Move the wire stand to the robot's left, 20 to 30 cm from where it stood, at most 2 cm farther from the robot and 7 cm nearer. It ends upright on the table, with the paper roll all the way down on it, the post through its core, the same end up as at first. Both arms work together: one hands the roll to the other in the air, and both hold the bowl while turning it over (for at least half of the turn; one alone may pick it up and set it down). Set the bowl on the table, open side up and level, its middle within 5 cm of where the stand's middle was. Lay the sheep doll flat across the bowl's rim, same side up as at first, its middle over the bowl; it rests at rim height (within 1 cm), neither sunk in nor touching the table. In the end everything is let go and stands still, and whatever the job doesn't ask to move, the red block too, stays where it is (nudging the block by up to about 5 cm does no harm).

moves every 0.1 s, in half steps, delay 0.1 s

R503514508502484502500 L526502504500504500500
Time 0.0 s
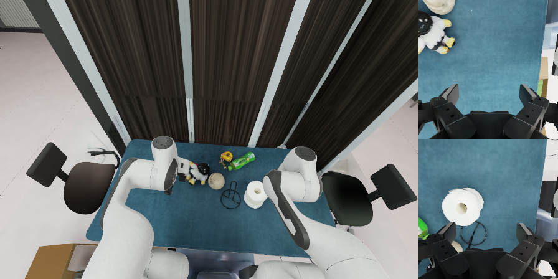C551 R584707341499600503495503400085e578623222 L462707351497600502490502401085e453623232

R505528516504470504500 L555504507500510500500
R507540520507466508495 L573506511498512500492
R509538519506466506495 L567508512498508498492
R507534518506466506494 L563506514500508498491
R505534518506464506500 L565506510500510500500
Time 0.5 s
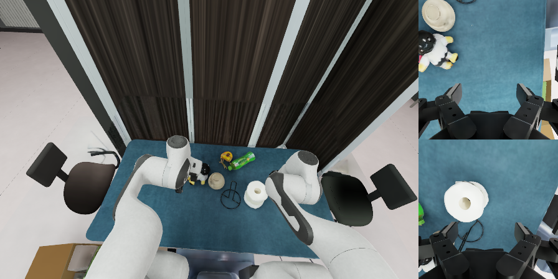C551 R586716346493599507527509404078e582621226 L479708353498600502480502402075e453621237

R505536520506464506500 L567504508498510500493
R507534520506466506500 L565506512498510498500
R507534520504466506495 L563506514500510498493
R505534520505466508495 L565506510500510500500
R505534520507466508494 L567506508498508500493
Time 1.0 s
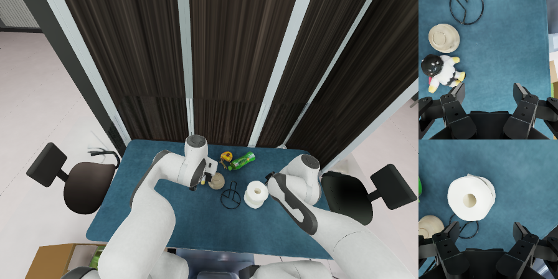C551 R588725350485599509556515419072e588619234 L496710355498600502470501405065e454618246

R505532520507466508500 L567506512498508498500
R505534518506466506500 L565506514498510498493
R505536520506464506500 L565506510500510500500
R505534522506466506495 L567504508500510500493
R505534520505466508495 L567506510500510498500
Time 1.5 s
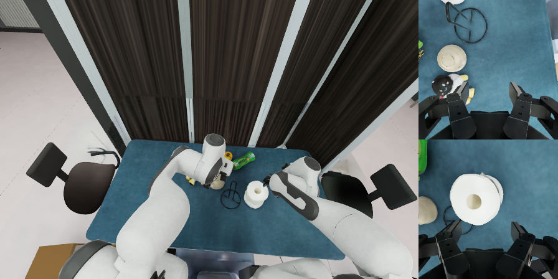C551 R589734355478597508578523442067e591617246 L513711357499600502461501408055e458616256

R505532522505466508494 L565506512498510498493
R505534522505466508500 L563506512498510500500
R505534522506466506500 L567506510498510500493
R505534520506464506500 L565506512500508500500
R505530518506468506495 L559506512500508500492
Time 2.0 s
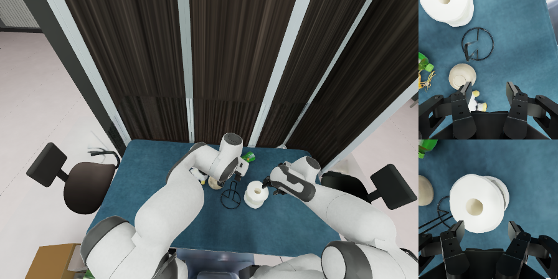C551 R591743359471596504591529472062e592616259 L530713360500600501452501412045e462616265

R505526516504474506495 L549504509500508500500
R505520512502480506500 L539502508498506500500
R501510508500490504500 L520502505
R503508508502490502500 L516502505500502502500
R500508506502488502500 L518502503
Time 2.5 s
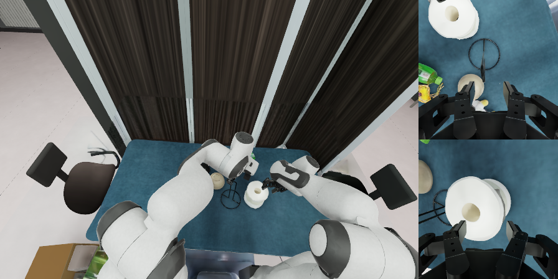C551 R591746362468595502594532486058e589616268 L537713361500600500449500414041e465616272

R502514504502490502500 L522502503500504500500
R502510506502492502500 L518504503
R500508506502492502500 L514502505
R502508506500492502500 L516502503500502500500
R502508506500492502500 L516502503
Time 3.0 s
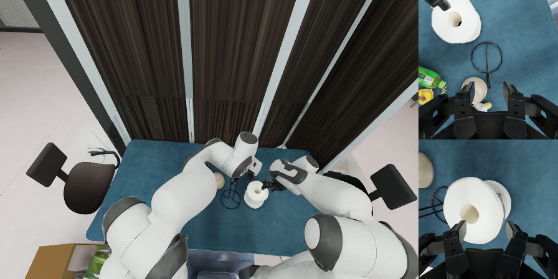C551 R592749363466594501594534495058e588617271 L542714362500600500446500416041e466616274

R500506506500492502500 L512504503
L508502503
hold
hold
hold
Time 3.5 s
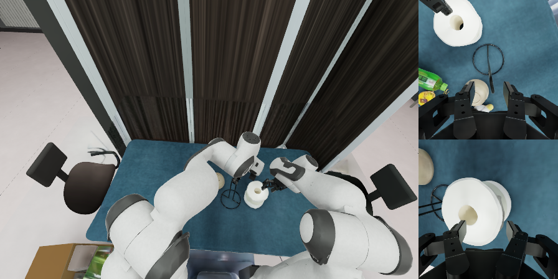C551 R592749363466594500594534497058e586617275 L543714362500600500446500416041e467617276

hold
R496520502 L500524502
R492538505 L500546504
R492552507 L500562504
R491548509 L500558504
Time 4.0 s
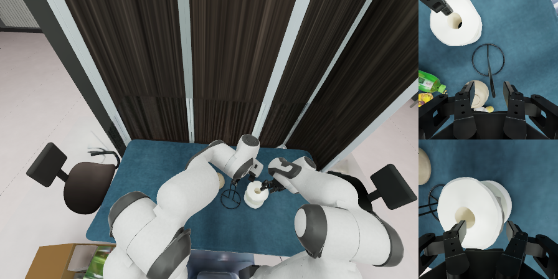C551 R591756363466594499594534497058e584618278 L543722362500600500446500416041e468617278

R494524506502500500460 L500528500500502500460
R500506502502500500460 L500506500500502500460
R500494500502502500460 L500494500500500500461
R502498498500502500460 L498498498500500500471
R500500498500500500463 L498500498500500500481
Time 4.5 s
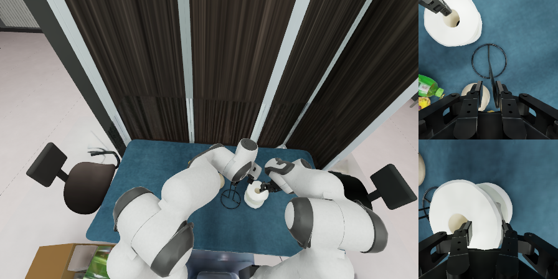C551 R590759364465594501594535497037e581619283 L543726363500600500446500416010e469617281

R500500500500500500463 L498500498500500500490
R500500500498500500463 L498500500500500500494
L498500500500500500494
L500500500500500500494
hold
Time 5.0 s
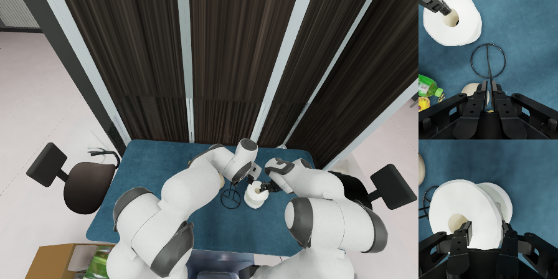C551 R590759364465594500594535497037e581619283 L543726363500600500446500416006e468617280

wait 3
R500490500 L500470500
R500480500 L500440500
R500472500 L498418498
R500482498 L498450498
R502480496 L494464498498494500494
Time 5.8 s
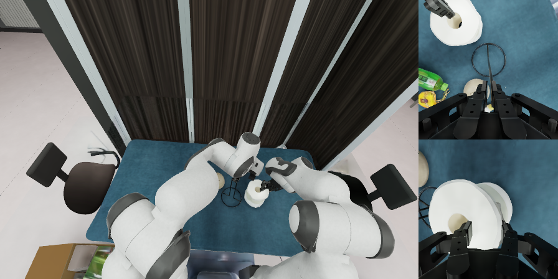C551 R590755364465594500594535497037e583618279 L543713362500600501446501416002e466616275

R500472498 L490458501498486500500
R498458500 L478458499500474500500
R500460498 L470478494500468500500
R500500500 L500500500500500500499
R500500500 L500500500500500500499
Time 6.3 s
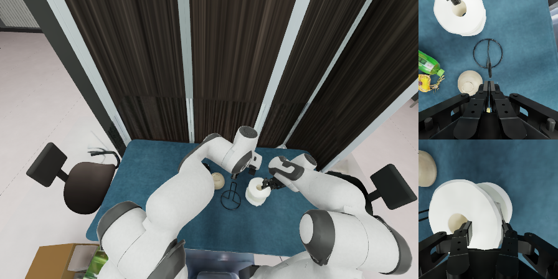C551 R590748364465594500594535497037e586617274 L538707362500600501457501410001e464616271

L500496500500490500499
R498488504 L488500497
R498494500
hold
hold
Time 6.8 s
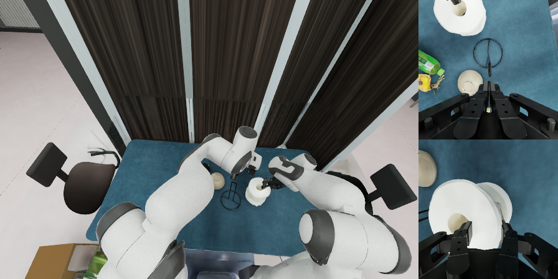C551 R590749364466594500594534497037e586617274 L538706362500600501461501408001e464616271

hold
hold
L510514499500508500518
L516524499500514500518
L516528497500514500516
L504514500500508500507
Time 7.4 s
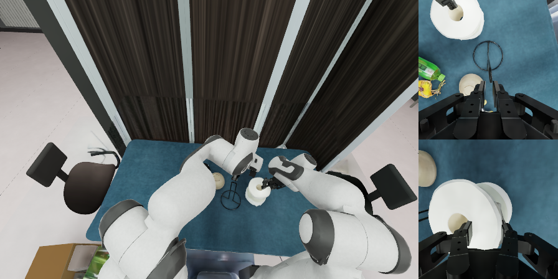C551 R590748364466594500594534497037e586617274 L541710361500600500454500411020e465616272

L502506500500506500519
L504508500500508500519
L508514499500510500516
L508516499500508502507
L506514500500508502500
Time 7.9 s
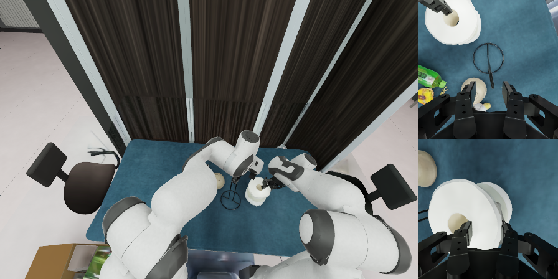C551 R590748364465594500594535497037e586617274 L542713361500600500448500415038e466616274

L506510500500508500500
L504506500
hold
hold
hold
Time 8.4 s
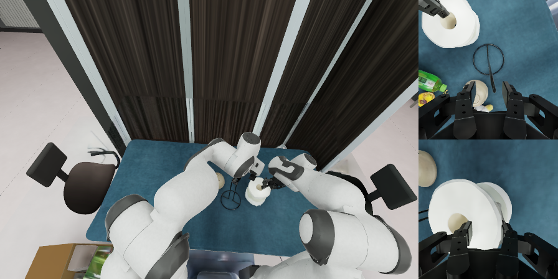C551 R590748364465594500594535497037e586617274 L543714361500600500445500416038e467617276

hold
L500524500500498500500
L498546500500494500500
L500562502500492500500
L500558504502492500500
L500530504502496502461
L498508500502500502461
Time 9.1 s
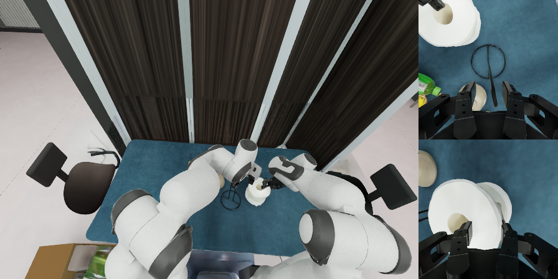C551 R590748364465594500594535497037e586617274 L543727361500600500450500413035e468617279

L500494502500500500464
L498496500500500500474
L498498500500500502484
L498498500500500502493
L498500500500500500494
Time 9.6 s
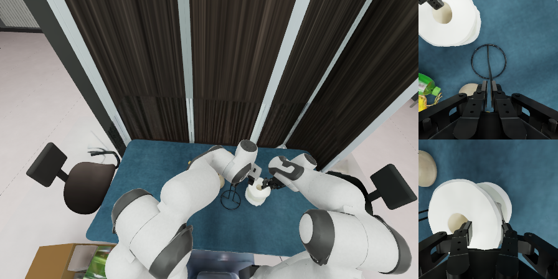C551 R590748364465594500594535497037e587617273 L543726361500600500450500414006e468617279

L500500500500500500494
L500500500500500500494
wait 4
R494494498 L500470500
R490488499 L500440500
R486484497 L498418500
R492490499 L498448498
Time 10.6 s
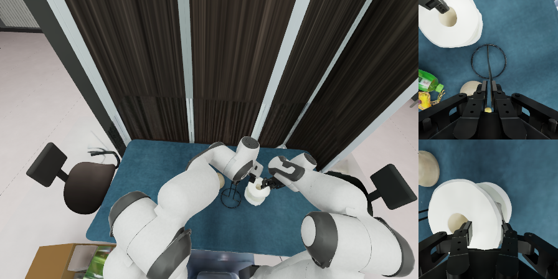C551 R589746364465594500594535497037e587617271 L543715361500600501450501414006e467617276

R488488497 L492464499498492500494
R484484497 L486458499498484500494
R478476497 L472458500500472500494
R480476497 L466476496500466500494
R482478497 L462506494500464500494
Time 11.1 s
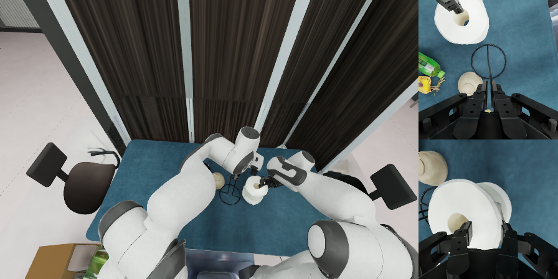C551 R584742364465594500594535497037e589616266 L538706361499600500467500406006e464616270

R480478497 L464506496500462498494
R480478497 L464498496500462498494
R482478495 L464496494500462500494
R482478495 L464500496500462500494
R482478497 L464500496500464500494
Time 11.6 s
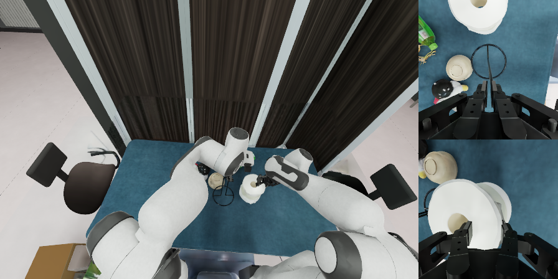C551 R578736363465594500594535497037e591616261 L528707360499600500503500400006e462615264

R482478497 L462500496500464500494
R482478497 L464500496500462500494
R482478497 L466500496500462498494
R482478497 L464498496500462498494
R482478497 L464498496500462500494
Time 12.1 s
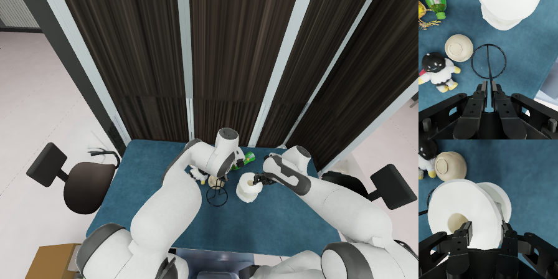C551 R573730363465594500594535497037e592616257 L518707360500600500538500408006e461616259

R480476497 L464500496500464500494
R490486499 L480500495500480500494
R492488499 L482500497500482500494
R492490499 L482498497500476500494
R488484499 L476500498500476500494
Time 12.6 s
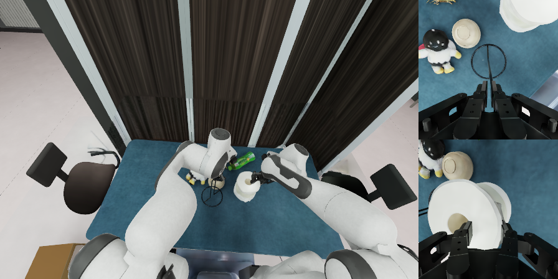C551 R569726362465594500594535497037e593616254 L511707360499600500560500420006e460616255

R494490500 L486498497500488500494
R498494500 L492498497500490500494
R496494500 L490500499500486500494
R494490500 L484500497500486498494
R492488501 L486500497500486498494
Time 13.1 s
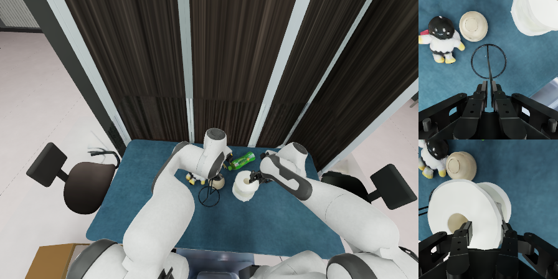C551 R567724362465594500594535497037e593616253 L508707359499600500570500429006e460616253

R494490498 L486498497500484500494
R496494498 L492498499500490500494
L496500498
hold
hold
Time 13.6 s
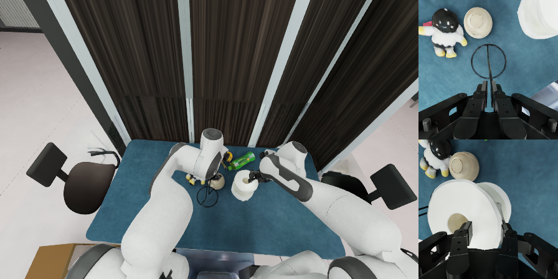C551 R566723362465594500594535497037e594616252 L506707359500600500575500434006e460617251

hold
hold
hold
hold
R492492501 L484500499500484500494
R482482499 L470500498500468500494
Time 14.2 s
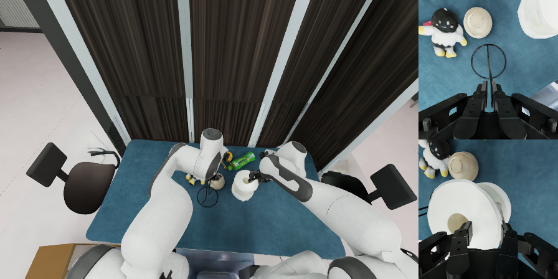C551 R565722362465594500594535497037e593617251 L504707359500600500580500441006e460617250

R476476498 L460500497500462500494
R478476497 L464498496500462500494
R480478497 L466498496500462502494
R480478497 L466500496500462502494
R478476497 L466500496500464500494
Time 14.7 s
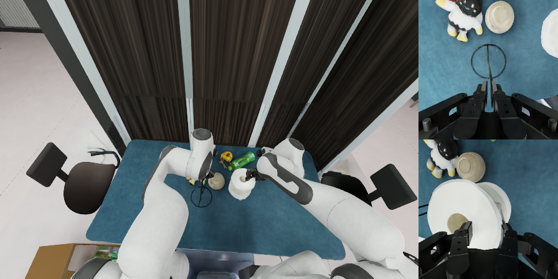C551 R559716361465594500594535497037e594617249 L494707358500600500596501473006e462618246

R478478497 L464500496500464500494
R478478497 L468512498500466500494
R478478497 L474526498500470500494
R482480497 L488550499500484500494
R484482499 L496566500
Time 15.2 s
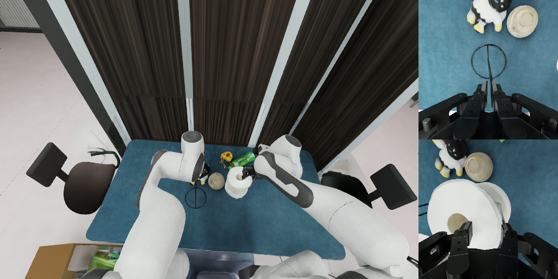C551 R554710361465594500594535497037e594617247 L487712358499600500600501497006e463619245

R486486499 L502570502
R482482499 L500558504
R480478497 L500544502
R478476497 L502522502500498500524
R478478497 L502508502500498500524
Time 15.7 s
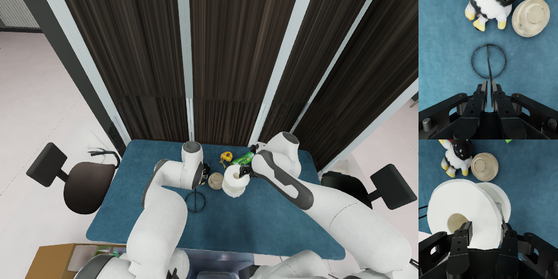C551 R549705360466594500594534497037e594617246 L487726358500600500600500497008e463618248

R480482497 L504466502500500498540
R482482497 L506438500500500498537
R486484499 L504430498498500498529
R484484499 L512438497497500492524
R482484499 L520444501497500486515
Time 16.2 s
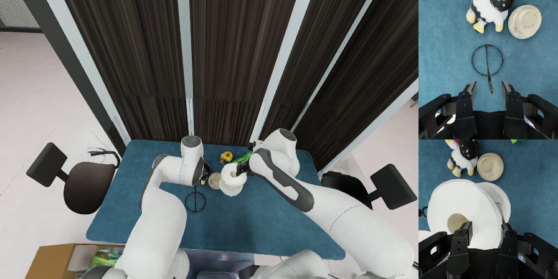C551 R545701360466594500594534497037e594617245 L489711358504600500600496498048e463619244

R482484497 L520442503499502488506
R484484499 L524440498499502486500
R484484499 L532442500497500480500
R484484499 L528446502497500480500
R482484497 L528444504499500482500
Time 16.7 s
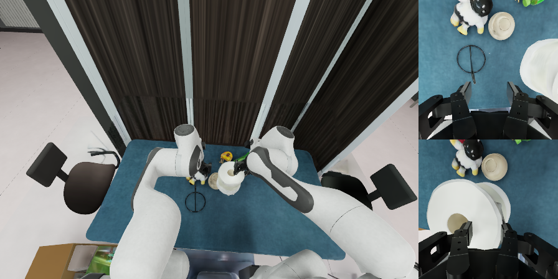C551 R542697360466594500594534497037e594617245 L495697359518598500598482497051e461619242

R484484497 L534442502499500480500
R484486499 L530446500499500480500
R484484499 L530454500497502482500
R484484499 L532468500497502486500
R484486499 L532472502497500488500
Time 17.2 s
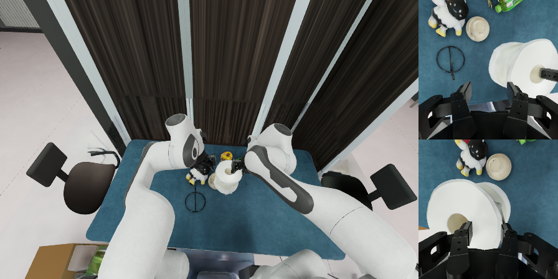C551 R538693359466594500594534497037e594617245 L505683359535594499594465497051e459619242

R488492499 L520482503497498492500
R490494499 L518494501
R490492499 L520502501
R490490501 L522502501500500498500
R492492501 L518502503
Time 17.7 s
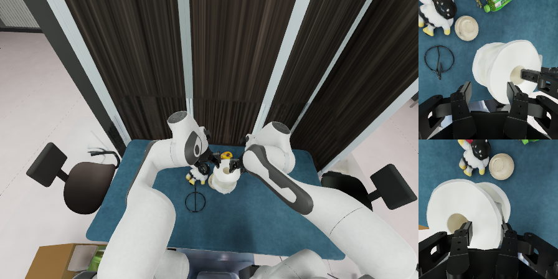C551 R536691359466594500594534497037e593617245 L510682360538593499593462497051e459619243

R492496501 L514502501
R492496499 L516504501
R490494501 L516502501
R492494501 L512502501498500498500
R494496500 L506502502
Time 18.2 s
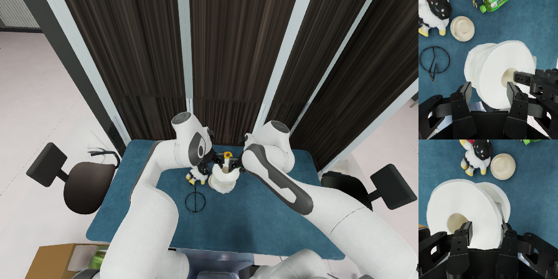C551 R535690359466594500594534497037e593617245 L513682359538592499592462497051e459619243

hold
hold
hold
hold
hold
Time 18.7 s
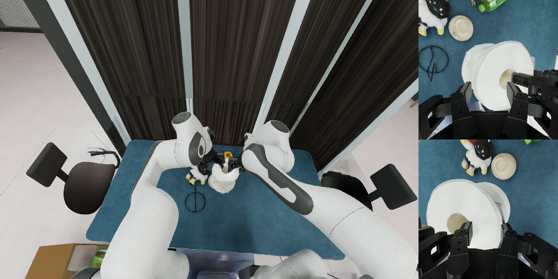C551 R535690359466594500594534497036e593617245 L513682360539592499592461498051e459618244

hold
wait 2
L504512500
L506522502
L508528501
L506516502
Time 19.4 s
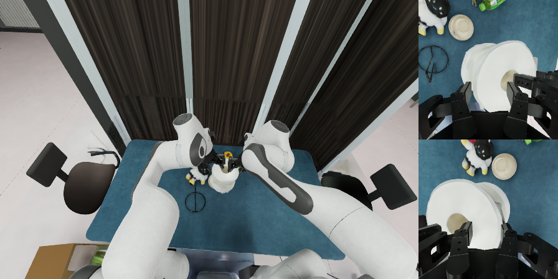C551 R535690359465594500594535497036e593617245 L514686360538592498592462498051e459618245

L504508500
L504510500
L504516500
L506516500
L506514502
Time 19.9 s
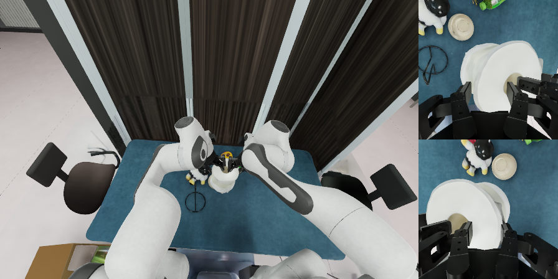C551 R535690359465594500594535497036e593617245 L514689360538592498592462498051e459618245

L504510500
L502508500502500500460
L500502500502500500460
L500502500500500500460
L500502498500500500461
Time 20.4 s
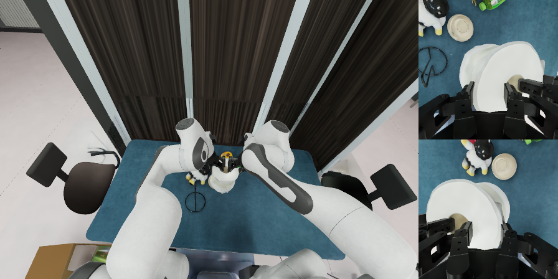C551 R535690359465594500594535497036e593617245 L515690360538592499592462497039e459618246

L500502498500500500461
L500502498500500500461
hold
hold
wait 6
R500500500502500502515
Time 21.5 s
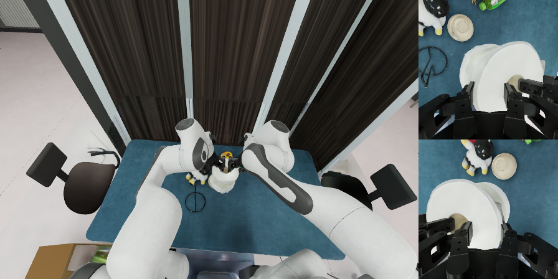C551 R535690359465594500594535497036e593617245 L515690360538592499592462497039e459618245

R500500500502500502515
R500500500502500500515
R502502500500500500509
R502508500 L502494504
R502508500 L502494504
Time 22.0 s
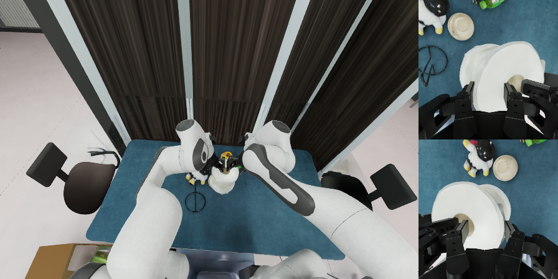C551 R535690359465594501594535497051e594617244 L515690360538592499592462497039e459618245

hold
hold
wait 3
R504488500
R506474500
R510466497 L496502500
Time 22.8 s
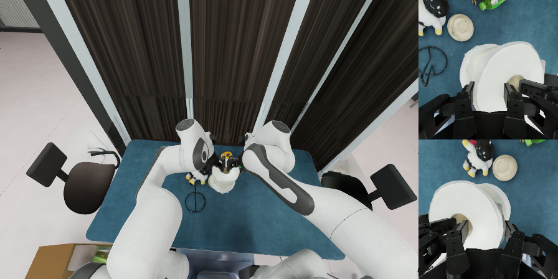C551 R535686359464593501593536497051e594617244 L515690360538592499592462497039e459618245

R510466497 L492504501
R516474505 L464506498
R525476512 L438506496
R535486518 L420502495
R537494520 L425500493500500498490
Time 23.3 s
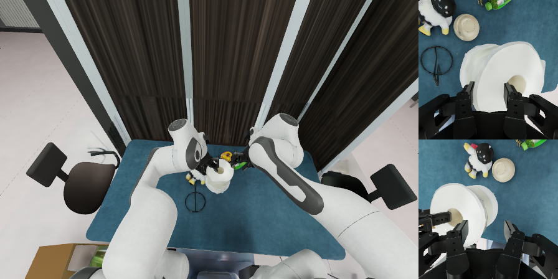C551 R541681361464593501593536497051e594618244 L504691360539592499592461498039e458619244

R531498518 L441502494
R531496516 L438506496
R531496516 L437504494
R531498516 L439502494
R519500511 L466500494
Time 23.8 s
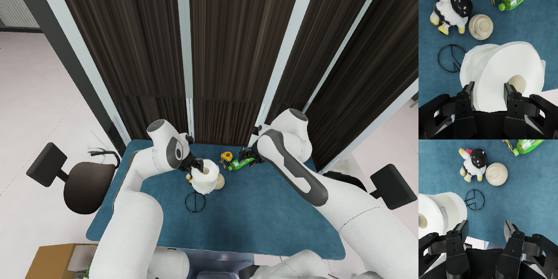C551 R549680365464593501593536497051e594617246 L488692359540592499592460498039e457619241

R512498507 L476502496
R514498507 L474502496
R519498509 L466502496
R514498507 L474500496
R508498503 L484502497
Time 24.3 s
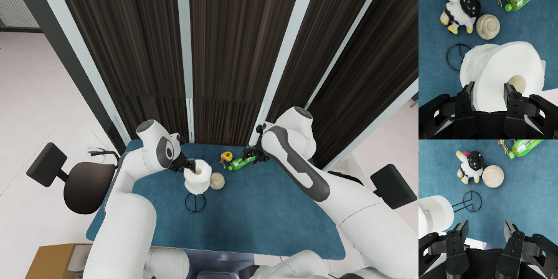C551 R553680367464593501593536497051e594617247 L481692359540592499592460498039e457620240

R508498503 L484502497
R510500505 L482502497
R508500505 L482500497
R506500504 L484500497
R506500504 L488500497
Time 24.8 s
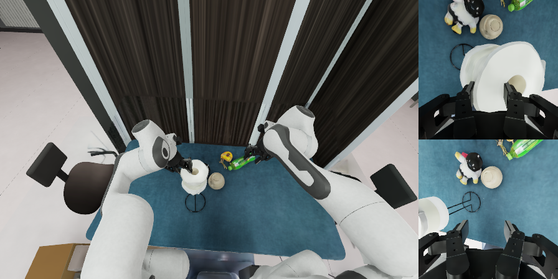C551 R554680368464593501593536497051e594617248 L478692358540592499592460498039e457620240

R504500502 L494500496
hold
hold
hold
hold
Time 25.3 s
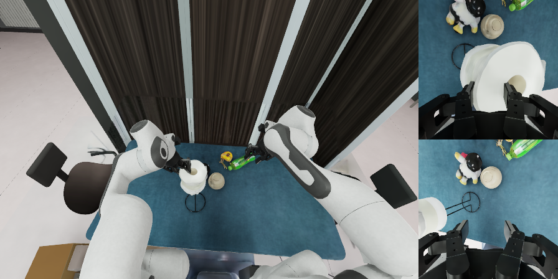C551 R555680369465594501594535497051e592616251 L477692358539592499592461498039e457620240

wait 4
R506512526 L500516500
R511526553500500502500 L500532500
R513536571500500504500 L500542502
R505522542 L502524504
R502514534500498504500 L502524504
R507516546500498506500 L502534502
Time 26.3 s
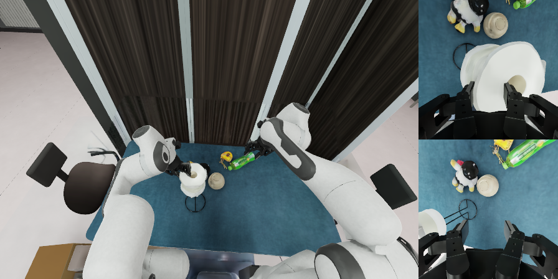C551 R557685380464593501593536497051e588616261 L477699358539592499592461498039e457619241

R514534567500500506500 L502550502
R507526544 L504530504
R502516536500500504500 L504530504
R509514546500500506500 L502542502
R516532565500500506500 L502564502
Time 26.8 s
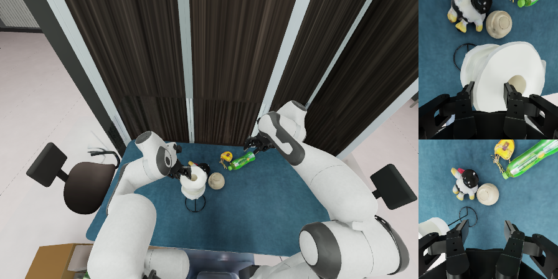C551 R560693395460592501592540497051e582618274 L476712358539592498592461498039e457618244

R512536563501500508500 L502570504
R507524554501500512500 L504566506
R511512541501500512500 L502554502
R512512529501498514500 L502556502
R506510524501498516500 L502560504
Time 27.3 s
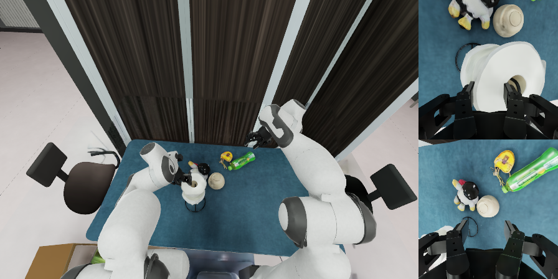C551 R562700405453588501588547497051e578621287 L476726358539592499592461498039e456617252

R509508521501500518500 L504568504
R511506513501500520500 L504570504
R506502506501500522500 L502566504
R506498500501500522500 L502566502
R506498502501500514500 L502544502
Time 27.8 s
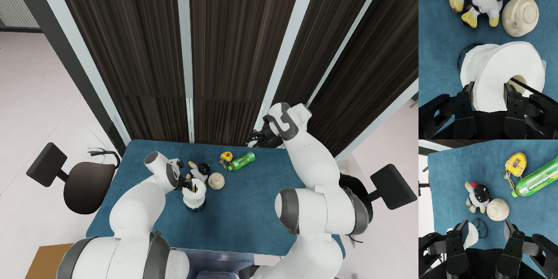C551 R565701408437578501578563497051e578624293 L477745358539592498592461498038e456615264

R504500500501500514500 L502534504
R500496500501500516500 L502532504
R506498500501500518500 L500540502
R508500499501500514500 L502534502
R502498500501500510500 L502522502
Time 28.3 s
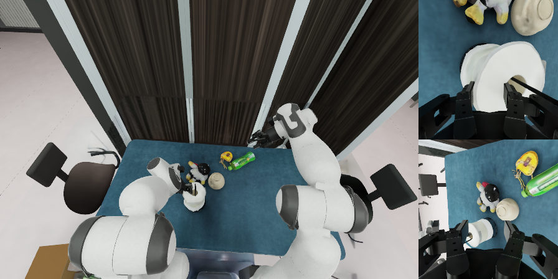C551 R566701407429570501570571497051e580625295 L477753358539592498592461498038e456615273

R498496502503500508500 L502518502
R500498502 L500512502
R504500500501500510500 L500510502
R504500498501500516500 L502510502
R508498499501502518500 L502516502
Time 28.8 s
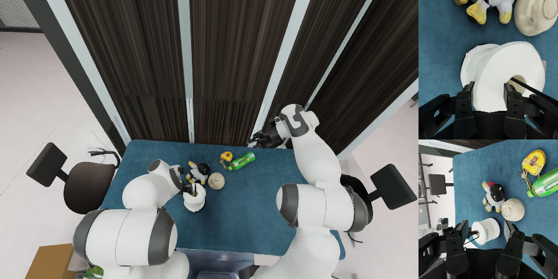C551 R566701407422563501563578498051e581625297 L477756358539592499592461498038e456616277

R508498499501502518500 L502518502
R500496498501500514500 L500512502
R500500500502500506500 L500506502
hold
hold
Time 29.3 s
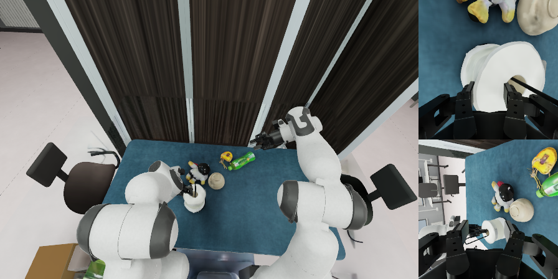C551 R566700407418557501557582498051e582626298 L477758358539592499592461498038e457616279

hold
hold
hold
hold
hold
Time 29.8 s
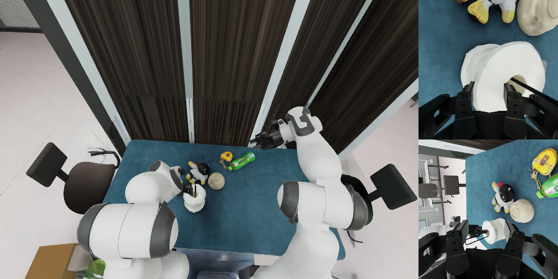C551 R567700407418557502557582498051e583627299 L477759358539592499592461498038e457616279

hold
R502494500499500516500 L502500500500500498515
R504488498500500530500 L502500500500500498515
R512488497500498538500 L496478500500500500515
R510488501502498536500 L490454501500500500509
R502482502502498534500 L485444517
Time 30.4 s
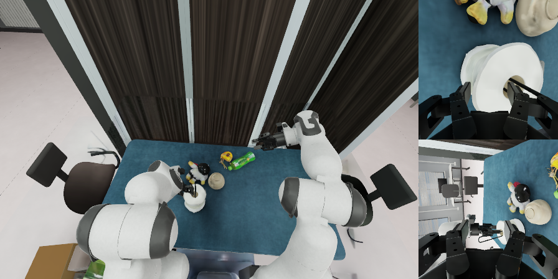C551 R568697406406535502535594499051e585629303 L476755359540592499592460498053e456616279

R504484500500500534500 L484454531
R506486498500500532500 L490480555
R506490500502500528500 L494490565
R502492500501498522500 L494496563
R502488500500498526500 L512496557498500506500
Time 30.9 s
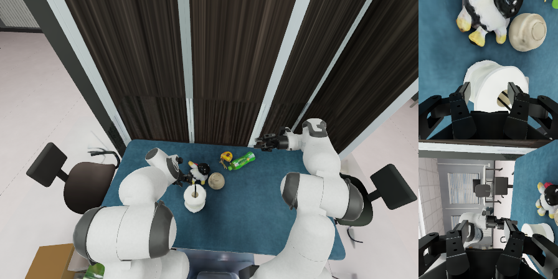C551 R569694406400508502508600500051e590634309 L474748373540592499592460498053e456616280

R508486499500498530500 L532496554499500512500
R508492499499500522500 L530500534501502510500
R504494500501500518500 L537508520501500510506
R500484500501500522500 L543512511499498514506
R504488498502498524500 L563510514499500518500
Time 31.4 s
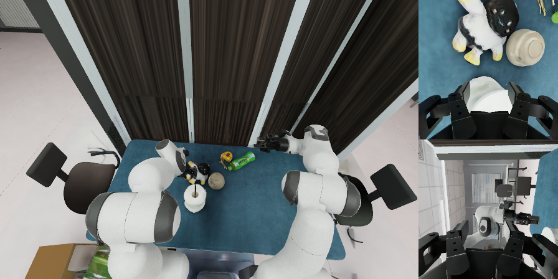C551 R569690405401486502486599500051e593639313 L483748381531595499595469497059e458618288

R510496497499500522500 L567510516499500516500
R506490500501498522500 L553512515501498516500
R504486500500498524500 L559510514501500518500
R506490500500500524500 L567510512501500520508
R508492499500500524500 L563510514499498518508
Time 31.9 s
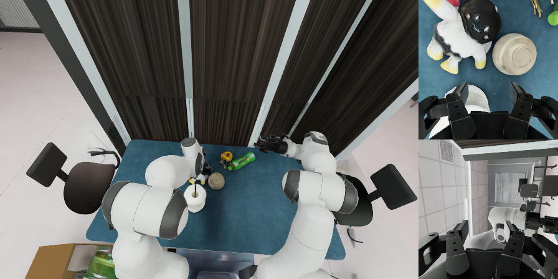C551 R571688405407463502463593501051e596644317 L503751385515599500599485497064e464621295

R506488498502500524500 L559512516499498518506
R504490500502498524500 L555516514499500516500
R504492500500498524500 L549516515501500514500
R506492500499500520500 L537514512501500510500
R506492500501500514500 L525510508501500508500
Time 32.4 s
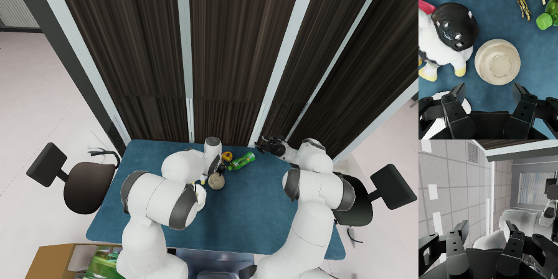C551 R572686405416446502447584501051e598648319 L516754388504600500600496497067e469624302

R506492498501500512500 L517512509
R504492498501498512500 L510514507498498504500
R504496500499498512500 L507516508
R504496500501498510500 L507512508
R504496500501500508500 L508510505
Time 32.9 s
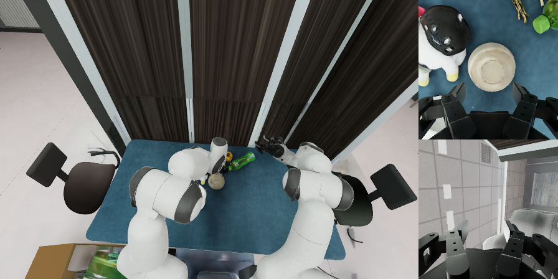C551 R573684404421438501438579502051e600650321 L520758390501600499600499497067e472627306

R504496500501500508500 L506510504502500504500
R504496500499500510500 L508512505
R502498500499498508500 L506510504
L502504504
hold
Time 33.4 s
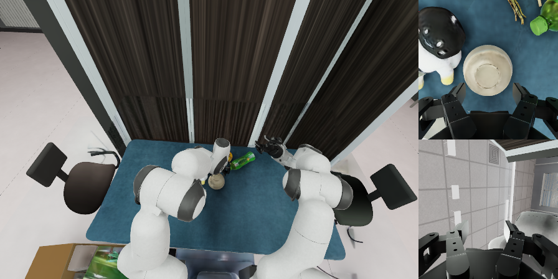C551 R573684404425434502434575501051e600650321 L521760391500600500600500497067e474629308

R504496500
hold
hold
hold
hold
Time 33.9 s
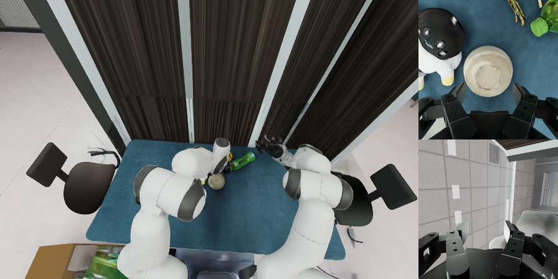C551 R574684404425434501434575501051e600651321 L521760391499600500600501497067e474630310

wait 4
L498530504
L498560506
L499562508
L501534508
L502504506
L502500502500500500460
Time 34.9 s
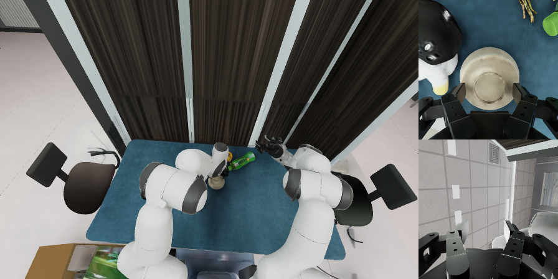C551 R574684404425434501434575501051e600651321 L521769392500600500600500497065e475633313

L500506500498500500460
L500502502500500500460
L500500504500500500460
L498508500500500500460
L500508500500500500460
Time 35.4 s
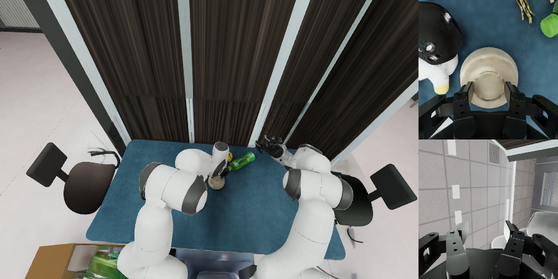C551 R574684404425434501434575501051e600651321 L521769392500600500600500497045e475632312

L500508500500500500460
L500508500
L500508500
L500508500
L500508500
L506480498
L512450497
L506424502500500494490
L496418506499500488490
L486440507497500488490
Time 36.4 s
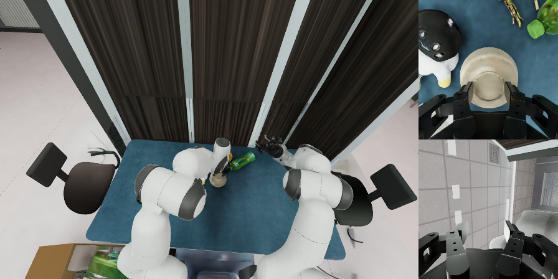C551 R574684404425434501434575501051e600651321 L522756393503600500600497498045e473628307

L486444507497500488490
L495434508499502488490
L489424511501502486490
L490454505499500492490
L494460504497500490490
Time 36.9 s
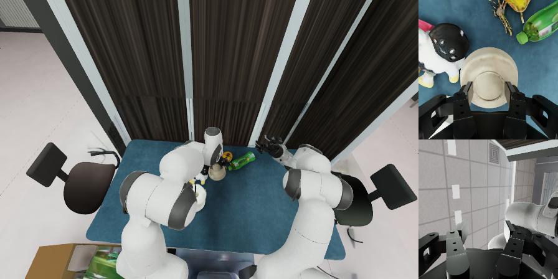C551 R574684404425434501434575501051e600651321 L518740395513599500599487498045e467623299

L496450506499500488490
L487424513501500486490
L486448505499502492490
L494458504497502490490
L495452510499500488490
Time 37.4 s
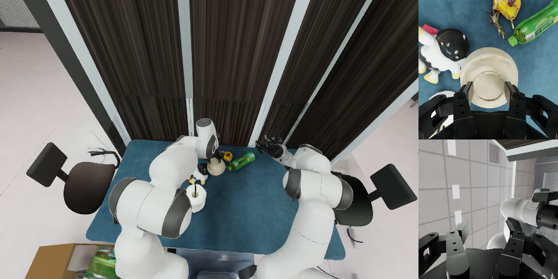C551 R574684404425434501434575501051e600651321 L516729397521598499598479498045e464620294

L485424515501500486490
L488446505499502492490
R470502500500500504495 L496456504497502490490
R440504502501500508495 L497452510499500488490
R420506503501502510500 L485424515501500486490
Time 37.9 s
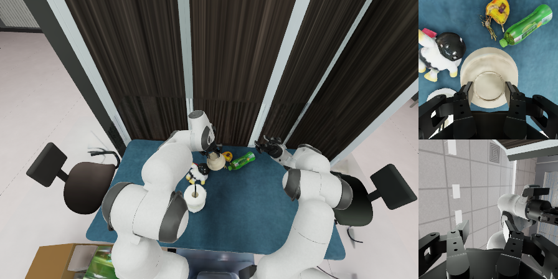C551 R566685404427431500431573501046e599651322 L512712400532595499595468498045e462619290

R454502505 L488448505499502492490
R468498502498502504495 L494456504499502490490
R458498503498502506495 L495450510499500488490
R426502505499500508500 L485424515499500484490
R446504505 L488446505499502490490
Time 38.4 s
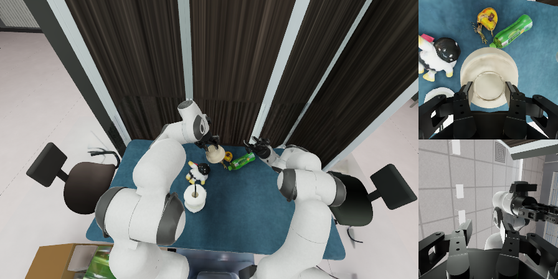C551 R552685404431428500428569501041e594650323 L509699402540592499592460498045e460618288

R462502504500502504496 L496456504499502492490
R460500505500502506500 L497450508499500490490
R434502502499502508500 L487428513501500486490
R444504504498502506500 L486448507499502490490
R470502504498502504495 L496466502499502492490
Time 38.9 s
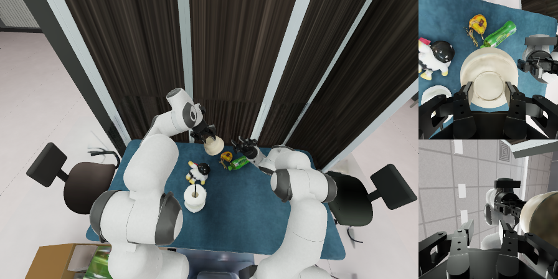C551 R538686404434425501425566501037e589652324 L505686404547588499588453498045e459618287

R484498505500502504495 L502468506499502492490
R470500504 L497462508501500492490
R466502504500500504500 L492468505
R478500503 L498478504500502496490
R490500505 L500480502500502496490
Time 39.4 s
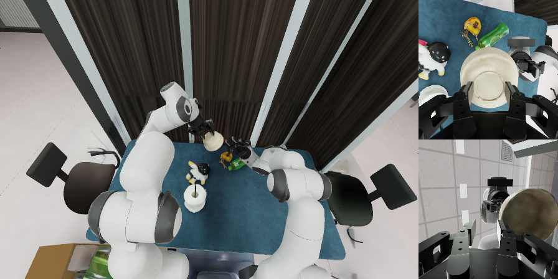C551 R532686405436423500423564502032e586653325 L505679405551586498586449498045e458618287

R490500503498502502500 L498480504
R484500503 L498482502500500496490
R482500503 L500482502500500494490
R484500503500500502500 L498482504
R494498502 L500488502
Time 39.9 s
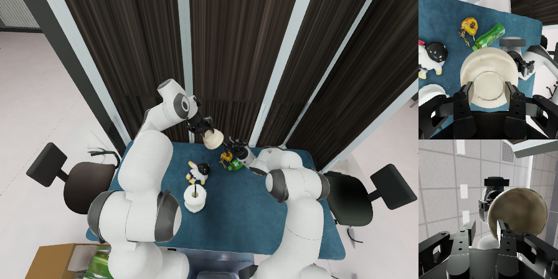C551 R529686405437422500422563501032e585653326 L504676406553585498585447499045e458618288

L504492500
L504496500
L502496502
L502496502
L502496502
hold
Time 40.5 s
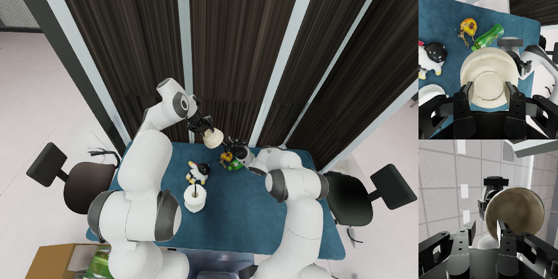C551 R529686405437422500422563502032e584652325 L504675406554584498584446498045e458618288

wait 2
R488484501
R476470500
R466460500
R468462500
R484482501498502500468
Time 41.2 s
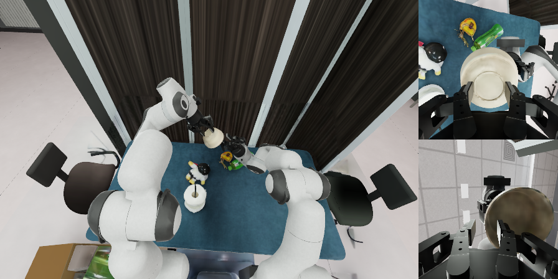C551 R523679405437422500422563502032e583650323 L504675406554584498584446498045e458618288

R496498500498502500468
R502506500500500500472
R500502500502500500481
R500500502502500500491
R500502500500498500494
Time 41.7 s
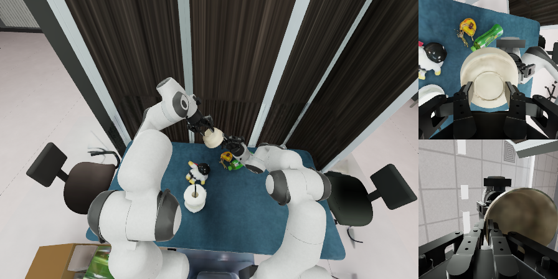C551 R523678405438422501422562502006e583648322 L504675406554584498584446498045e458618288

R500502500500498500494
R500500500500500500494
hold
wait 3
R498492500499500484494 L496502498501500484490
R496484500500500468494 L492506499500500468490
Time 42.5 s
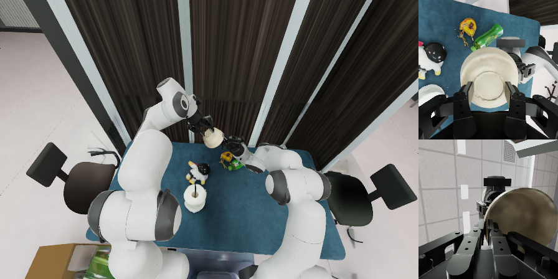C551 R523678405436423501423564502006e583646320 L504675406556583498583444498045e457618288

R492478501499500458494 L490508499499500456490
R492480499498500462494 L492506499499500460490
R492486499498500464494 L494510498498500464490
R492486501498500462494 L496512500500500462490
R490484501500500462494 L496510500499500460490
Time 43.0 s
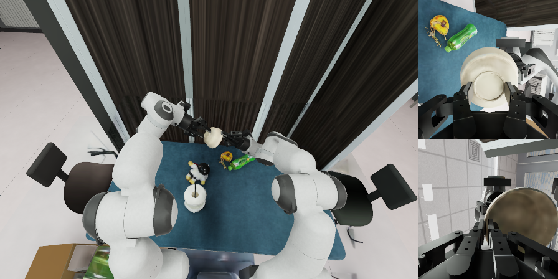C551 R521673405410455501456590501006e582633308 L502677406584554498554416499045e454619291

R486486501498500462494 L494510500500500462490
R486488501498500464494 L496512500500502462490
R486488501500500462494 L498510500500500462490
R484488501500500462494 L498510500499500460490
R482488501498500462494 L498510500500500462490
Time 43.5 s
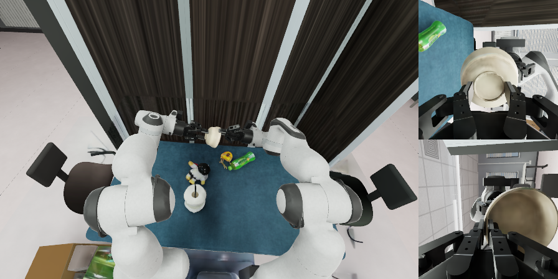C551 R518669405401486501486599501006e580626297 L501680406597525497525403499045e452621297

R482492503498502462494 L500512502498500462490
R482492503500500462494 L502512502500500462490
R482494501500500462494 L502512502500500462490
R480494503498500462494 L502510502498500462490
R480496501498500462494 L504510500500500462490
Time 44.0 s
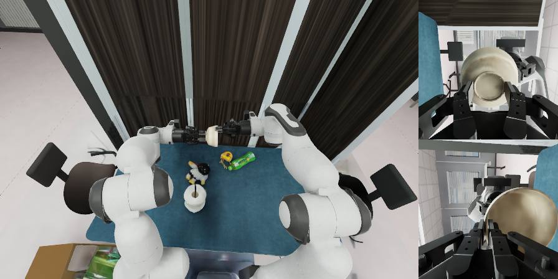C551 R513667405403524502524597499006e578621288 L501683406599486497486401501045e448628309

R478496501500500462494 L504510502500498462490
R478500501500500462494 L504510502500500462490
R478500503500500462494 L504510502500500462490
R478502503500500462494 L506510504497500460490
R478502503498500462494 L506508502498500462490
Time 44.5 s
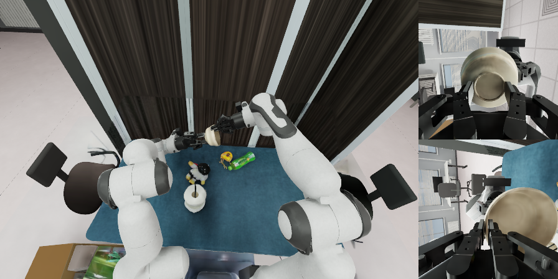C551 R508667405415553501553585499006e576620286 L501685406590456497456410502045e446635319

R486502503499502478494 L504504504499500478490
R488502505499500482494 L504502506501500482490
R488504503501500480494 L506504504501498480490
R484504501500500474494 L506504502498498472490
R482508503498502476494 L504506502498500474490
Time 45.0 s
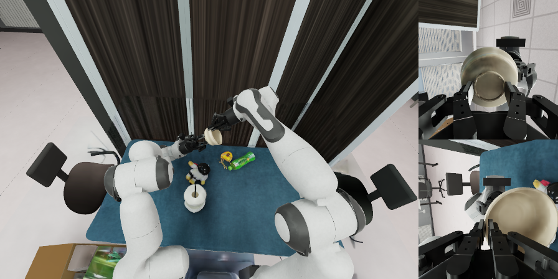C551 R505667405431572501572569498006e573621287 L503687405576435498435424502045e445644328

R486504507498500476494 L504502506499500478490
R486504505500500474494 L506502506500500474490
R490506503499500484494 L504502504499500484490
R496504502
L500496504
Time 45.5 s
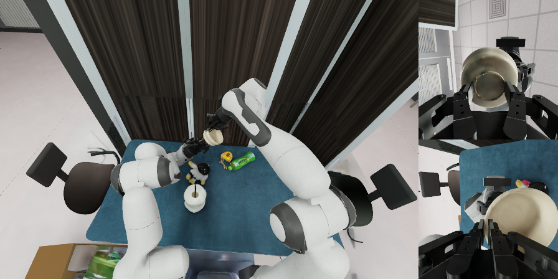C551 R503668406441581501581559497006e571622288 L503688406567426498426433502045e444650332

L500496502
L502498500
hold
hold
hold
L500498502500500500521
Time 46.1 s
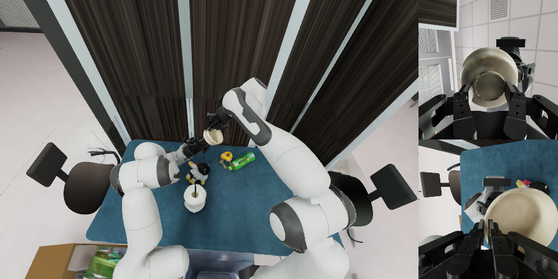C551 R503668406441581501581559497006e571622289 L503688406567426499426433503045e444649332

L500498502500500500521
L500498502500500500521
L500502500500500500515
L498506500500500500506
R502496504 L498506498
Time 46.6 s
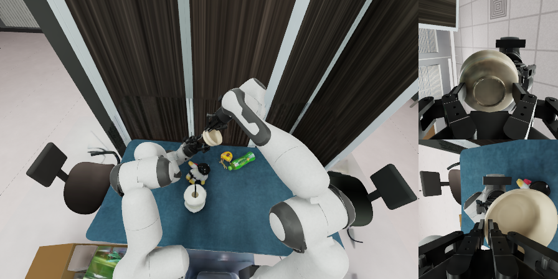C551 R503668406441581501581559497005e571622289 L504687406567426499426433502066e444649332

L498504498
hold
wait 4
R514490499 L478518501501500508500
R526482498 L456534501501500516500
R536490492500500496495 L450524501500500528500
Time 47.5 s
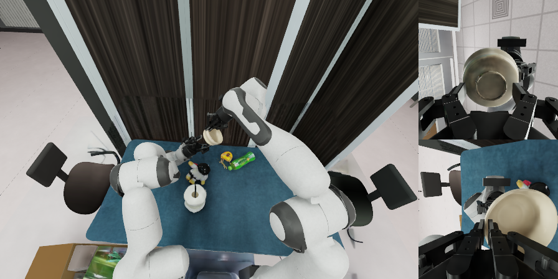C551 R505666406441581501581559497005e571622288 L499691406571430498430429502066e443648331

R533504486499500492495 L464500500500500536500
R527532476499500482495 L482482501501500540500
R526546472500500476495 L480486499501500540500
R526554468500500476495 L474500498500500538500
R526552468500502476495 L472498498500500538500
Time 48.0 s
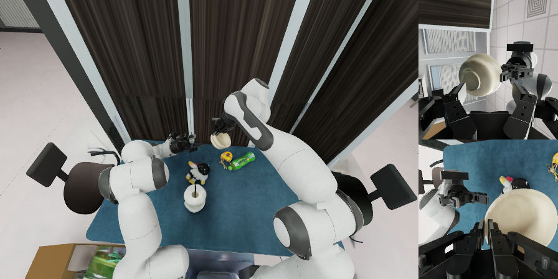C551 R513674400454589500589546498005e573620283 L491691407591458498458409501066e442639322

R532554468500502476495 L474492500500500538500
R528552468500502476495 L476492502500500538500
R528552468500500476495 L474496500498500538500
R528552470500500474495 L472496502498500538500
R528550470500502474495 L474496500500498538500
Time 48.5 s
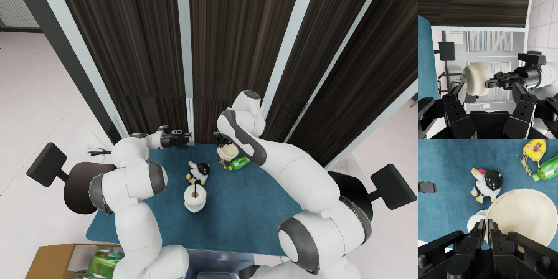C551 R521689391478598499598522497005e573618277 L482689407600497497497400500066e444630312

R528552468500502476495 L478500501498498538500
R526552468501500478495 L482510501496496536500
R526554470501500478495 L482514503496494534500
R520556473501500480495 L484522503494492534500
R518558473501500484495 L488526503492492535500
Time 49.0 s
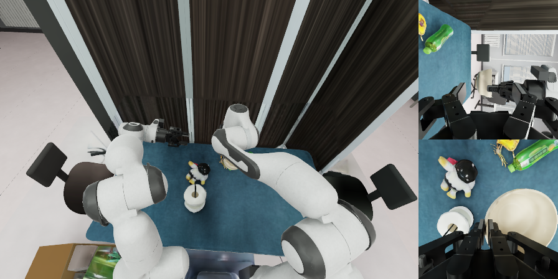C551 R528704383498600499600502498005e573617274 L476693408595530501530405504066e446625304

R518558475501502486495 L494534504492490535500
R516558475501502488495 L496538504492488533500
R511560477501500490495 L498546504490486533500
R509564477501500490495 L500550504488484531500
R509566479501500492495 L504556506488482531500
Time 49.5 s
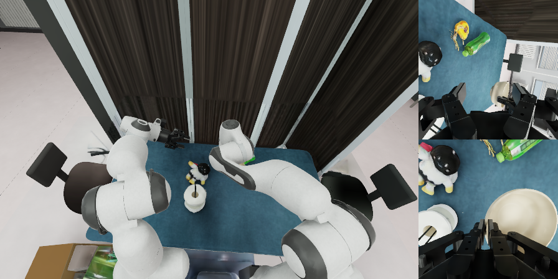C551 R531718377507600499600493497005e572617274 L475703409583555506554417516066e450622299

R505568480 L508562505488482531500
R503568482 L508564505488480531495
R501568482 L508564507488480529495
R499540492 L504538502493488516500
R499540492 L504538504493488518500
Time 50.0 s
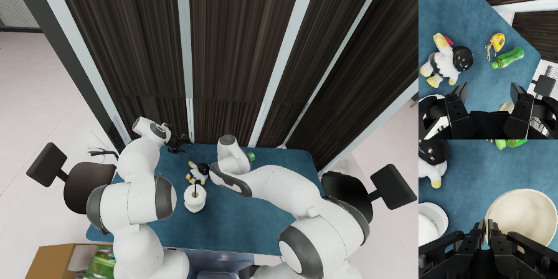C551 R531735372509600499600491497005e571618276 L477719411565575511569435532060e453621297

R501550488 L501552508490482525500
R501548488 L508544505493486518500
R499550488 L512544505493486518500
R497548488 L496548506490482525500
R499542488 L504540504491488519500
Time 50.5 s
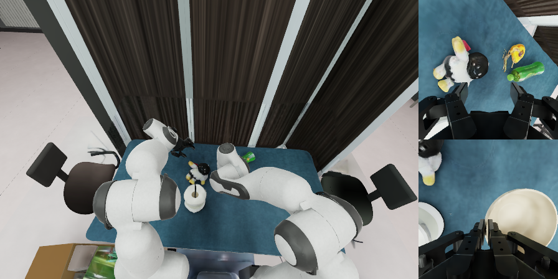C551 R532746369509600499600491497005e569619281 L477731412547587512575453547060e456622300

R499550488 L512542507493488516495
R499550490 L497550508490482525495
R501542488 L500540504493488520500
R499548488 L512542507493488518500
R499548490 L501548508489480523500
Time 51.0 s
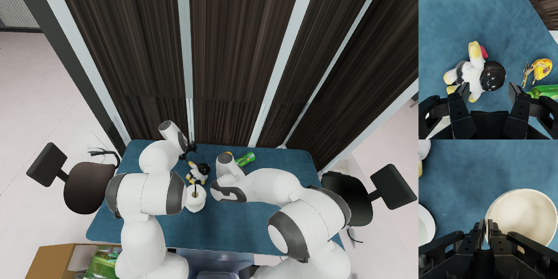C551 R531758366509600499600491497005e567622286 L479742414531595510575469558056e461625305

R499542490 L500540506491488519500
R500530494 L511536509495490516500
R500508502 L496530504493486518500
R502514498 L498538504493486520500
R502514498 L508526505497492510500
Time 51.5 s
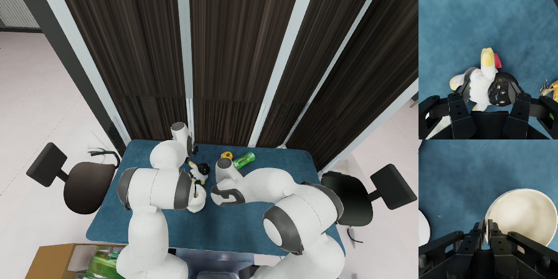C551 R531767364509600499600491497005e566623290 L481754415512599504572489569056e465629311

R500510500 L502516506497494508500
R500502502 L494512502497492508500
R500504500 L502518504497492510500
R502506500 L506520504497494508500
R502506500 L502514504498496506500
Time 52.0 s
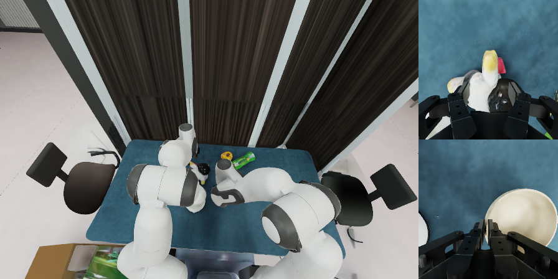C551 R531768364509600499600491497005e565624291 L481758415504600501569496572056e469632315

R502506500 L498510504498494506500
R500504500 L500512500496494506500
R500506500 L504514502496496506500
L502506504
hold
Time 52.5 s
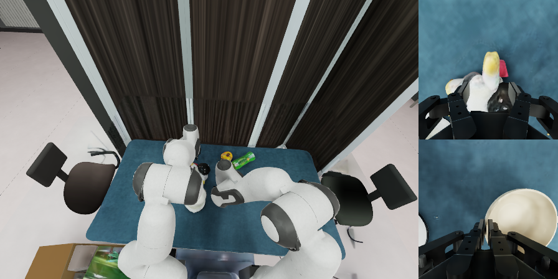C551 R531769364509600499600491497005e565624292 L481762416500600499567501574056e471635317

L498496498
hold
hold
hold
hold
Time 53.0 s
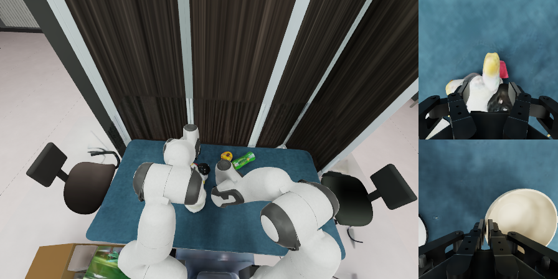C551 R531769364509600499600491497005e565625292 L481761416500600499567501575056e472635318

hold
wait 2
R500500500500500498523 L500528502
R500500500500500498523 L500556504
R500498500500500498521 L499576508
R500498502500500500512 L499572510
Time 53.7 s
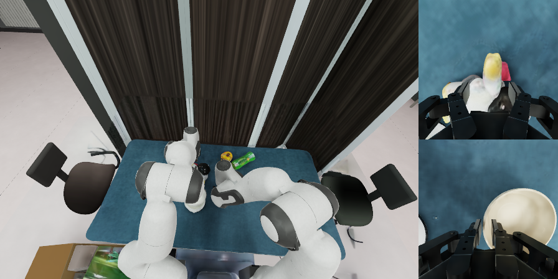C551 R531769364510600499599490497026e565625292 L480773416499600499566501575056e473638320

L501532508500502500460
L502504504500502500460
L502492504500500500460
L500498500500500500460
L498504500500500500466
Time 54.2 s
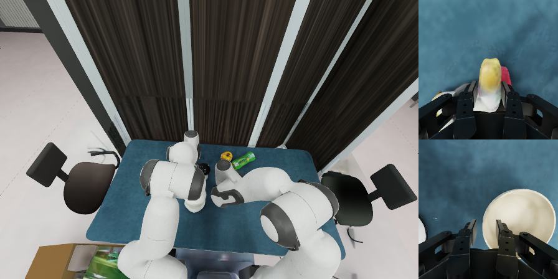C551 R531769364510600499599490497028e565625292 L481774417500600500567501575027e473641324

L498504500500500500473
L498502500500500500475
L498502500500500500475
L498502500500500500476
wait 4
R496454498 L500458500
R492408499 L500416500
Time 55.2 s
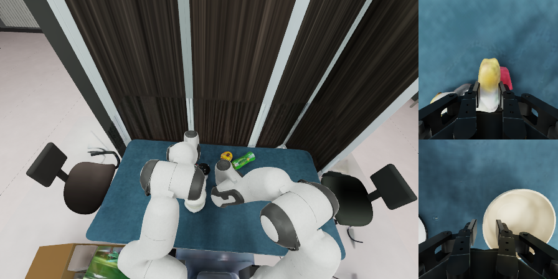C551 R531763365510600499600490497028e567622287 L480771417500600500567500575024e472638321

R514380497 L500384498
R538394496 L502384494
R534456498 L502444496
R510494499 L502486498
R492514499 L502508500
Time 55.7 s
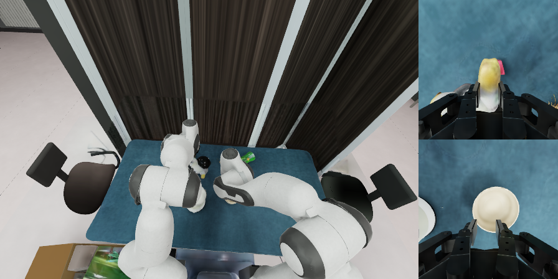C551 R535746364510600499599490497028e572618275 L480754417500600499567501574024e470632314

R496506502 L502498502
R502496504 L504490502
L504490500
L502496500
hold
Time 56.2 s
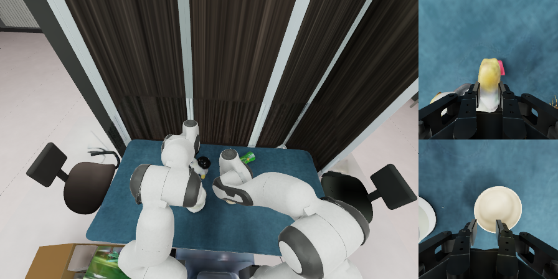C551 R535746364510600499599490497028e572618275 L481754417500600500567501575024e471632314

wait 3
R522500499500500504500 L530496494500510500490
R544496499501500508500 L559492486500518500490
R560494498501500512500 L577490483500520500490
R536494498501500508500 L541494489500512500490
R528496496499500508500 L533496488500512500490
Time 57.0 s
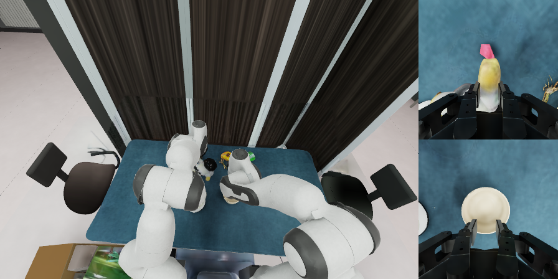C551 R545746364504600500600496497028e575617272 L493752414499600500575501566024e474632312

R536496496499500508500 L547496483500518500490
R558492498501500512500 L575494475500520500490
R538494498501500508500 L545496483500512500490
R528496496501500508500 L531498484500510500490
R536494498501500508500 L539498477500518498490
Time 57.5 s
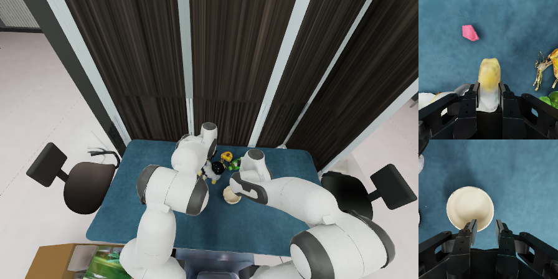C551 R554745364498600500600502497028e578616268 L504751410499600500584501555024e476631310

R560492496501500512500 L568498466500522498490
R538494496501500508500 L543498479500512500490
R526496496498500506500 L529500480500510500490
R532496498499498508500 L536502474500516500490
R558492500501500512500 L563502458500522500490
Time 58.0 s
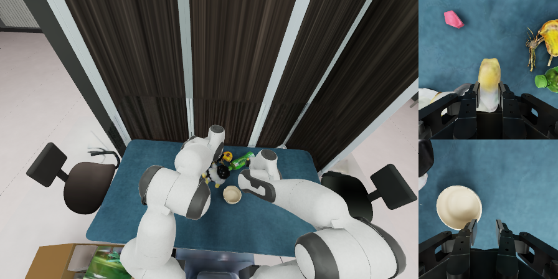C551 R565744363491600500600509497028e580616266 L517751403499600499591501541024e478630308

R540492499501500508500 L542502473502514500490
R526494494500500506500 L529502476502512498490
R530496496499500508500 L532504468500516500490
R556492498501500512500 L557506450500520500490
R540492499501500508500 L542504467500512500490
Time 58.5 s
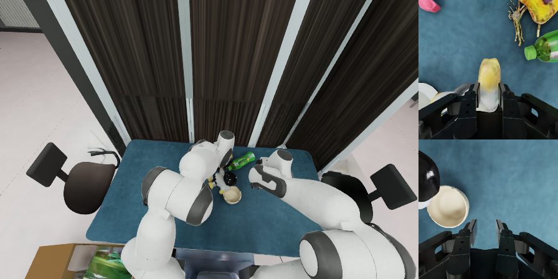C551 R580742363482598500598518497028e583616264 L532753392499600499597501525024e480629305

R528492498501498508500 L528504474500512498490
R532494498499498510500 L532504470500518498490
R556492498501500512500 L557506452502520500490
R538494502501500508500 L538506467502512500490
R532496500499500508500 L523508480500508500490
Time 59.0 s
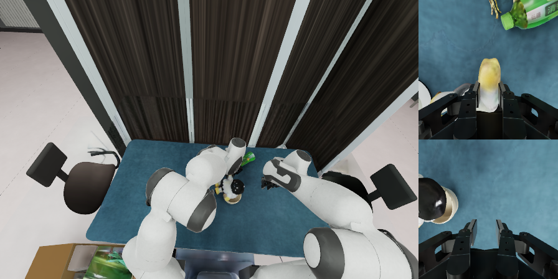C551 R589741363476597501597524497028e585616264 L542754384499600500599501512024e483629303

R546494501499500512500 L519514483500512498490
R558492500501500512500 L529514476500512498490
R558492498501500512500 L517520485
R548494501501498512500 L498522502
R548494503501500510500 L494522506
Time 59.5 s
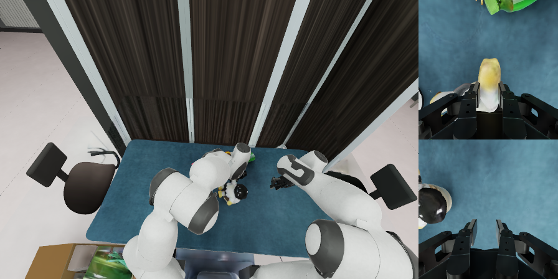C551 R604740362467594501594533497028e587616267 L544758381500600499600500506024e485630303

R526494500 L502512500500500500518
R494496502 L504502500500500500518
R488500503 L502502498500500500518
L500502500500500500511
hold
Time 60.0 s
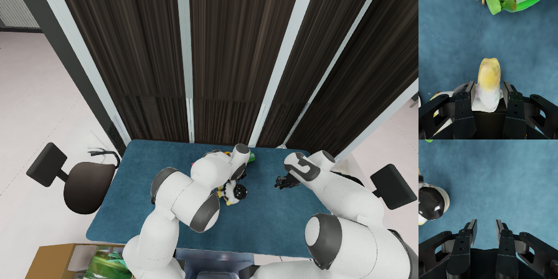C551 R606739362466594500594534497028e588616268 L545759381499600499600501506042e485631304

hold
hold
hold
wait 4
L500472500
L500440500
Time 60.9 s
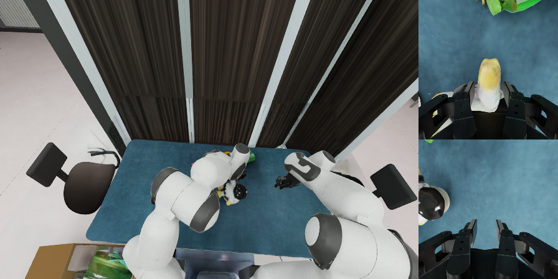C551 R606739362465594501594535497028e588616268 L545756382500600500600500506042e484629303

L500422498
L498444496
L498468498
L500472498
L500462498
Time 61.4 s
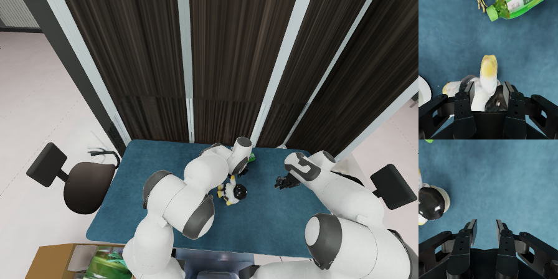C551 R606739362465594501594535497028e588616268 L545743382500600500600500506042e481626298

L498466496
L498478498
L500484498
L500482498
L498482498
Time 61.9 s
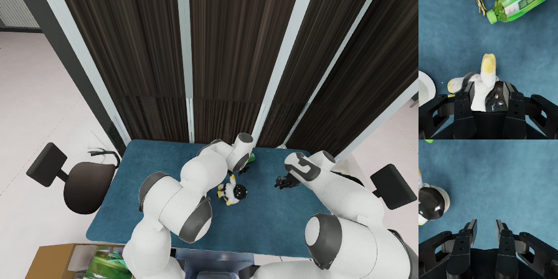C551 R606739362465594501594535497028e588616268 L545738382500600500600500506042e479625296

L498484498
L498486498
L498488498
L500494498
hold
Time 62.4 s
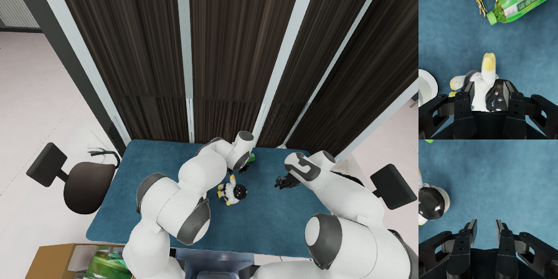C551 R606739362465594501594535497028e588616268 L545735382500600500600500506042e478624296

hold
hold
hold
hold
hold
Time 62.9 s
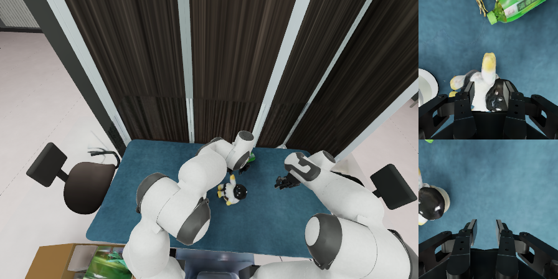C551 R606739362465594501594535497028e588616268 L545735381500600499600501506042e478624296

hold
hold
hold
hold
hold
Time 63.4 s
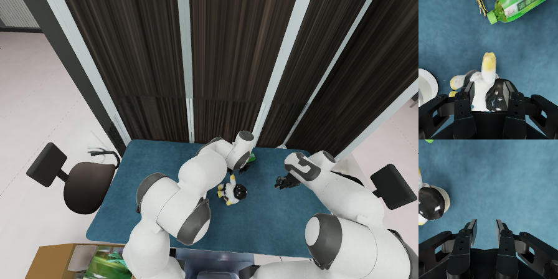C551 R606739362465594501594535497028e588616268 L545735381499600499600501506042e478624296

hold
hold
hold
hold
hold
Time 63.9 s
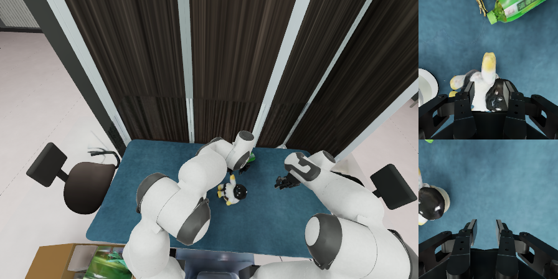C551 R606739362465594501594535497028e588616268 L545735381499600499600501506042e478624296

done
